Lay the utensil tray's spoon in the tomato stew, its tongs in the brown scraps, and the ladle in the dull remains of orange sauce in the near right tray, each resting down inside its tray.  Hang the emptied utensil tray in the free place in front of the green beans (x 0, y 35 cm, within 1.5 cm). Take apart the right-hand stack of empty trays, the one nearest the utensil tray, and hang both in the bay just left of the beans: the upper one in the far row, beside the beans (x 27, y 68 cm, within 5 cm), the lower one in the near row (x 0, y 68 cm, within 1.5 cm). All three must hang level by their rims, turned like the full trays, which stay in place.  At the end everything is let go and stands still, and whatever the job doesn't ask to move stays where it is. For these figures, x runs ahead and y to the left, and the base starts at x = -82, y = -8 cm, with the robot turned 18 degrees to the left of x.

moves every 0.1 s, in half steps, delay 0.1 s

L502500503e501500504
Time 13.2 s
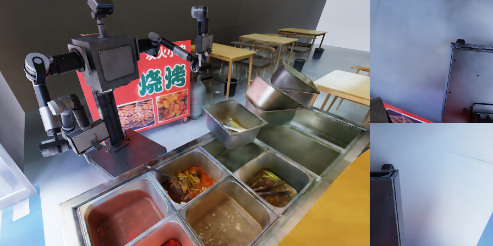C535 R400653402504600499439502421082e352651423 L533588555501600499444500417082e532591597 E500543

R499502506 L506504511e505500516
R499502506 L513508525501504502500e510500540
R501502504 L521510539e514496559
L528512554502502503500e514494579
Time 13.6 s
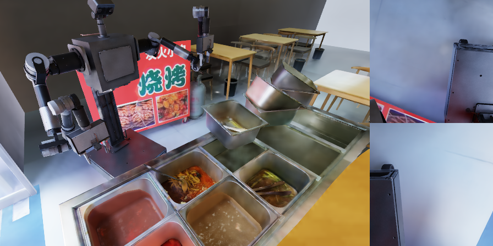C535 R400653402504600499439502421082e352651423 L536588559501600499444500417082e533590604 E500543

L529514566502504506500e513490595
L531512579501504504500e509484613
L532510591502502503500e504478626
L528508599504502505500e496470632
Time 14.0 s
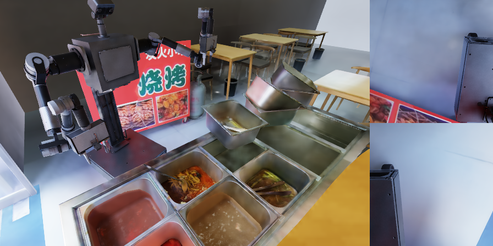C535 R400653402504600499439502421082e352651423 L542591574498600500442499419082e535587625 E500543

L522504608502502506500e484462643
L516498610e471454643
L511492616502502503500e459444647
L502486618e446436642
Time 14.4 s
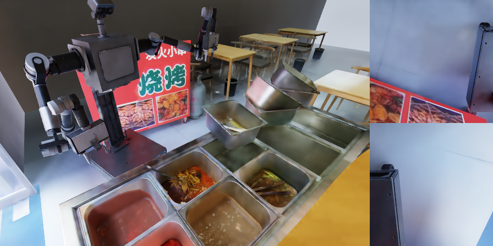C535 R400653402504600499439502421082e352651423 L547591597495600501441498420082e531578655 E500543

L496482615500500503500e432430637
L489476610e421422628
L481470606e410416614
L477464599499498498500e402414600
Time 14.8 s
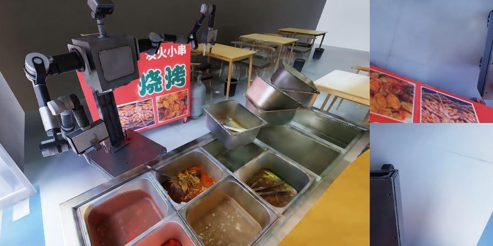C535 R400653402504600499439502421082e352651423 L545586621493600501440497420082e516562683 E500543

L473464585e399416582
L471460579500498497500e398414568
L470460567499498496500e401420551
L468462558499498496500e400420539
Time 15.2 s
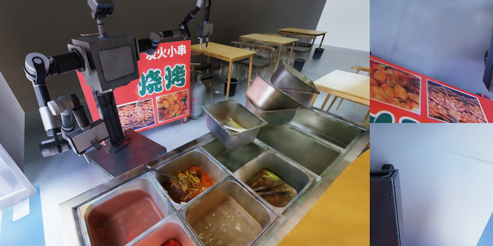C535 R400653402504600499439502421082e352651423 L539578639495600500441497420082e495544700 E500543

L470462547499500496500e409428528
L473466537501500494500e419438515
L477472529e430448509
L481476521500500497500e444458504
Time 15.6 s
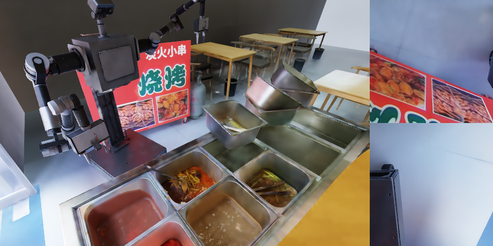C535 R400653402504600499439502421082e352651423 L533570648499600499441499419082e476530705 E500543

L486484515499500496500e460472502
L492492506e477486502
Le494494499
hold
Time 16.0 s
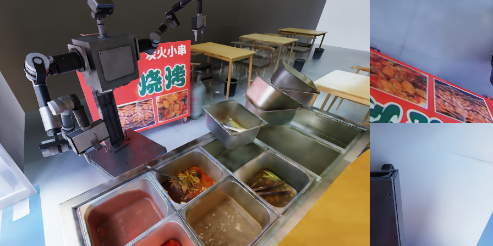C535 R401653402504600499439502421082e352651423 L531567651501600499442500419082e468524706 E500543

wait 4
B504504499
B507507498
B511510497
B513513497
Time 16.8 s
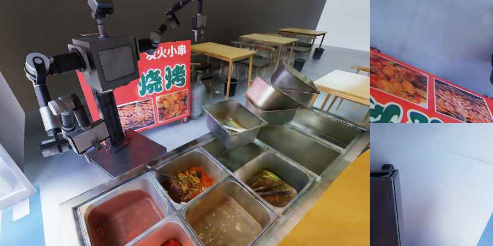C535 R401653402504600499439502421082e353651423 L532567651501600499441500419082e469524706 E500543

B515513497
B515514497
B515514497
B515514496
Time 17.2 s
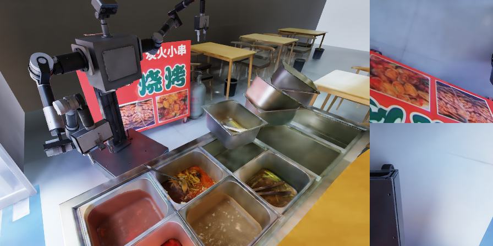C535 R405653402504600499439502421082e357651424 L537567651501600499441500419082e474524706 E500543

B515514496
B515513496
B515513496
B515513496
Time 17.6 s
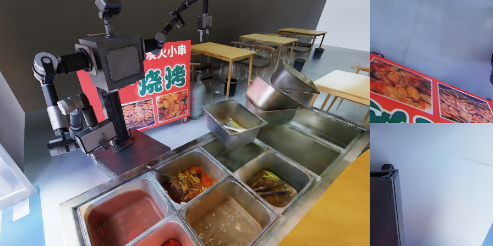C535 R409653402504600499438502421082e361651424 L542567650501600499440500420082e480524706 E500543

B514514496
B514514496
B514514496
B515514496
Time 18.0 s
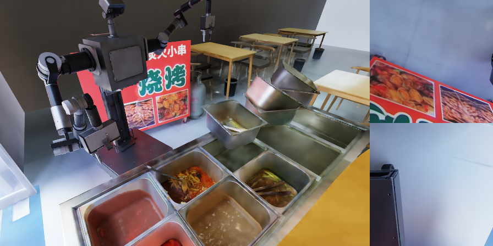C535 R413653402504600499438502422082e365651425 L547567650501600499440500420082e486524705 E500543

B515514496
B515514496
B515513496
B515513496
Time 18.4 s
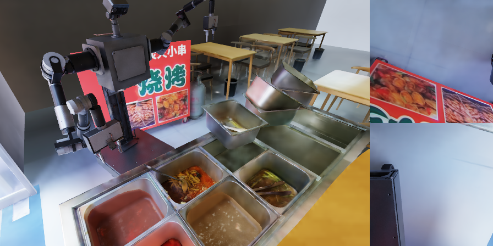C535 R417653403504600499437502422082e369651425 L554567649501600499439500421082e492524705 E500543

B515513497
B515514496
B515514496
B515514496
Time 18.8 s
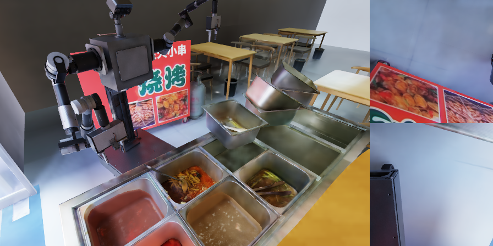C535 R421653403504600499437502423082e373651426 L559567648501600499439500421082e498524705 E500543

B515514496
B514514496
B514513496
B514513497
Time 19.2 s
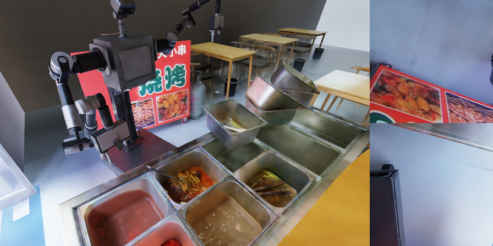C535 R425653403504600499436502423082e378651426 L565567647501600499438500421082e504524704 E500543

B515513496
B515514496
B515514496
B515514496
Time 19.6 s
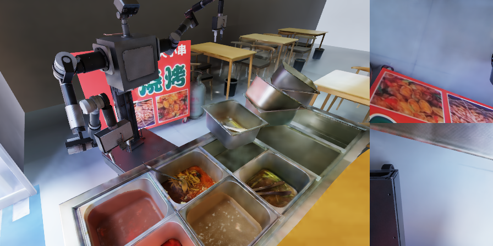C535 R429653403504600499436502423082e381651427 L570567646501600499438500422082e510524704 E500543

B515514496
B515514496
B515514497
B515514496
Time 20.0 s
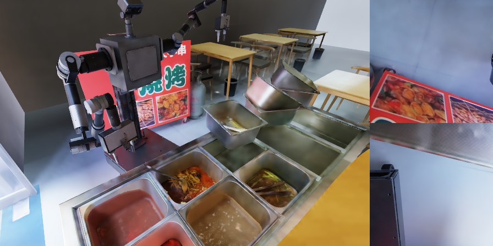C535 R433653403504600499435502424082e386651427 L576567645501600499437500422082e517524703 E500543

B515513496
B514513496
B514513496
B514514496
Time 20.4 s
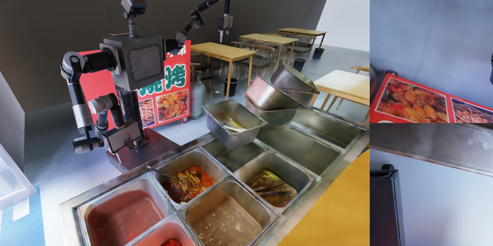C535 R437653403504600499435502424082e390651427 L582567644501600499437500423082e523524703 E500543

B515514497
B515514496
B515514496
B515513496
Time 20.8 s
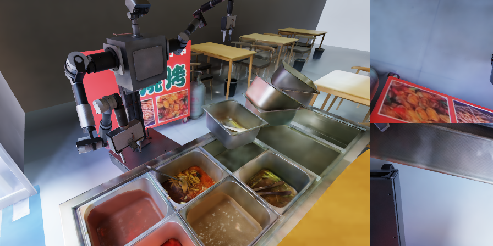C535 R441653403504600499434502425082e394651428 L587567643501600499436500423082e528524702 E500543

B515513496
B515513496
B515514496
B515514496
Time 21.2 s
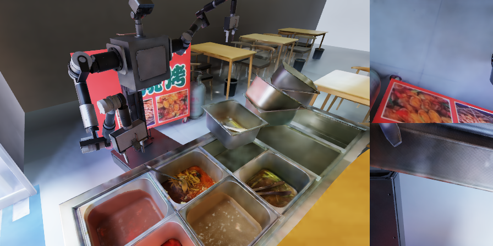C535 R444653403504600499434502425082e398651428 L593567642501600499435500424082e534524701 E500543

B514514497
B514514496
B514514496
B515514496
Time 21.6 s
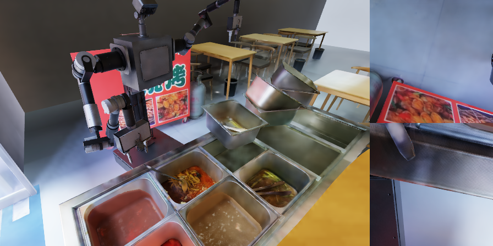C535 R448653403504600499433502426082e402651428 L598567641501600499435500424082e540524701 E500543

B515514496
B515514496
B515514497
B515513496
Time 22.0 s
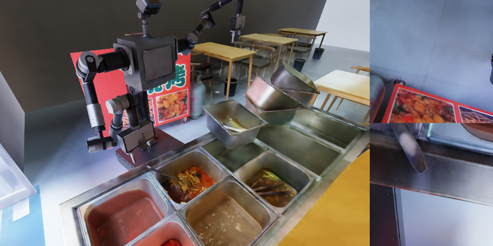C535 R452653403504600499432502426082e406651428 L604567640501600499434500425082e547524700 E500543

B515513496
B515513496
B514514496
B514514496
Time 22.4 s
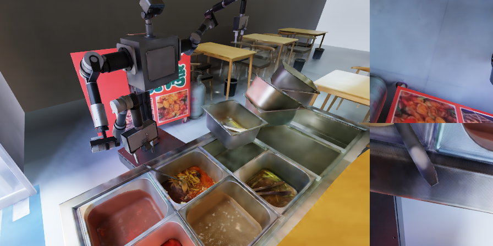C535 R456653402504600499432502427082e410651428 L610567638501600499434500425082e552524699 E500543

B514514496
B515514497
B515514496
B515514496
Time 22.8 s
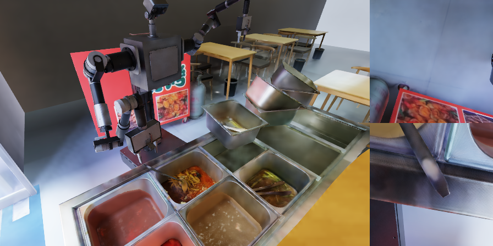C535 R460653402504600499431502427082e414651429 L615567637501600499433500425082e558524698 E500543

B515514496
B515513496
B515513496
B515513496
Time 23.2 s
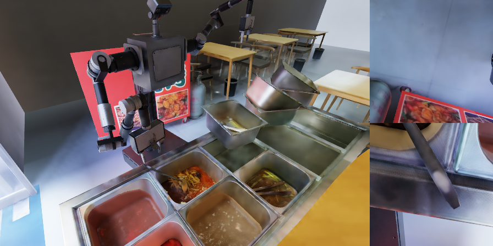C535 R464653402504600499431502428082e419651429 L621567636501600499433500426082e564524697 E500543

B514514496
B514514496
B514514496
B515514497
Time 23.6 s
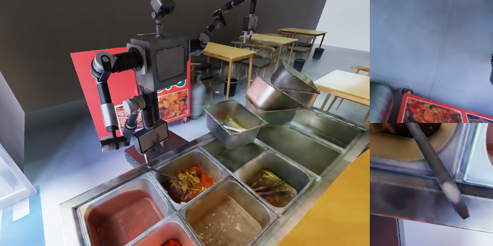C535 R468653402504600499430502428082e423651429 L626567635501600499432500426082e570524696 E500543

B515514496
B515514496
B515514496
B515514496
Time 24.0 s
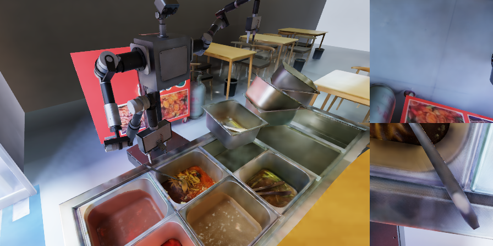C535 R472653402504600499430502429082e427651429 L632567633501600499432500427082e576524695 E500543

B515514496
B515514497
B514514497
B514513496
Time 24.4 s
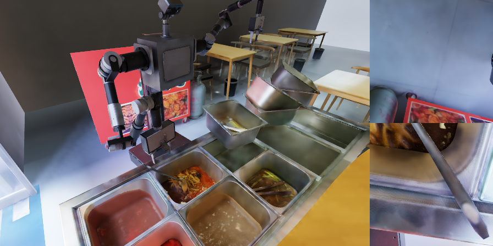C535 R476653401504600499429502429082e431651429 L638567632501600499431500427082e582524694 E500543

B514513496
B515513496
B515514496
B515514496
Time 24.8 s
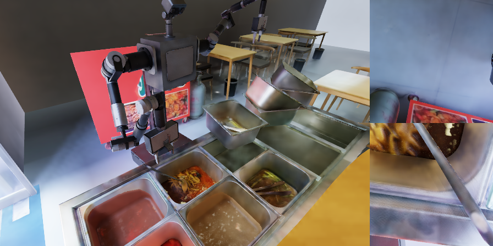C535 R480653401504600499429502430082e435651429 L643567631501600499431500428082e588524693 E500543

B515514496
B515514496
B515514496
B514514496
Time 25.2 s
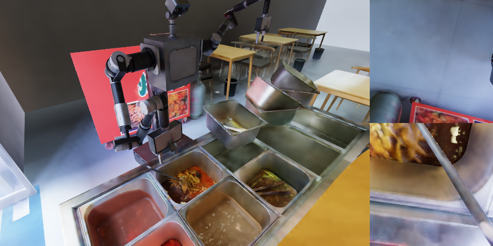C535 R484653401504600499428502430082e439651429 L649567629501600499430500428082e594524692 E500543

B514514496
B514514497
B515514496
B515514496
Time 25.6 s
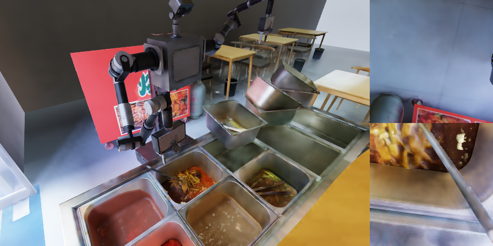C535 R488653401504600499428502431082e443651429 L654567628501600499430500429082e600524691 E500543

B515513496
B515513496
B515513496
B514514496
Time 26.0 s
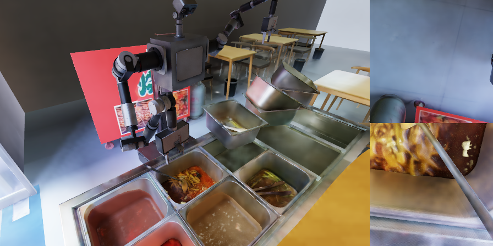C535 R492653400504600499428502431082e447651429 L659567626501600499429500429082e606524690 E500543

B514514496
B514514496
B515514497
B515514496
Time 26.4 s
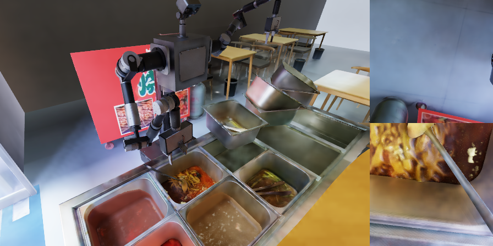C535 R495653400504600499427502432082e451651429 L665567624501600499429500430082e612524689 E500543

B515514496
B515514496
B515514496
B514514496
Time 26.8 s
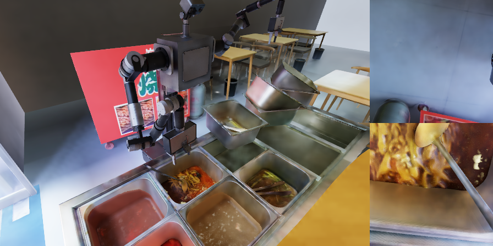C535 R499653399504600499427502432082e456651429 L671567623501600499428500430082e618524687 E500543

B514514497
B514514496
B515514496
B515514496
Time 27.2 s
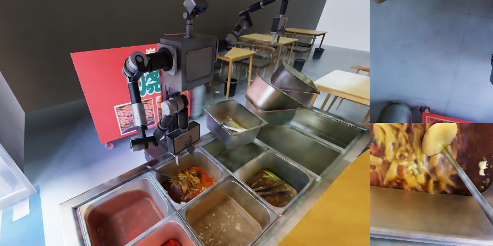C535 R503653399504600499426502433082e460651429 L676567621501600499428500431082e624524686 E500543

B515514496
B515514496
B514513496
B514513497
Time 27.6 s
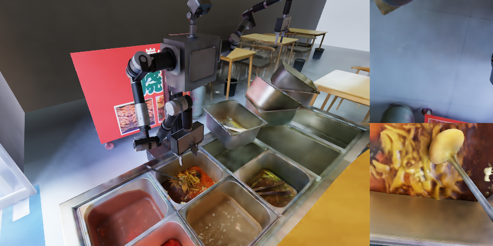C535 R507653398504600499426502433082e464651428 L682567619501600499427500431082e630524685 E500543

B514513496
B515514496
B511511497
B508507498
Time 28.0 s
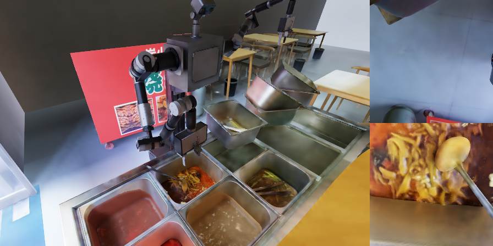C535 R511653398504600499425502434082e468651428 L687567618501600499427500432082e635524684 E500543

B504504499
hold
hold
hold
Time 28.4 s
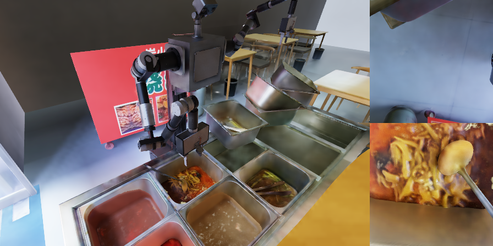C535 R512653398504600499425502434082e469651428 L688567617501600499427500432082e638524683 E500543

R496500496e494500497
R485504487497500500500e477500493
R470510473494502500500e454502488
R454516461493504499500e430502482
R440516450490504499500e408498479
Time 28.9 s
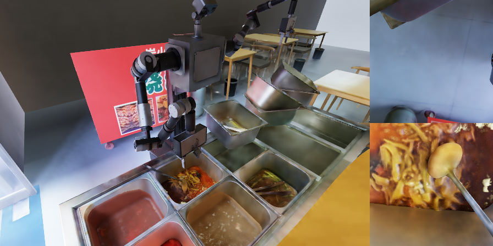C535 R509655394504600496425501434082e462651426 L689567617501600499427500432082e638524683 E500543

R427514444489502501500e391490474
R415510442487502502500e373480473
R407504442487502502500e360468475
R401496445487502502500e347454477
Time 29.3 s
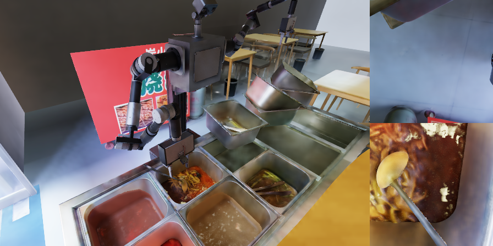C535 R494657382505599488424496435082e439648421 L689567617501600499427500432082e638524683 E500543

R399484451489500501500e341436482
R399474459489498501500e339416486
R408464470490498502500e345398491
R413454480492498503500e352376492
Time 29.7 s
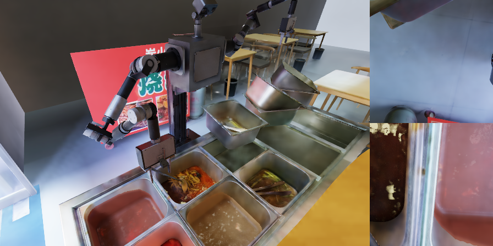C535 R475653373507598480425492435082e406633418 L689567617501600499427500432082e638524683 E500543

R425444491494496503500e364358498
R438438503497494503500e381342503
R451434515500496503500e400332506
R466434526503496503500e422324508
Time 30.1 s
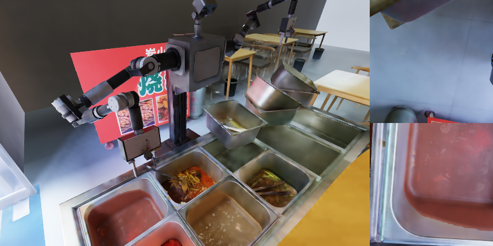C535 R462641373508597478427491432082e380603417 L689567617501600499427500432082e638524683 E500543

R479434535506496503500e445322510
R490436540507498504500e469324510
R503442544507500504500e489326509
R511452550512500505500e510336507
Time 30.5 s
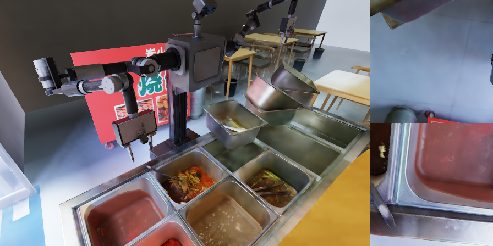C535 R460627381509598483429494430082e370568419 L689567617501600499427500432082e638524683 E500543

R518456549512500505500e523352507
R522464547510502504500e533368506
R522472544509502505500e537388507
R520476537509502505500e540408504
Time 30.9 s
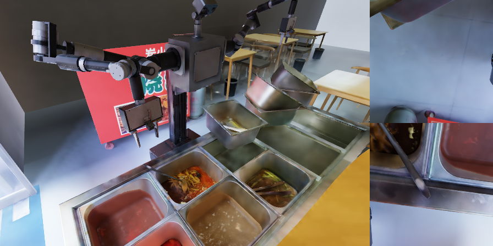C535 R465619392507599491428499430082e374538420 L689567617501600499427500432082e638524683 E500543

R517486529507504504500e534430504
R515490522e527448503
R506494514503500503500e517470502
R502498504e508488500
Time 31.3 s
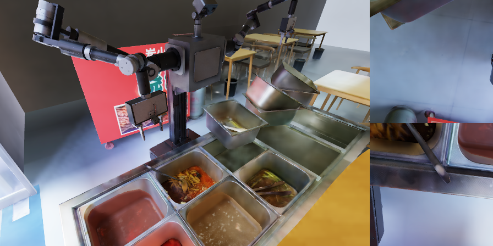C535 R469616399505600496427501432082e380524421 L689567617501600499427500432082e638524683 E500543

hold
hold
hold
hold
R504512501500496503460
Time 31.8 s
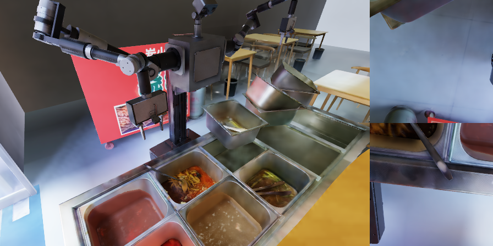C535 R469616399505600497427501432082e382523421 L689567617501600499427500432082e638524683 E500543

R508522500503492506460
R513544501506486511479
R520562502508482515491
R526584504511474521500
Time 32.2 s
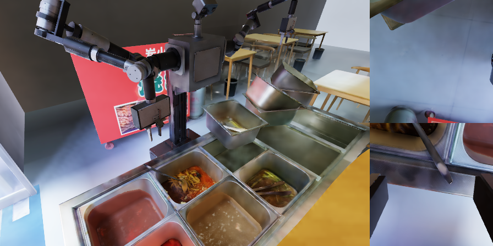C535 R472622399500600500432500426040e391519415 L689567616501600499426500432082e638524683 E500543

R531602501513468525500
R534612504514464529500
R536616505516462530500
R536614505516464528500
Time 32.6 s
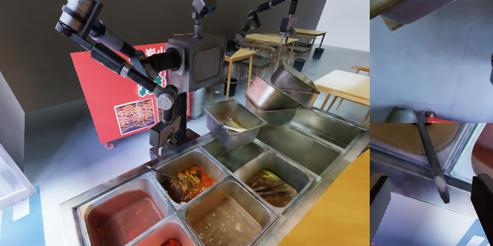C535 R479643399481598506452496412038e421517398 L689567616501600499426500432082e638524682 E500543

R534610504514466526500
R529590504511472524500
R523574505509476519500
R517552502506484511500
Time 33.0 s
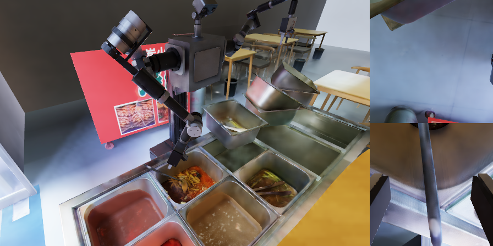C535 R486664399463592508475498403038e454528386 L689567616501600499426500432082e638524683 E500543

R511536502505490507500
R506516503502494504500
R500504503
hold
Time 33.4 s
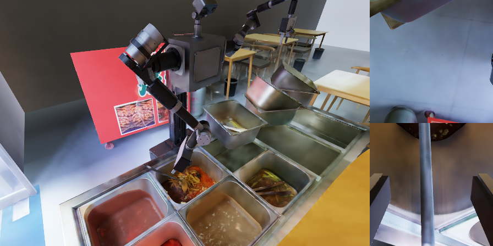C535 R489670399458590508482500402038e464534385 L689567617501600499427500432082e638524683 E500543

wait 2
R493514502
R486528506
R474550511501502501500
R464570513
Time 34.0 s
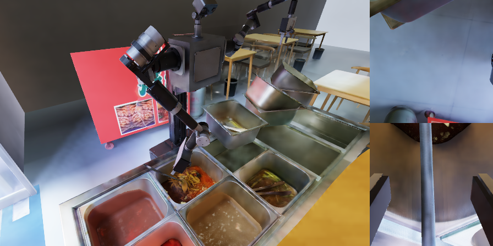C535 R487674400458591507482500402038e464537384 L689567617501600499427500432082e638524683 E500543

R464566510
R468556509
R479540505
R485526505
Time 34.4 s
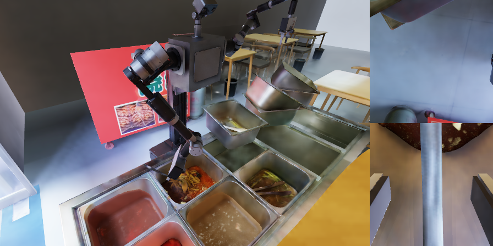C535 R481687402458590508482500402038e466544382 L689567617501600499427500432082e638524683 E500543

R493512502501500501462
R497504500501500501462
R500502500500500500488
R500500500500500500491
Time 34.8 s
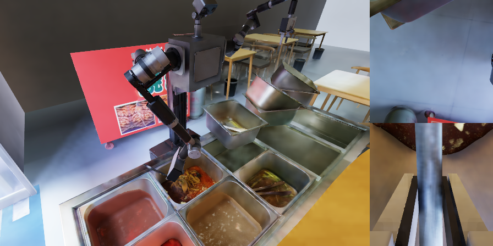C535 R480689402457590508482500402010e466546381 L689567617501600499427500432082e638524683 E500543

R500500500500500500491
R500500500500500500491
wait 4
R500486500498500496491
R500472500498500490491
R501444499498500485491
R500424497496500478491
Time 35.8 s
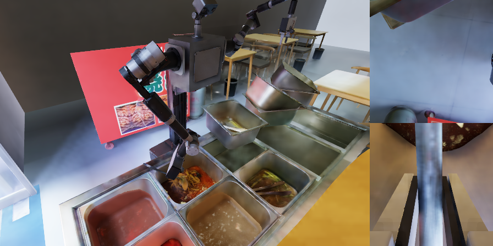C535 R480685402462592508482501402010e459541382 L689567617501600499427500432082e638524683 E500543

R483414477494494462491
R466406458492486452491
R446424437494486451491
R439444422495484452491
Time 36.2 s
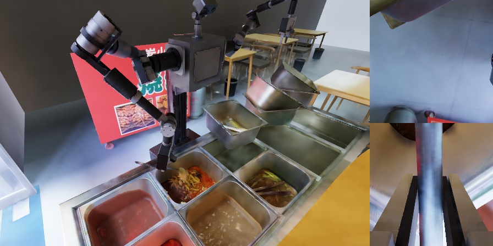C535 R474667395488599502491501400010e425529391 L689567617501600499427500432082e638524683 E500543

R432472411497490468491
R435492405499496480491
R431502400498498487491
R431508400498498490491
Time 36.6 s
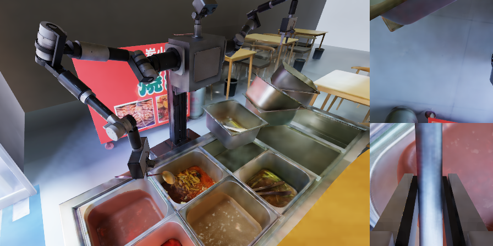C535 R458662376509600499499500400010e384539408 L689567616501600499426500432082e639524682 E500543

R436530410500496492491
R437550411500498492491
R451580437501498496491
R462604458501498499491
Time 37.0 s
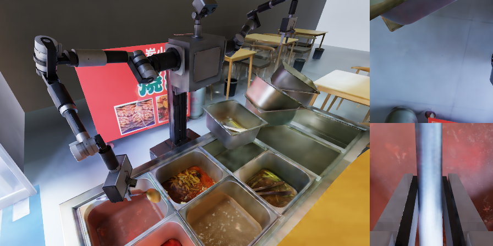C535 R445670356515599499502498400010e379549409 L689567616501600499426500432082e639524682 E500543

R474622484
R486628498
R490620508
R492612509
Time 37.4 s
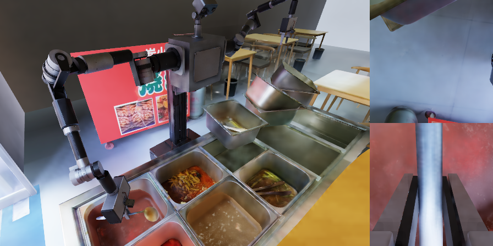C535 R442694352517599499503499400010e391553398 L689567616501600499426500432082e639524682 E500543

R496584507
R496564507
R497544503
R497532506
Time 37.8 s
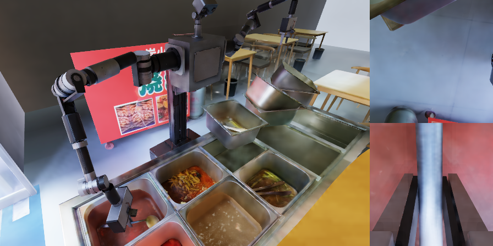C535 R442710352516599500503500400010e400561392 L689567616501600499426500432082e638524682 E500543

R500516503500500500523
R500504500500500500524
R500500500500500500509
hold
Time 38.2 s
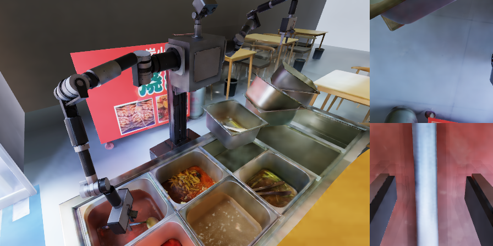C535 R441713353516599500503500400032e401563391 L689567616501600499426500432082e638524682 E500543

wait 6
R500486500
R500470500
R501442499
R500420497
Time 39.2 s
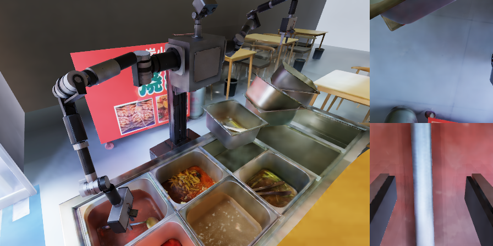C535 R442708352516599500503500400032e399560392 L689567616501600499426500432082e638524682 E500543

R504394493
R503374494
R511366497
R518366501
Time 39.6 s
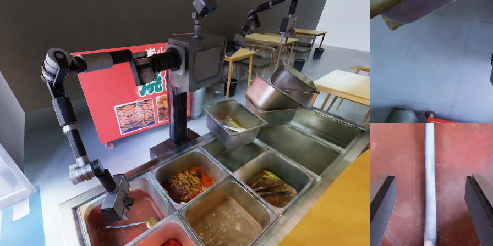C535 R441686353515599501503500400032e388551401 L689567616501600499426500432082e638524682 E500543

R538372521497504497540
R554384538499506499540
R572408560499506499525
R582428574497508500509
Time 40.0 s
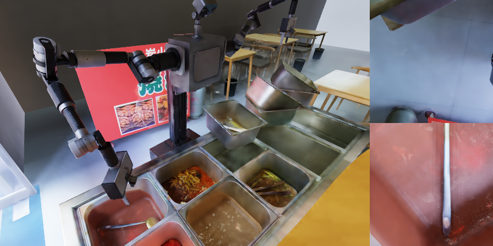C535 R449661361515599500499500400076e377549412 L689567616501600499426500432082e638524682 E500543

R585450585500510503500
R589462589500510503500
R588468593499508504500
R587468595500508506500
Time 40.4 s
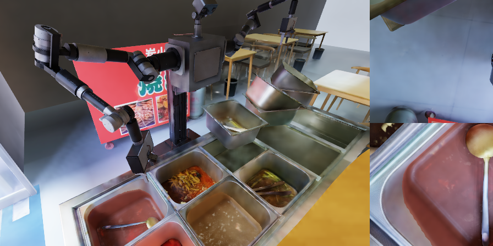C535 R467651379513599499489501401081e382540410 L689567616501600499426500432082e639524682 E500543

R587470595502508504500
R587472595502508504500
R584470592502508504500
R587470595499506504500
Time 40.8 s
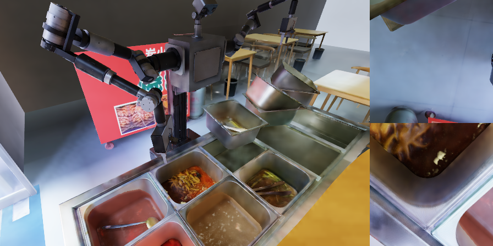C535 R486644399511599499481501402081e402524402 L689567616501600499426500432082e639524682 E500543

R587470592499508504500
R588470596500508506500
R588470593500508506500
R587472592500506503500
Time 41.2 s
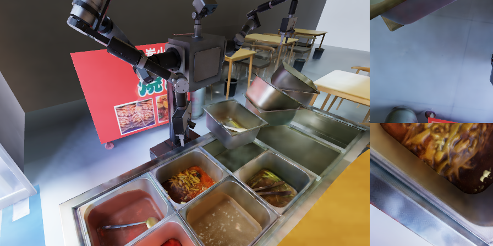C535 R506637419508600499472501404081e430510400 L689567616501600499426500432082e639524682 E500543

R587472592500508503500
R588470593499508504500
R590470595500508503500
R587470595502508504500
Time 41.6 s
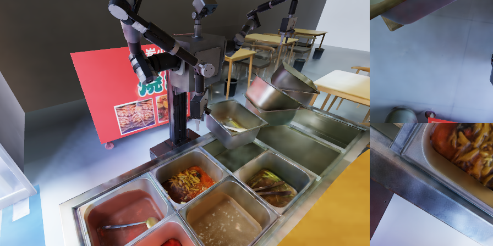C535 R525631440506600499465501406081e459501406 L689567616501600499426500432082e639524682 E500543

R587470592500508503500e612474567
R588472593500510503500e607478572
R590470595499510504500
R590470595499508504500
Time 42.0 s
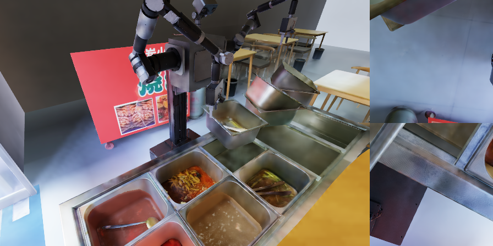C535 R543624460503600500457501410081e483497419 L689567616501600499426500432082e639524682 E500543

R588484593500508503500
R590496597500510503500
R567550574500506503500
R547598553
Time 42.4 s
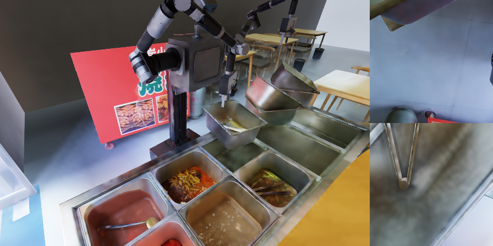C535 R562622480502600500451501413081e502499433 L689567616501600499426500432082e639524682 E500543

R521604530
R511590518e559566497
R503564508e539558481
R502542510
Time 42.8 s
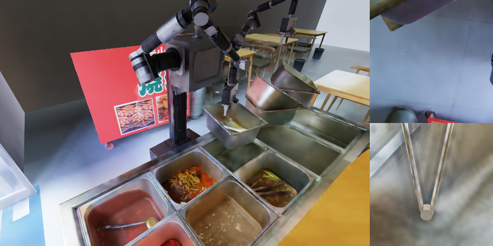C535 R567642485501600500451500413081e517510438 L689567616501600499426500432082e638524682 E500543

R502520504
R500506503
hold
hold
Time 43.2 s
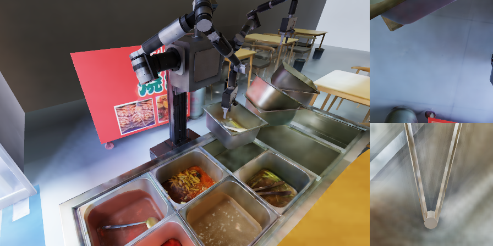C535 R568645486500600500451500413081e520514437 L689567616501600499426500432082e638524682 E500543

hold
R500514500500502500500
R500528500
R500550500e523548483
R501570501e531568477
R499582504
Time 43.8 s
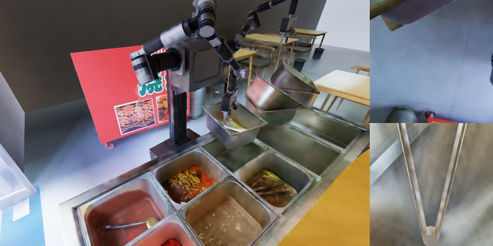C535 R568653486501600500450500413081e523520435 L689567616501600499426500432082e638524682 E500543

R499584504
R497570503e525570482
R496556502e516570471
R497538506
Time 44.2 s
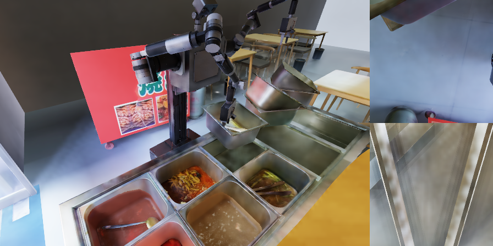C535 R568669486501600499450500413081e529533433 L689567616501600499426500432082e638524682 E500543

R497526503
R499514501501502501460e500530482
R499504501501502501460e498522482
R502500504501502499460
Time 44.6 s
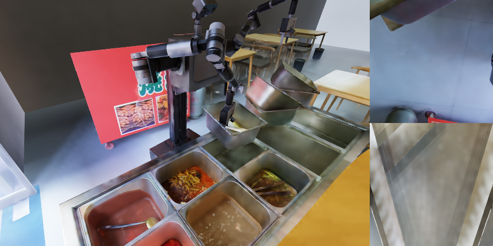C535 R568674486500600500450500413051e530540430 L689567616501600499426500432082e638524682 E500543

R500500500500500500460
R501500499500498500473
R501500499500500500484
R500500500500500500484
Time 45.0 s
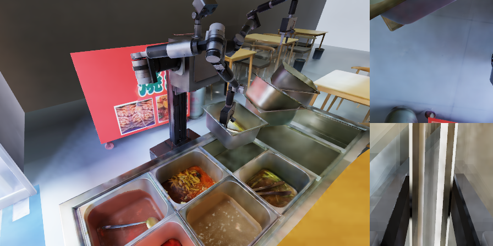C535 R568674486500600500450500414016e530541430 L689567616501600499426500432082e638524682 E500543

R500500500500500500484
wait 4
R500484500
R500468500
R501440501e477484474
R501416499e470476468
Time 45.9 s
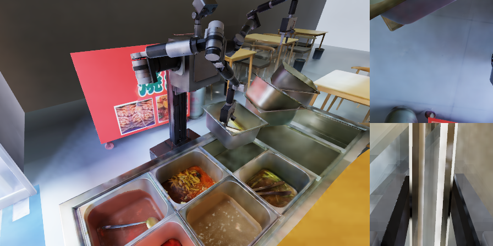C535 R568669486500600500450500414016e528538429 L689567616501600499426500432082e638524682 E500543

R504390501
R503374500
R502370491
R500376482500498497490e448446474
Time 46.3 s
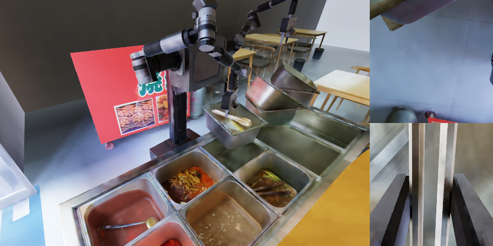C535 R568646486500600500449500414016e520528423 L689567616501600499426500432082e638524682 E500543

R491400441500492497490e432460450
R484428407500488497490
R477470382498490496490
R477502377498488496490
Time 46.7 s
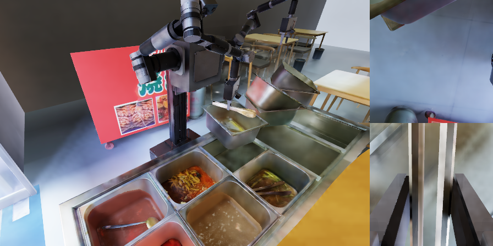C535 R565627472501600500456500410016e506520413 L689567616501600499426500432082e638524682 E500543

R472516373500488497490
R473518375501488499490
R470520375501488499490
R471520374500488497490
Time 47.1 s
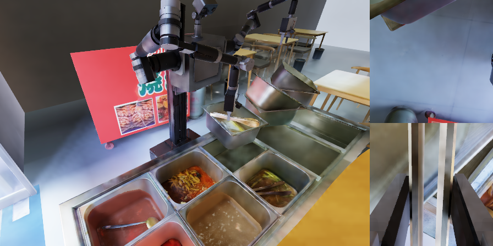C535 R560630446504600500467501406016e489524399 L689567616501600499426500432082e638524682 E500543

R471518374500488497490e419518459
R471518374500488497490e422518464
R471520374500488497490
R471520374500488497490
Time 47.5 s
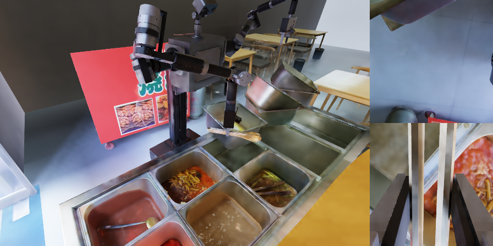C535 R554634419505600499478501403016e472528390 L689567616501600499426500432082e638524682 E500543

R471520377500488497490
R471520374500488497490
R470520375500488497490
R471520374500488497490
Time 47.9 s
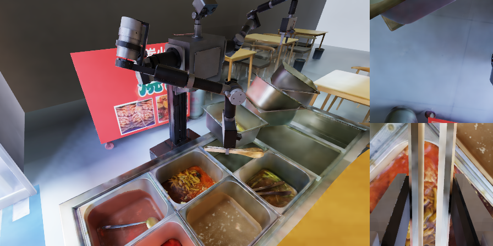C535 R549638395507600500487501401016e460535385 L689567616501600499426500432082e638524682 E500543

R471526377500488497490
R473532378500488497490
R475552388499488499490
R475570396499490499490e501544490
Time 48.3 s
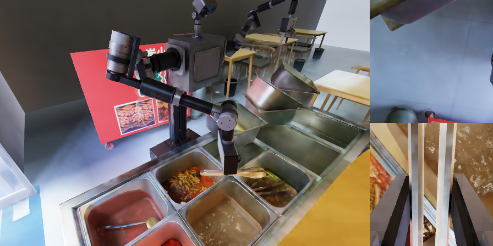C535 R543643368509600500499500400016e452543382 L689567616501600499426500432082e638524682 E500543

R479594422501492499490
R482612443500494500490
R487626467
R495630485
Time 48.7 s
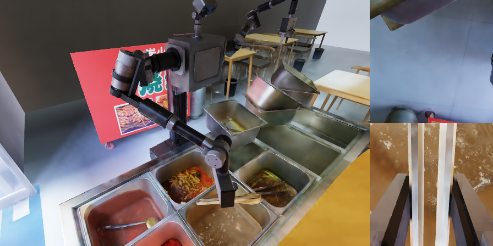C535 R539665349511599499505499400016e454556379 L689567616501600499426500432082e638524682 E500543

R497632497
R497632503
R497624506
R497616506
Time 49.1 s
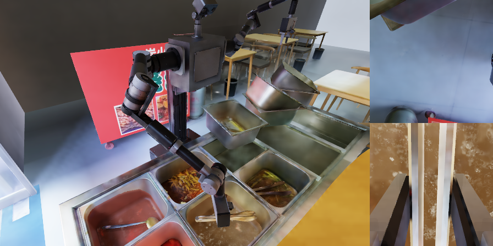C535 R538692348511599499506499400016e460571379 L689567616501600499426500432082e638524682 E500543

R497592506
R500570506
R500548503
R499534504
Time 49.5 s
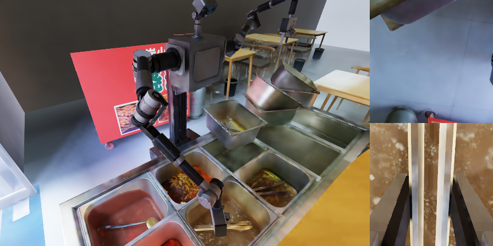C535 R538709348510599500506499400016e465583381 L689567616501600499426500432082e638524682 E500543

R500518503501500501540
R500504503501500501540
R501500499500500500537
R500500500500500500514
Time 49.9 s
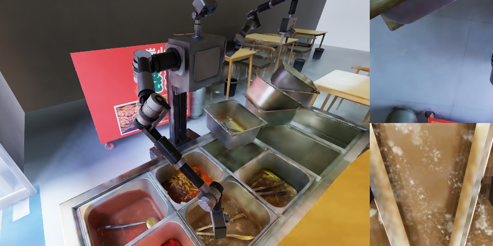C535 R538713348510599500506500400061e466586382 L689567616501600499426500432082e638524682 E500543

hold
hold
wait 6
R500484500
R500470500
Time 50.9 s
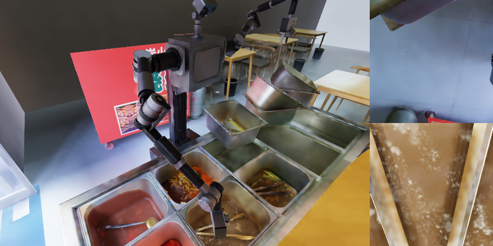C535 R539712348510599500506500400069e466585382 L689567616501600499426500432082e638524682 E500543

R500440497
R500416497
R501386496
R501370496
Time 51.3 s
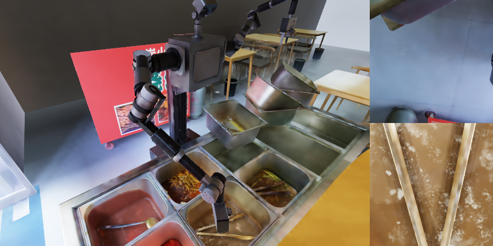C535 R539698349510599501506500400069e462576380 L689567616501600499426500432082e638524682 E500543

R503360506500502497500
R506364517498506496500
R512374546497514497467
R519386571499520499467e484408512
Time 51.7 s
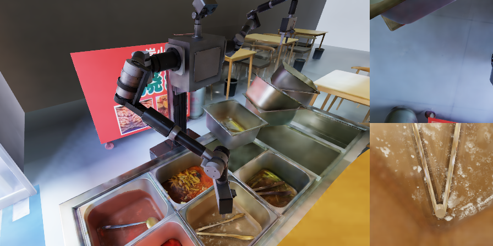C535 R540670353512599500501500400058e455558379 L689567616501600499426500432082e638524682 E500543

R526412596499526499489e498416514
R531432612497532497500
R532446623497530497500
R532454626497532497500
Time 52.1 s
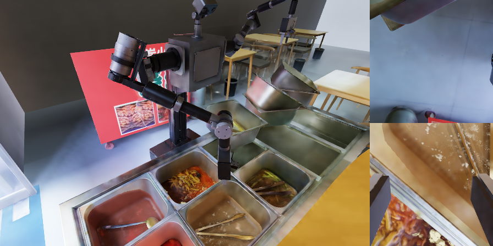C535 R545652374512599497478500402038e455542382 L689567616501600499426500432082e638524682 E500543

R533458627497534497500
R532458629497532497500
R532458629497532497500
R532458626499532499500
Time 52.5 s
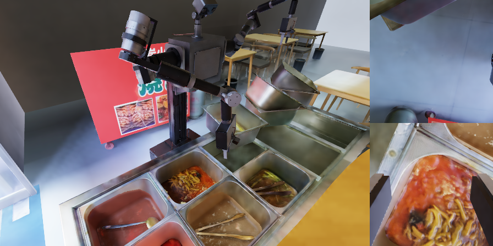C535 R551644401513599492452499412038e465529388 L689567616501600499426500432082e638524682 E500543

R533460624499532499500e585434558
R535460629497532497500e591432572
R532460626496532499500
R532460629497532497500
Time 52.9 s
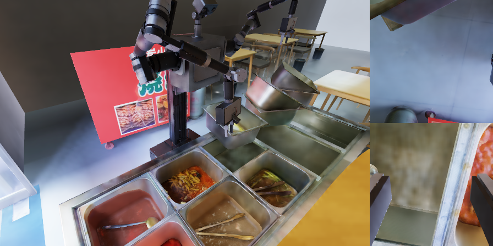C535 R558635428512599488430499429038e482516401 L689567616501600499426500432082e639524682 E500543

R533460627497532497500
R532460629497532497500
R533460630497532497500
R533460630497532497500
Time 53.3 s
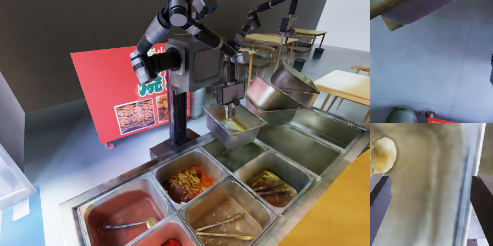C535 R564627456509598484414500450038e499507420 L689567616501600499426500432082e639524682 E500543

R533480630497532497500
R532502626499532499500
R523558597497520500500
R514608562497508500500
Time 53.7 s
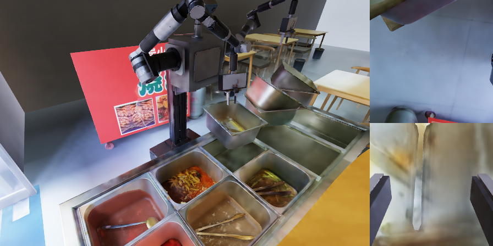C535 R571625482507598481404501472038e514505441 L689567616501600499426500432082e639524682 E500543

R503610535e567578515
R501598520e560600473
R499570516
R499546510
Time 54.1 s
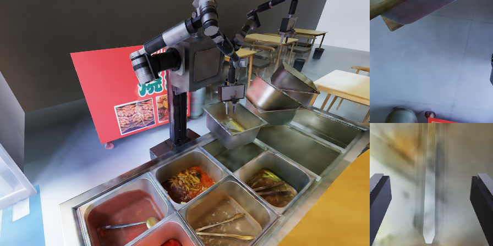C535 R573646488506598479403501475038e527520445 L689567616501600499426500432082e639524682 E500543

R499522507
R497506506
hold
hold
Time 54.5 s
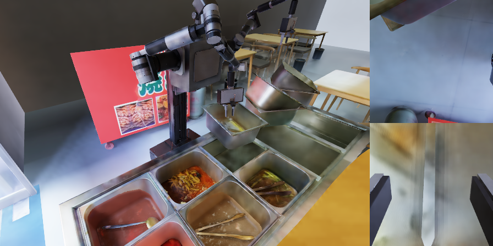C535 R573650490506598480403500475038e530527442 L689567616501600499426500432082e639524682 E500543

hold
R501512496
R503526494
R505550491503502500500e514560472
R506568487e518576468
R503578484
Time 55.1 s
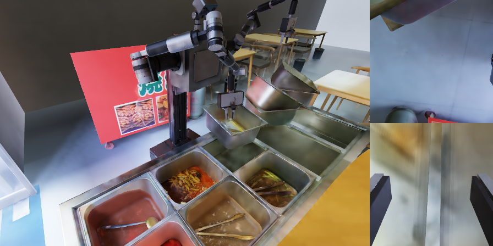C535 R574657489506598481403501475038e532534440 L689567616501600499426500432082e639524682 E500543

R502580486
R501566487e512580475
R500552492e506578473
R500538497
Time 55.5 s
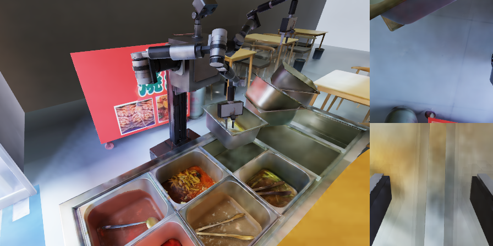C535 R575672485506598480403501475038e535548435 L689567616501600499426500432082e639524682 E500543

R500526497
R500514497500502500462e498536487
R500504500500502500462e498528487
R499500504501500501488
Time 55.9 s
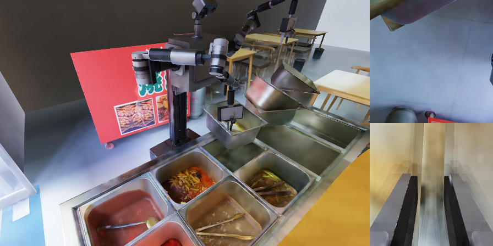C535 R575677484506598480403501476011e535556432 L689567616501600499426500432082e639524682 E500543

R499500501500500500491
R500500500500500500491
R500500500500500500491
hold
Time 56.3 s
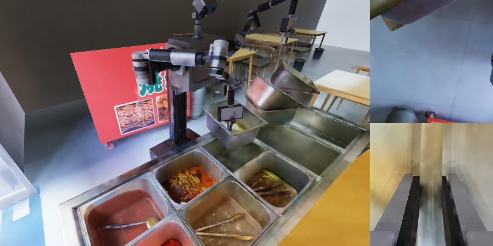C535 R575677484506598480403501476009e535557432 L689567616501600499426500432082e639524682 E500543

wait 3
R500484500
R500468500
R503440500e488490478
R501416499e482484473
R501392501
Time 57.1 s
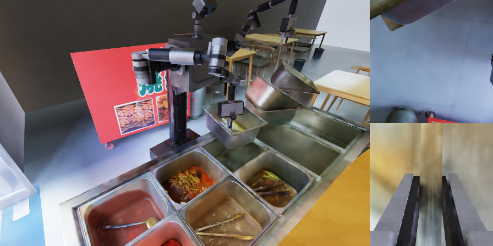C535 R575667484505598480403500476009e533553430 L689567616501600499426500432082e639524682 E500543

R503378500
R501370496
R500370492
R485388460499504499491e453444463
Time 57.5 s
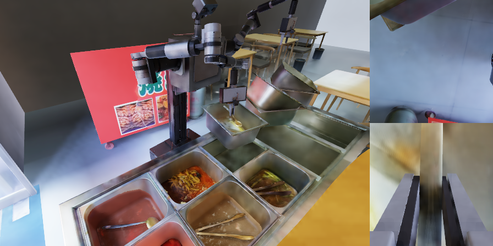C535 R574642484505598481403500476009e527541425 L689567616501600499426500432082e638524682 E500543

R468406431499506499491e435452441
R454450407501508499491
R446484389501512499491
R443504384500512500491
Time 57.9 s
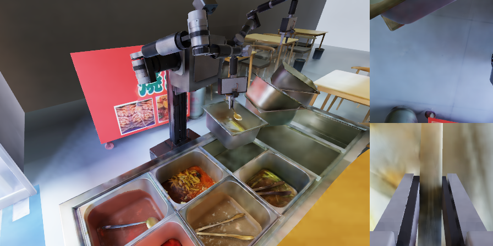C535 R567626469505598481402501481009e514532413 L689567616501600499426500432082e638524682 E500543

R440512381500512500491
R439514383500512500491e399488436
R438512384500512500491e394486444
R440510384499512501491
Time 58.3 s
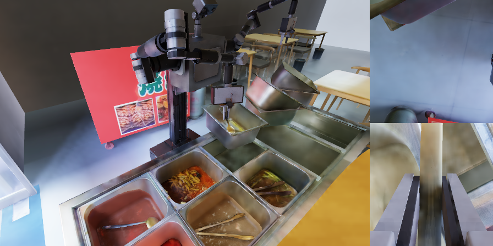C535 R554629444503598480401501489009e493531398 L689567616501600499426500432082e638524682 E500543

R442512385500512500491
R440514384500512500491
R438514384500512500491
R438514384500512500491e391500480
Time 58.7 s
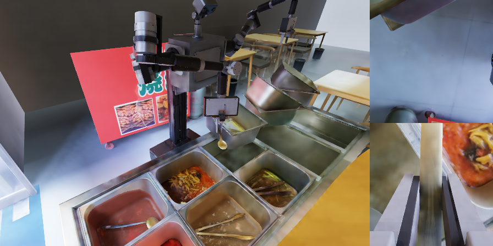C535 R542631420501598479400500496009e471532388 L689567616501600499426500432082e638524683 E500543

R438514384500512500491e396498487
R439512383499512499491
R439512388500512500491
R438514390500512500491
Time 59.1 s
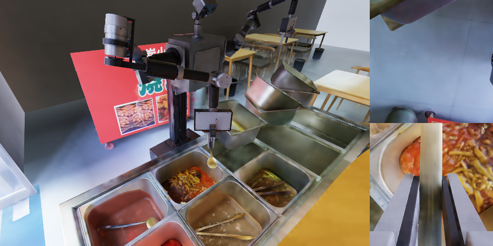C535 R529634395500598479400501504009e449534385 L689567616501600499426500432082e638524683 E500543

R438514384500512500491
R436514386500512500491
R439514388500512500491
R438514387500514500491e451510507
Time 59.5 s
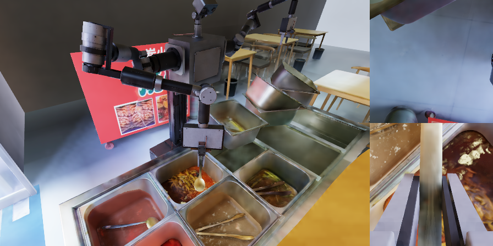C535 R517637371498598479401501511009e433538384 L689567616501600499426500432082e638524683 E500543

R439514388500512500491e459508506
R438514384500512500491
R439514388500512500491
R438516387500512500491
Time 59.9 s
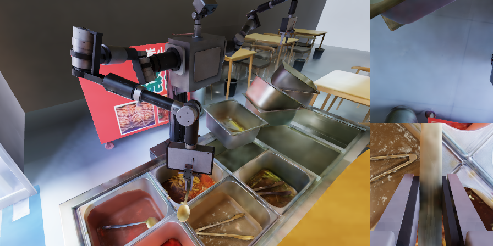C535 R504639346496598479402501520009e425541385 L689567616501600499426500432082e638524682 E500543

R439520388500512500491
R441536392500512500491
R443550397500510500491
R450576412501508501491
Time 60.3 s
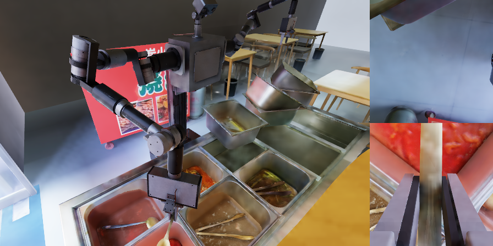C535 R491645322495598479404501527009e424547384 L689567616501600499426500432082e638524682 E500543

R458596427501508501491
R471614449
R480624466
R486630482e545560486
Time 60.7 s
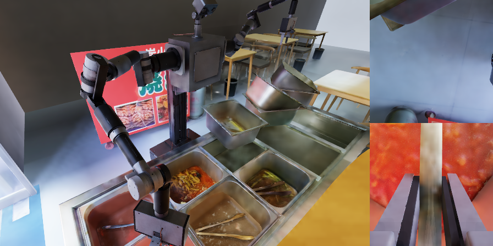C535 R483666307494598479405501532009e430558381 L689567616501600499426500432082e639524682 E500543

R490628491e546562491
R493626493
R493618496
R497592497
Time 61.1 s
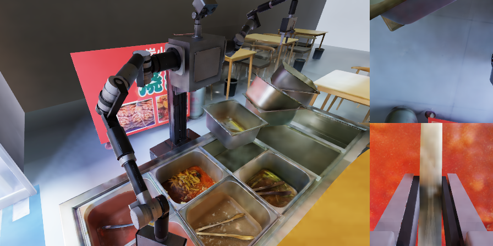C535 R482692304494598479405501532009e439572379 L689567616501600499426500432082e639524682 E500543

R496572502
R499548499
R500534500
R500518500500502500524
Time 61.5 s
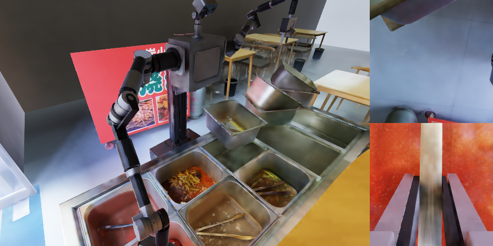C535 R481705303493598480405500532009e445582380 L689567616501600499426500432082e639524682 E500543

R500506503500502500524
R500500500500500500509
hold
hold
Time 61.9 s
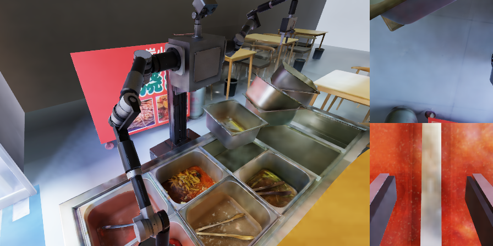C535 R481707303493598480405500532033e445583380 L689567616501600499426500432082e639524682 E500543

hold
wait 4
R500484500 L498500487503496503463
R500468500 L493502475505492507463
R500436497 L488506448509486511487
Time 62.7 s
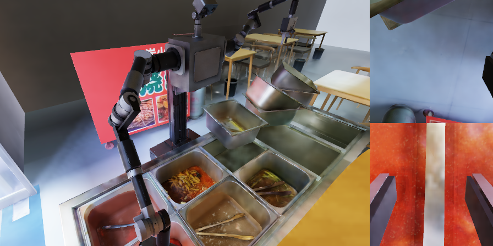C535 R482705303494598480405500532033e445581380 L688567614500600500428500431053e641523680 E500543

R499414499 L484506429512480514500
R501384496 L479510405517476520500
R501368496 L474512392519472523500
R506358500499498499500 L474514387522470523500
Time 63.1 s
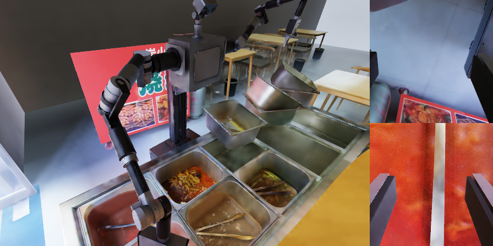C535 R483685304494598480405500531033e439569379 L684568598486599507441498419046e649513665 E500543

R509358505500496500500 L475512385522468523500
R527368530501482501500 L474514384522468523500
R546378550504470501500 L474514384522468523500
R564410578507460504500 L474512384522468523500
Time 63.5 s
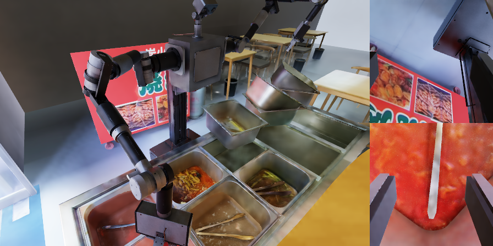C535 R487657309494598481403498522033e432553381 L678570573466593516462502407045e653496634 E500543

R578438593506452505500e508446510 L474512384522470523500
R584462604507446507500e519454506 L475514382522470523500e544528369
R586470605510446507500 L475514382522468523500e557558393
R586476608510446507500 L473518381518470525500
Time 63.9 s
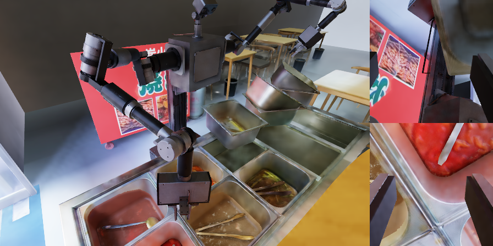C535 R502645329496599485401493486033e433543383 L672572547447582519485513402045e661498604 E500543

R587478609507444507500 L473522381517472523500
R590476609509444505500 L476538386514476521500
R589478608510444507500 L479550389511480518500
R587478609509444508500 L484568399510486512500
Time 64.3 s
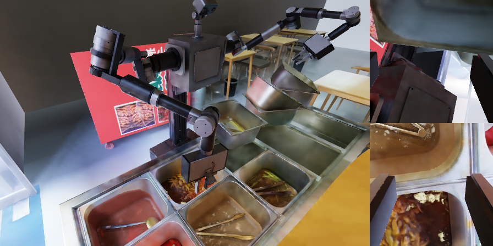C535 R519641352495599491416491447033e442539383 L667577522431571515503524403045e674518587 E500543

R587478609509444508500e581474509 L487582407506490508500
R586478608510446507500e586476513 L492588420502494504500e506578425
R587478609510446507500 L494596427
R587480609509446508500 L496586439
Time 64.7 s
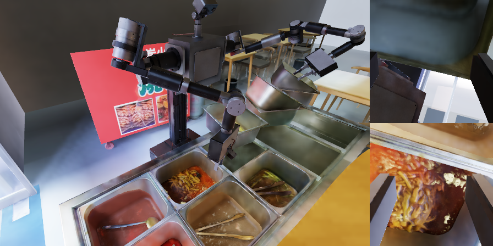C535 R538636375492600495446492416033e459535385 L665594503427567513508527404045e677535571 E500543

R587480609507444507500 L498572449
R589480610509444505500 L498550463e495562458
R588480612510446507500 L497536476e499556475
R586480610509446508500 L495516487
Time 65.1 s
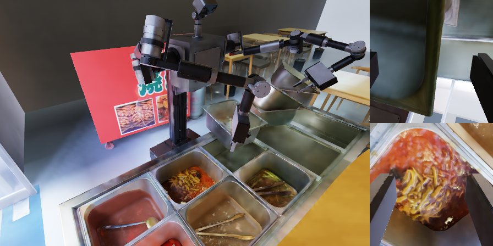C535 R556632398488599498485496401033e479534390 L665607493427567513508527404045e676546560 E500543

R586480610509446508500 L497504497
R576482595509454505500 Le504522501
R563486579507460504500e578498551 Le506528503
R542490555504472504500e554496541
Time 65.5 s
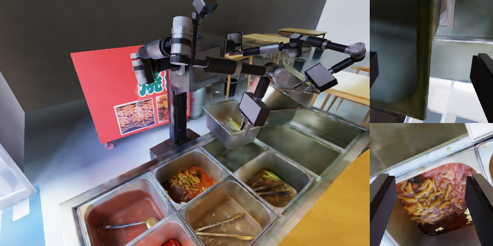C535 R572628420484599499522503402033e500535399 L664608493427567514507527404045e676550559 E500543

R527494538503482503500
R514498518501492501500 Le501520499
R504500504 Le503522500
hold
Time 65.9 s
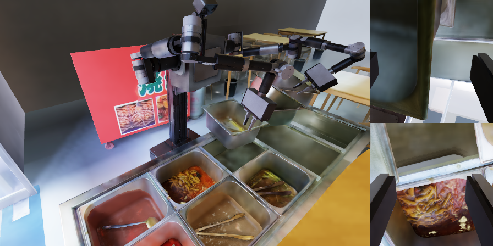C535 R577626426482598499533505406033e507535404 L664608493427567513507527404045e677552560 E500543

hold
hold
L497512503
L495524506
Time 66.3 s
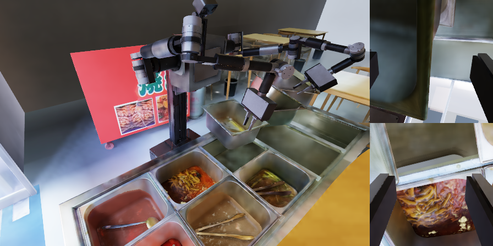C535 R577626426482598499533505406033e507535405 L664609493427567513507527404045e678554560 E500543

L492542515503502500500
L491556519e517538523
L490562520e518542530
L490564520
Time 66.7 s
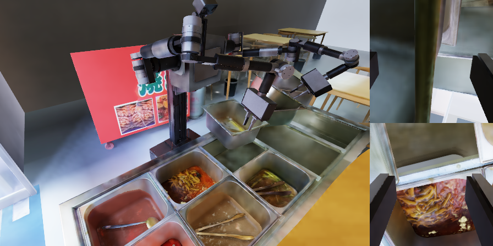C535 R577626426482598499533505406033e507535405 L662619496427567515507528404045e680558564 E500543

L494556519
L496544516
L496530510
L496520507
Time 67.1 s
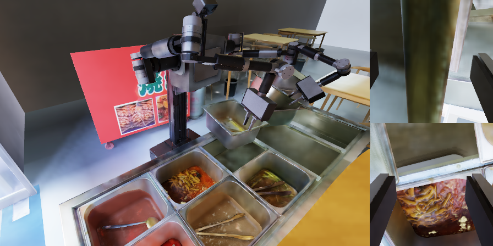C535 R577626426482598499533505406033e507535405 L661629499427567514507528404045e682563568 E500543

L499510504500500500460
L501502501500500500460
L500500500500500500480
L500500500500500500490
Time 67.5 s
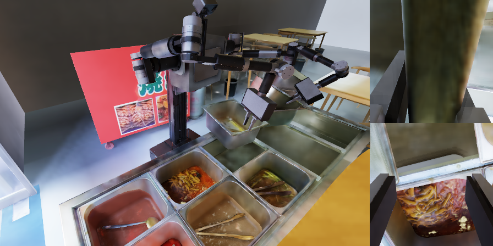C535 R577626426482598499533505406033e507535405 L660631500427567515506528404011e683565569 E500543

L500500500500500500490
L500500500501500499490
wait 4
L494494497
L487486496499500501490
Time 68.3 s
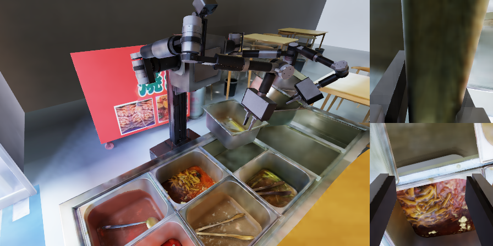C535 R577626426482598499533505406033e507535405 L660631500427567515506528404011e683565569 E500543

L477476495499500504490
L469470493499500507490
L460454491
L457440491499502499490
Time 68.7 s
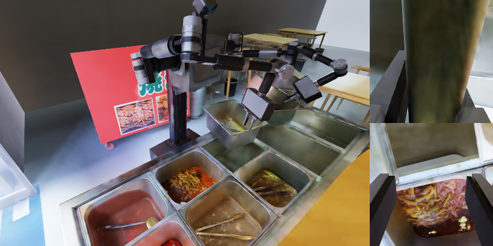C535 R577626426482598499533505406033e507535405 L655627499425565515505528404011e683562570 E500543

L467428494501502484490
L479426497503502473490e495436506
L487426496503504470490e489430501
L488428495501504469490
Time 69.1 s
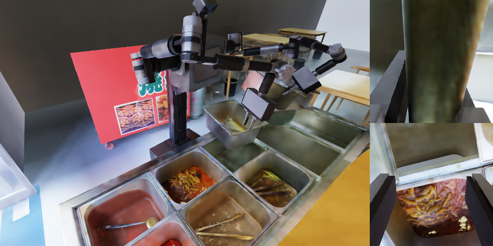C535 R577626426482598499533505406033e507535405 L649613498435574516508528404011e682552572 E500543

L493446496502502477490
L494462497501502484490
L499482499500500492490
L497492500
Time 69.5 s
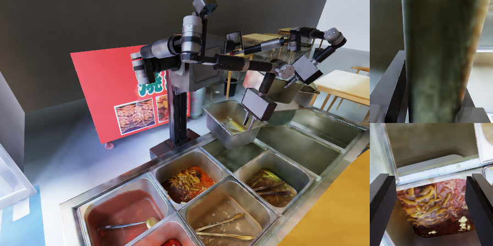C535 R577626426482598499533505406033e507535405 L648603497447583518511528405011e680542571 E500543

hold
hold
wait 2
L501500490500508500490
L502500480500514497490
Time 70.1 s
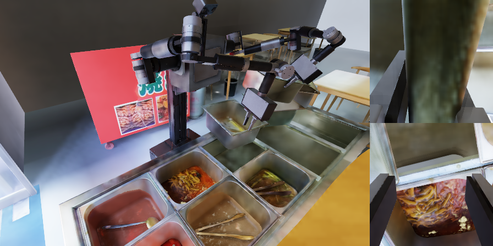C535 R577626426482598499533505406033e507535405 L648603497448583519510528405011e679541570 E500543

L500500462498522490490
L499500450498530487490
L499502439497542486490
L500502432496548483490
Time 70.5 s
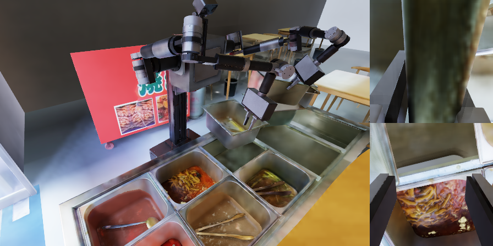C535 R578626426482598499533505406033e507535405 L649603489458587527493526404011e671540557 E500543

L498504434496550483490
L497506438498550485490
L491506448498552487490
L484506458498552490490e428492445
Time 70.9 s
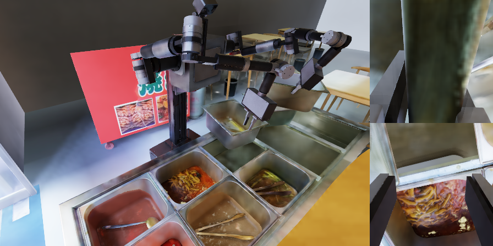C535 R578626426482598499533505406033e507535405 L649603475481591536460526412011e654540536 E500543

L479504473498552493490e445486466
L477502484498552496490
L476502491500554500490
L480500495500554500490
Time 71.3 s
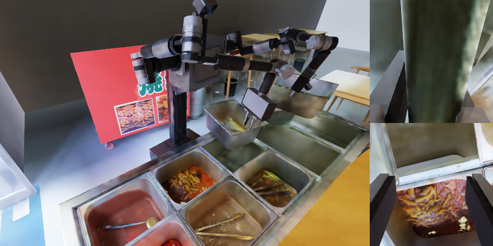C535 R578626426482598499533505406033e507535405 L645604470499592539430527434011e644538529 E500543

L484500499500554497490
L487502502499554499490
L494500503500554500490
L500500506500554500490
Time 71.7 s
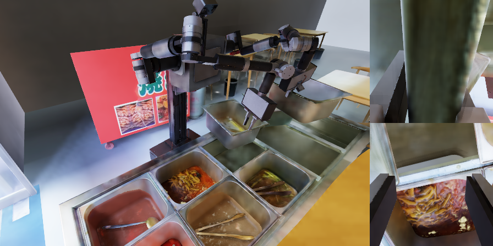C535 R578626426482598499533505406033e507535405 L641605470515592536409527468011e643534530 E500543

L506500508500554500490e515470525
L512500508500554500490e520468529
L519498509500554497490
L524498509499554499490
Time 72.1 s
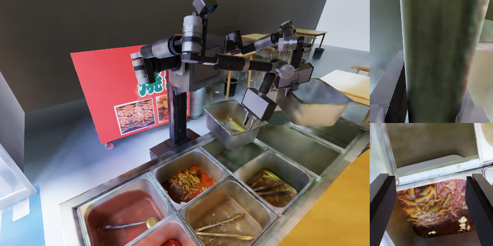C535 R578626426482598499533505406033e507535405 L642605471528592527404527507011e647529535 E500543

L530500506500554500490
L533502506500552500490
L545510498499552499490
L556516489500552500490
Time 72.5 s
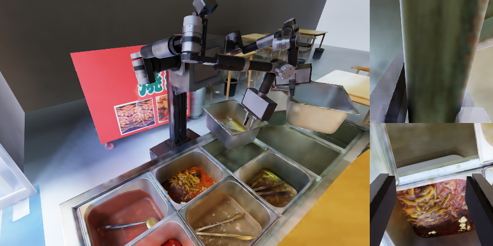C535 R578626426482598499533505406033e507535405 L649606472536592513415527545011e655528543 E500543

L570536477500552500490e541514535
L576550467500550500490e540522531
L564576474500536500490
L542600484500522500490
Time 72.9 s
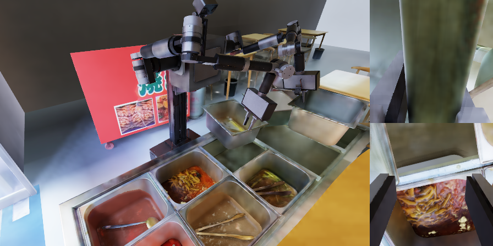C535 R578626426482598499533505406033e507535405 L662615466538592499437527573011e663533549 E500543

L520614493501512499490
L504616501
L500614503e499538480
L500618503e495538479
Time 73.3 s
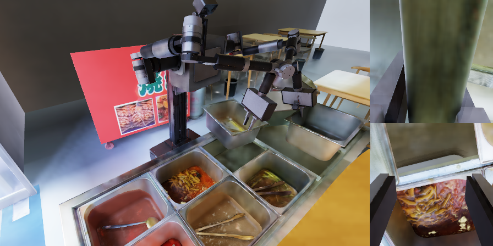C535 R578626426482598499533505406033e507535405 L666638465538592496442527577011e667544548 E500543

L502614504
L497614503
L496616507
L493614510
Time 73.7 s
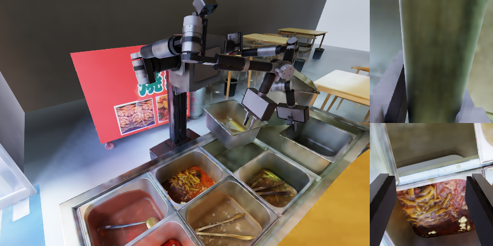C535 R578626426482598499533505406033e507535405 L666663466538592496442527577011e666555543 E500543

L493600510e488542481
L495584509e485532481
L499556504
L497540503
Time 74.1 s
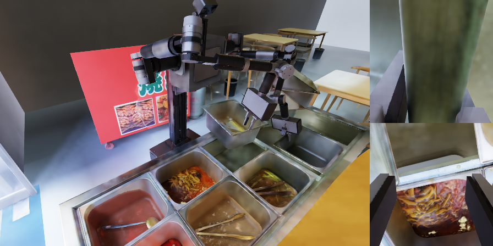C535 R578626426482598499533505406033e507535405 L665682467538592496442527577011e664564540 E500543

L499530501
L499526501
L500514500
hold
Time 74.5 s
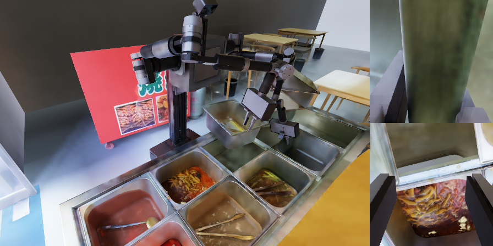C535 R578626426482598499533505406033e507535405 L664688468538592496442527577011e663568539 E500543

hold
hold
L501498499500502500535
L500500500500500500535
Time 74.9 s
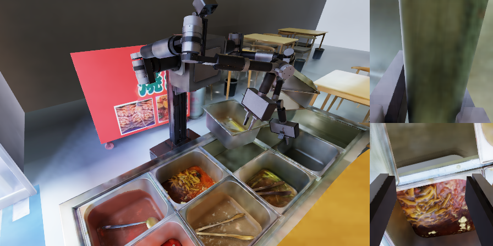C535 R578626426482598499533505406033e507535405 L664688468538592496443527577019e663568539 E500543

L500500500500500500517
hold
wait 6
L493488502506500505500
L487474502510500509500
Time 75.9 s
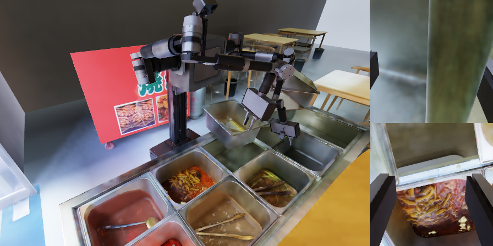C535 R578626426482598499533505406033e507535405 L664687468538592497442526577045e663567538 E500543

L482448499518500513500
L473428503526500519500
L476400494519500515500
L483380495510500509500
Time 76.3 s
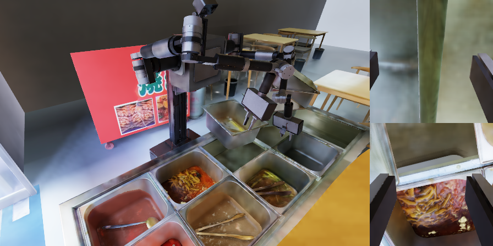C535 R578626426482598499533505406033e507535405 L660675469528595511441508580045e661562537 E500543

L493372496
L501370496e494410513
L492370500e491406519
L480368504499500501500
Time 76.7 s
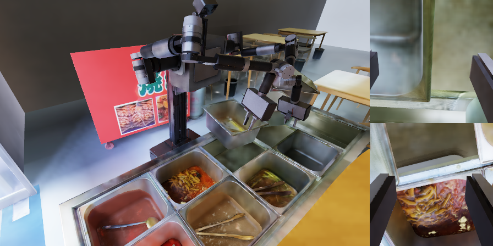C535 R578626426482598499533505406033e507535405 L658648469525596515441503580045e660547539 E500543

L443390513495504509492
L415410522494508513492
L392444532495510514500
L380472534494510516500e497460521
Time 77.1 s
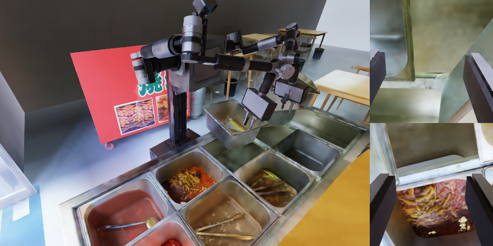C535 R578626426482598499533505406033e507535405 L644627473519598511444501583038e660533545 E500543

L378486535495510517500e494466516
L379492538495510517500
L377494537494510516500
L373494538494510516500
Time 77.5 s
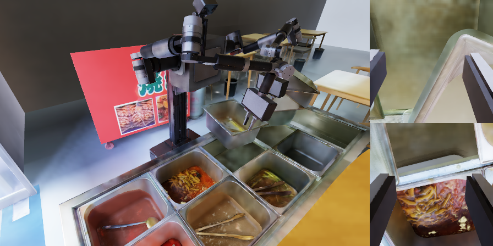C535 R578626426482598499533505406033e507535405 L617625480506600506450498586038e659528547 E500543

L376494538495510517500
L373496538494512519500
L373496538494512519500e478484488
L377496540495512517500e471480484
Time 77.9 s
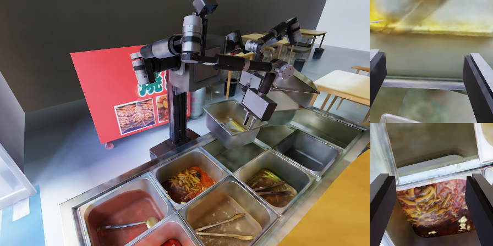C535 R578626426482598499533505406033e507535405 L590624488493600502457495590038e657526546 E500543

L383494537495510514500
L379496538495510514500
L397498533495510514500
L418498528496508510500
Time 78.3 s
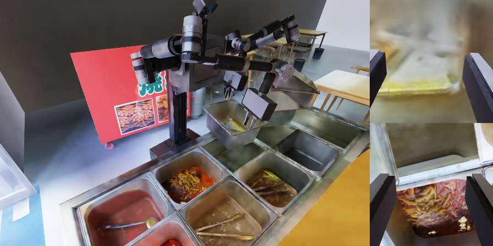C535 R578626426482598499533505406033e507535405 L564623496481598499464494593038e651524542 E500543

L441498520497504506500
L461500513499504504500
L482500505
L494500503
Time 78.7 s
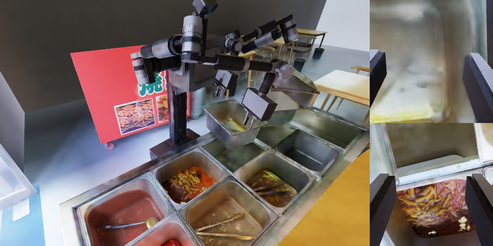C535 R578626426482598499533505406033e507535405 L553622500476597498468494594038e647523540 E500543

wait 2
B498503506
B496506511
B493508516
B491509517
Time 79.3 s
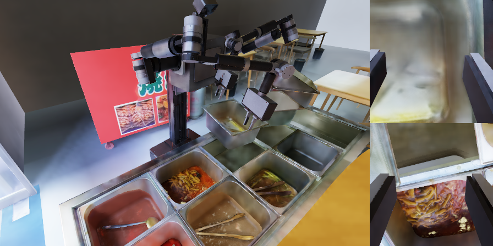C535 R579626427482598499533505406033e508535405 L553622501476597498467494594038e647523541 E500543

B490510519
B490510519
B490510519
B490510520
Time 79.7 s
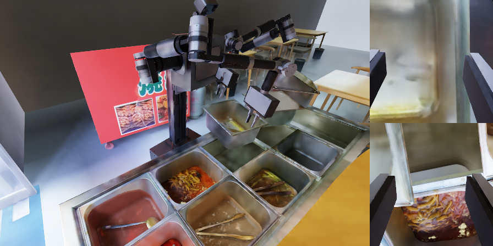C535 R583626433482598499537505407033e514535408 L555622505476597497464494593038e648523549 E500543

B490509520
B490509520
B490510520
B490510520
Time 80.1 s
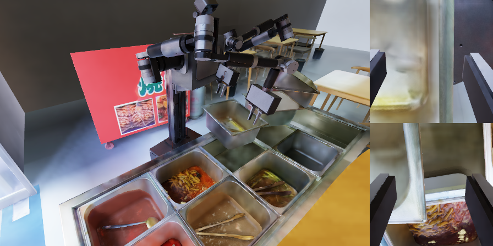C535 R587626439482598498540505408033e519535412 L557622510476597496461494592038e648523557 E500543

B490510519
B493507514
B495505509
hold
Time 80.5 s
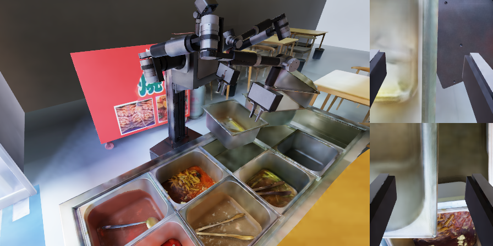C535 R591626445482598497543505410033e523535415 L559622515476597495458494590038e648523564 E500543

hold
hold
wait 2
R500514503 L499514498
R500528503 L499528498
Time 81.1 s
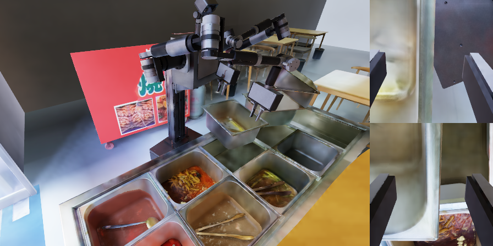C535 R592627446482598497543505410033e525536416 L559623516476597495457495590038e648524565 E500543

R498552504 L498552501500498500500
R497570505 L496570501
R495566504 L497568503
R497556503 L500558503
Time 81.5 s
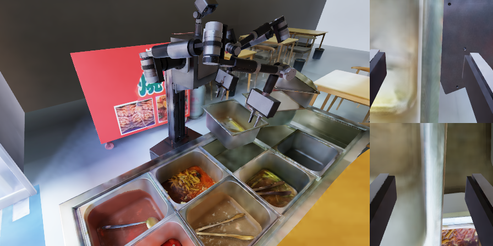C535 R592638446483598497543505410033e526541415 L558633515476597494456495590038e647527562 E500543

R498540501 L500540503
R498528501 L500528503
R500514500502500499467 L500514500500500500462
R500504500502500499467 L501504502500500500462
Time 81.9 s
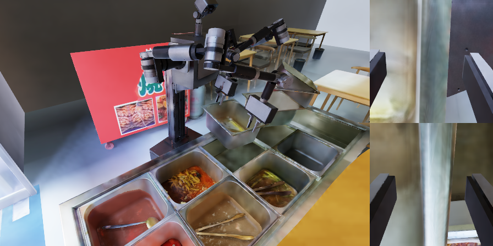C535 R592645446483598497544505410024e527545415 L558641516476597494456495590026e646530559 E500543

R498502501500500500485 L500500500500500500485
R500502500500500500485 L500500500500500500485
R500500500500500500485 L500500500500500500485
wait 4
R500488500497500500490 L500492500
R500474500 L500484500496500498490
R496454493495502497490 L503470497493502498490
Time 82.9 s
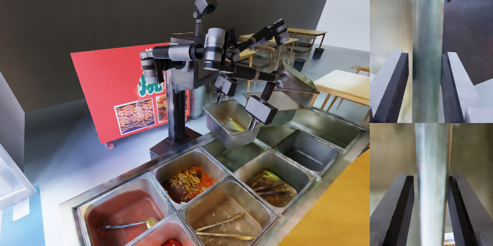C535 R592645446483598497543504410016e527544415 L558641516476597494457495590016e646529560 E500543

R495434488492504497490 L506458495492504497490
R476450457493520498490 L528468478495520497490
R458478430497536497490 L549486465499536498490
R443492419499544498490 L557496456498542501490
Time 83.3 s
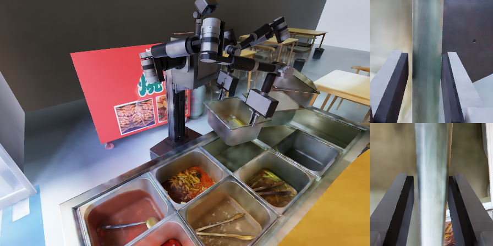C535 R589635441484599494533500406016e522537412 L562635514478597493468499595016e648528563 E500543

R439498423500546500490 L559500455500544503490
R435500437500546500490 L563500451500544503490
R433500450500548500490 L566500454501544502490
R434500467500548500490 L564502458501546502490
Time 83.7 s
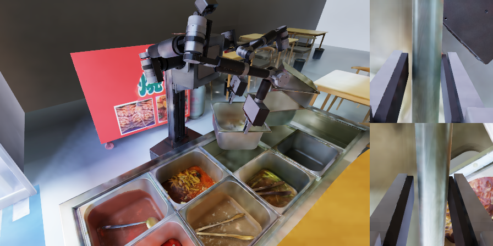C535 R575635427483599499498499400016e507534402 L576635504476597502503499600016e655540564 E500543

R436500478500546500490e434476475 L564502458498546501490
R437502488500546500490e435476480 L563502456498544501490
R437502494500548500490 L560502453501544502490
R440502501500546500490 L555504447501546502490
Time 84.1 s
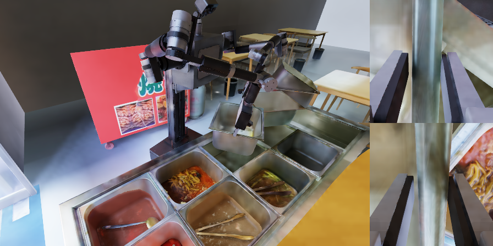C535 R562635423484599506462499407016e494531397 L591635495478597510538499592016e655548561 E500543

R444500506499546498490 L554504443500546500490
R447502512500546500490 L550504436500546500490e450514451
R449502515500546500490 L546504434500546500490e437514446
R459532517500538500490 L536534440500538500490
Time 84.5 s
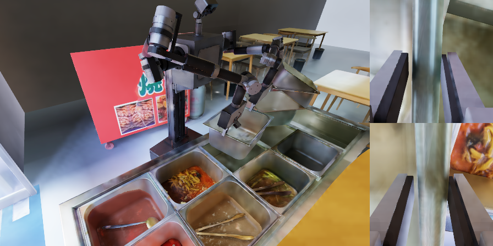C535 R550636425487599511432499427016e482528394 L603636482483597518569499572016e646554552 E500543

R471560515500532500490 L524562448500530500490
R484582509500516500490 L511586472500516500490
R491594502 L499598493
R496600501 L498600501
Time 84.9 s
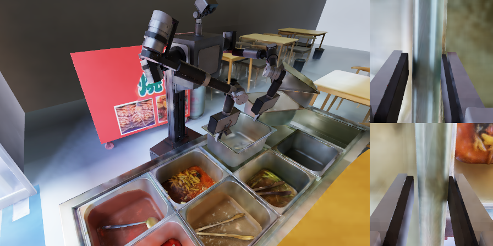C535 R544649427491599513419500442016e479532392 L608649473487597520581499558016e637563544 E500543

R496598501e540542494 L498600504
R496588501e537538497 L498588504
R497576500 L498576501
R498556501 L498556501
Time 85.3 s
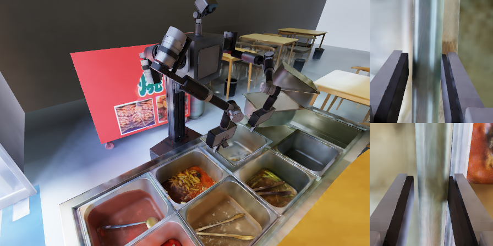C535 R544669428491599513419500442016e486541390 L607669473486597520581500558016e635574542 E500543

R498540501 L498540501
R500530500 L498530501
R498526501 L498526501
R500512500 L498514501
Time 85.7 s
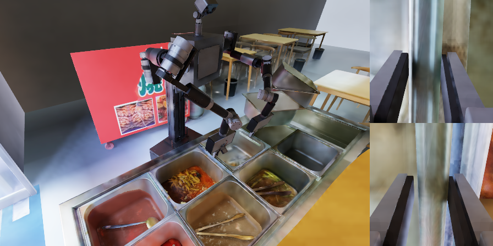C535 R544677428491599513419500442016e489546390 L607677473486597520581500558016e633579542 E500543

L498504501
hold
hold
R500500500500500500514 L500500500500498500514
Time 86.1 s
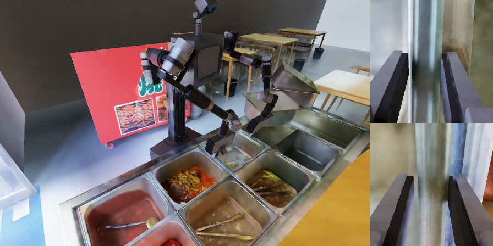C535 R544678428490599513419500441016e489547390 L607678473486597520581500558016e632580542 E500543

R500500500500500500507 L500500500500500500507
hold
hold
hold
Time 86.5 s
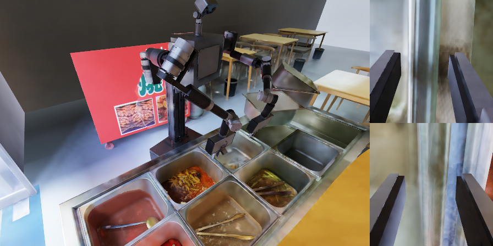C535 R544678428490599513419500441023e489546390 L607678473486597520581500559023e632580542 E500543

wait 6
R500486500 L500486500
R500470500 L500472500
R502440499 L502444499
R502416499 L502424499
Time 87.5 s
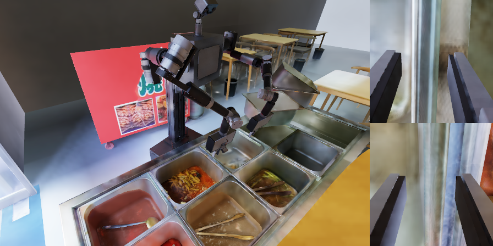C535 R544673428490599513419500441023e488543390 L607673473486597520581499558023e633577542 E500543

R514392509502490496514 L503396497
R523378523502480493514 L500378497
R542410548504460489500 L504368499500496500500
R558448569505444485500 L510368502500492500500
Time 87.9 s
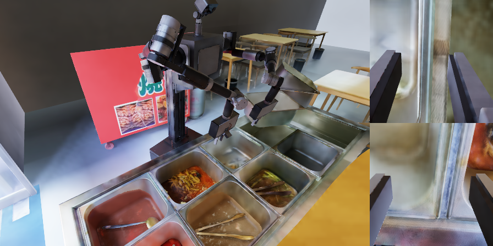C535 R547651432492599514427503432037e484533392 L607651474486597521581499559023e637564544 E500543

R561470579507440483500 L530380516499474496514
R558476579508438485500 L548390530502458493514e546414547
R556480579508440485500 L562430541503450492500e554430556
R558480579508440485500 L569466546502444490500
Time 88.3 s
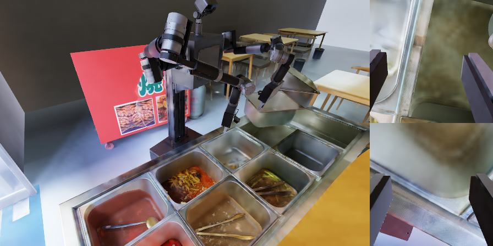C535 R559644448496599516465514407037e493533396 L614627478484597518565496576036e644549551 E500543

R558478579507440486500e561506527 L572490552503442492500
R558478579505442485500e560506530 L569498551505442493500
R558478579507440483500 L570500550505440493500
R557480580508440485500 L570500550503440492500
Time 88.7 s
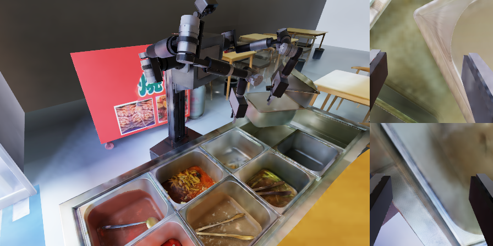C535 R572639465499598520512520403037e505535401 L628625489483598514525490596036e657542564 E500543

R558480579508440485500 L570498550503442492500
R556480579507440486500 L567498550503442492500e530464564
R556480579507440486500 L567500550503442492500e525462563
R558478582508440485500 L572498552505440490500
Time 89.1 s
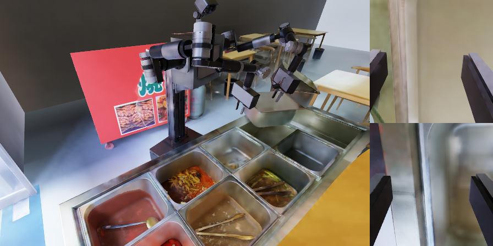C535 R584635481500597525557521420037e518540408 L642625499484598509480488597036e665536579 E500543

R558480582508442485500 L570500550505440493500
R557480580508440485500 L567500550505442493500
R557480580508440485500e562518565 L569500552503442492500
R557480580507442486500e559516571 L567498550503442492500
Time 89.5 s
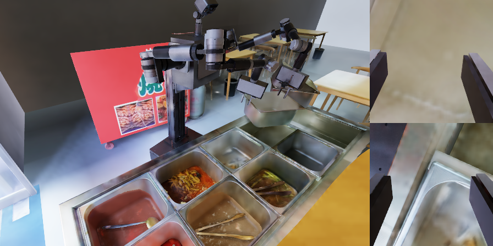C535 R597630498498595530588515456037e531546419 L656625510487599506438487578036e669531591 E500543

R555478582507442486500 L569500552505440490500
R555480582508442485500 L569500551505442490500
R548484570505450488500 L569500552503442492500
R537486558505460490500 L566500548503442492500e497472540
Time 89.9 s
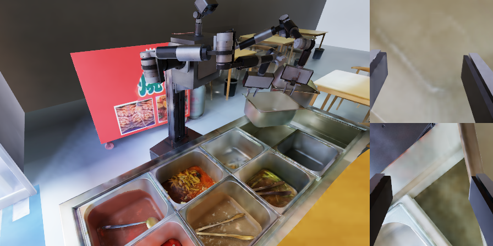C535 R608626514495594533600506499037e542550434 L671625520491600504410491542036e672527603 E500543

R527490543505470493500 L567498550503442492500e493470535
R518494530502482496500 L567498550503442492500
R509496513502492499500 L554500541503452495500
R504498505 L546500534503460495500
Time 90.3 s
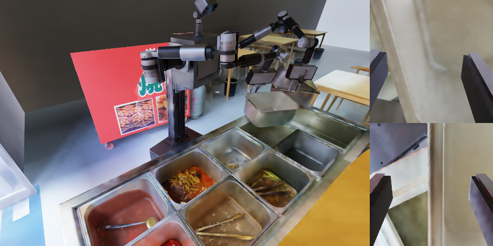C535 R614624522492594533598501518037e548552444 L685625531496600504400496500036e671522610 E500543

L531500523502474496500
L523500517502482499500
Re500512497 L512500508500490500500
Re500512497
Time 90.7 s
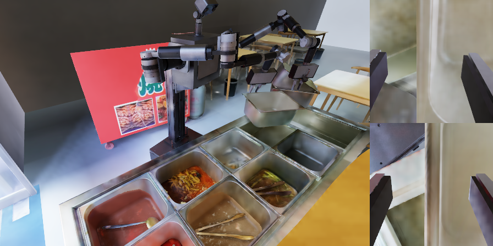C535 R614624522492594534598501519037e548553444 L691625535498600504402498482036e671521613 E500543

hold
hold
hold
hold
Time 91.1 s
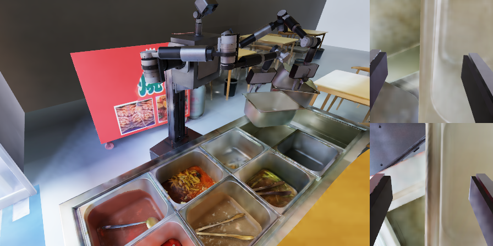C535 R614624522492594534598501519037e548554444 L691625535498600504402498481036e671521613 E500543

R502516499 L499516498
R502530499 L499530498502502499500
R503554497499500498500 L499554498
R505572496 L500572497500500497500
R502568499 L500568500
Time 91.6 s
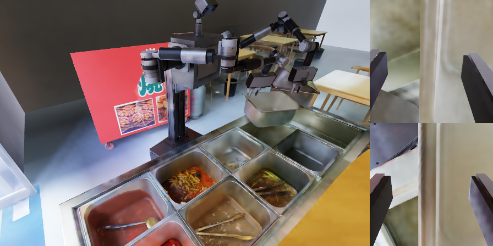C535 R615632522493594534598501518037e549558444 L692633534499600504402500482036e672524611 E500543

R500558500 L498556501
R498544501 L498542501
R498530501 L498530501
R500514500502500499463e499520496 L498514501500500500463
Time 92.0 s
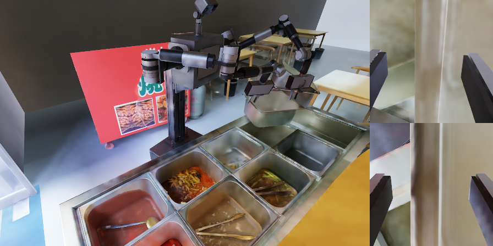C535 R615643521493594534598501518037e549564444 L692644534499600504402500482036e674528609 E500543

R500504500500500500463e498514494 L498504501500500500463
R498500501500500500485 L500500500500500500485
R500500500500500500485 L500502500500500500485
R500500500500502500485 L500500500500500500484
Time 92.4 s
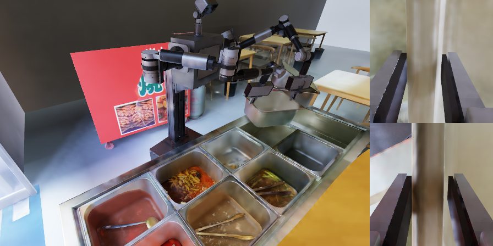C535 R615644521493594533598500519016e549566443 L691645534499600504402500482016e674529608 E500543

hold
hold
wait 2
R498490491 L498490491
R494482484499500498490 L497480484
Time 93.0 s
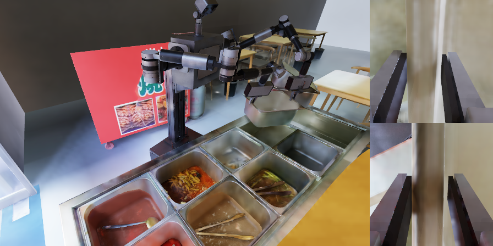C535 R615644521493594533598500519016e549566443 L691645534499600504402500482016e674528608 E500543

R491466468496500498490 L491464471496500498490
R488454455495498497490 L486450459495500497490
R487460430495490497490 L479456457496490498490
R486472411499480498490 L473472463496482498490
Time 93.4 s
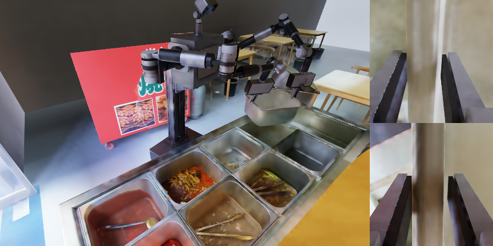C535 R612637513494595530598500521016e546561437 L688638528500600502402500480016e672525606 E500543

R493488400500474500490 L469486474499474498490
R496498400500470500490 L467496481500470500490
R500506402500468500490 L464504489500468500490
R504510401500466500490 L461508494500466500490
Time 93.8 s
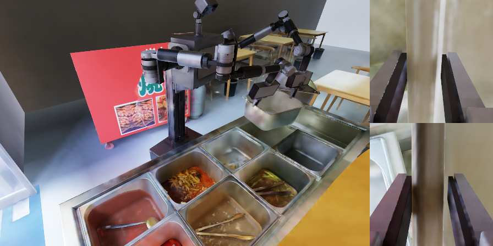C535 R611635492488595527591500541016e542560430 L682635523500600501409500459016e669521601 E500543

R509536418500470500490 L466534495502470499490
R509560434500476500490 L469560495502476499490e487500461
R504582465500488500490 L480582499500488500490
R499594496 L495594504
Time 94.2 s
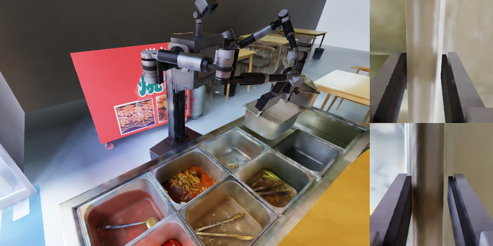C535 R612644476483596524581499559016e542565429 L675644521500600500419500441016e666521595 E500543

R497598503 L498600504
R498600501 L497600503
R498590501 L497590503
R497578503 L498580504
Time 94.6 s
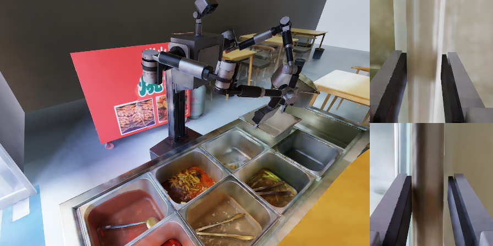C535 R612665476483595525580499560016e542576430 L674665522500600500420500440016e668530588 E500543

R497556503 L498558501
R497542503 L498542501
R500530500 L498530501
R500524500 L498526501
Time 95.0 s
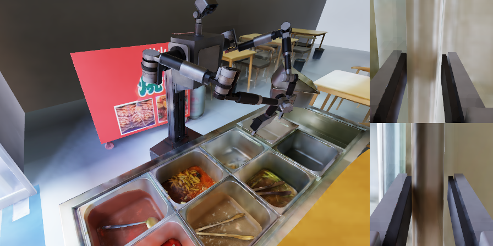C535 R612676476482595525580499559016e542583433 L674676522500600501420500440016e669537584 E500543

R500512500 L500514500
R498504501
hold
hold
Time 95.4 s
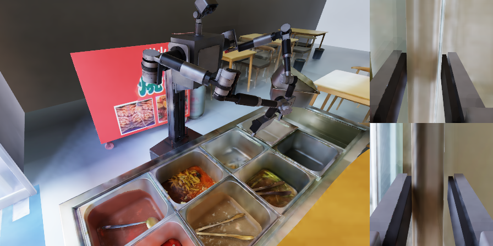C535 R612678476482595525580499559016e542584433 L674678522500600501420500440016e669539583 E500543

R500500500500500500514 L498500501500502500514
R500500500500500500507 L500500500500500500507
hold
hold
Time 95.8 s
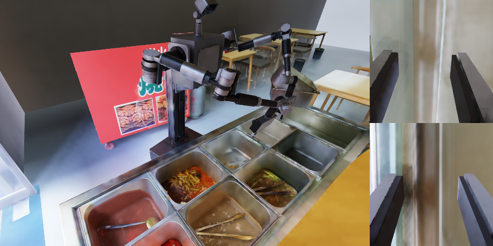C535 R612678476482595525581500559025e543584433 L674678522500600501419501441024e669539583 E500543

hold
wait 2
R500484500 L500484500
R500468500 L498470501
R503440500 L502438499
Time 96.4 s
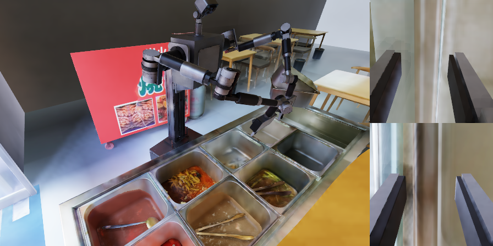C535 R612676476482595524580500560023e543582433 L674676522500600501419501441023e669537584 E500543

R502418499 L502416499
R502408499 L502408496
R503406497 L500406497
R503430497 L502428496
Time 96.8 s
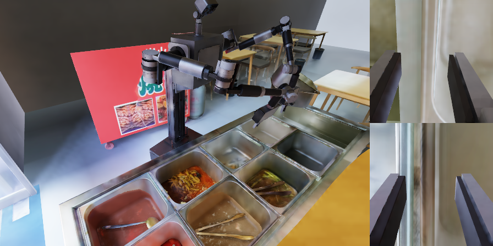C535 R612659477482595524580500559023e542574430 L674659522500600501419501441023e668528589 E500543

R502454499 L502452496
R500480500 L502478499
R500496497 L500494500
R499500498
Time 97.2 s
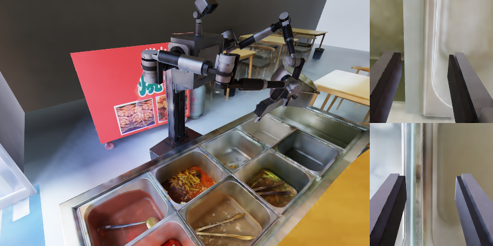C535 R612651476483595524580499559023e542569429 L675651522501600501419501441023e667523593 E500543

hold
hold
hold
hold
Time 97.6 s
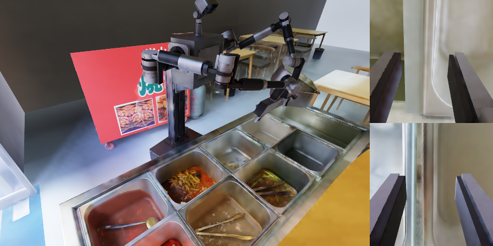C535 R612651476483595524580499560023e542569429 L675651522501600501419501441023e667523593 E500543

hold
hold
hold
hold
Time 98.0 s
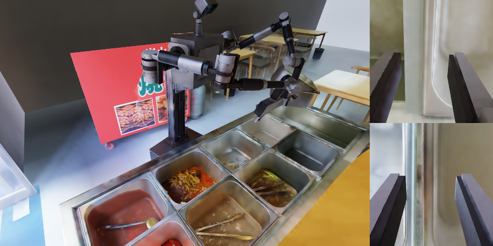C535 R612651476483595524580499559023e542569429 L675651522501600501419501441023e667523593 E500543

hold
hold
hold
hold
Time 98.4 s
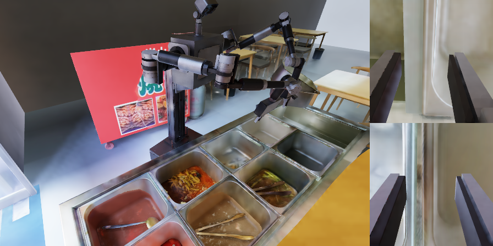C535 R612651476483595524580499559023e542569429 L675651522501600501419501441023e667523593 E500543

done
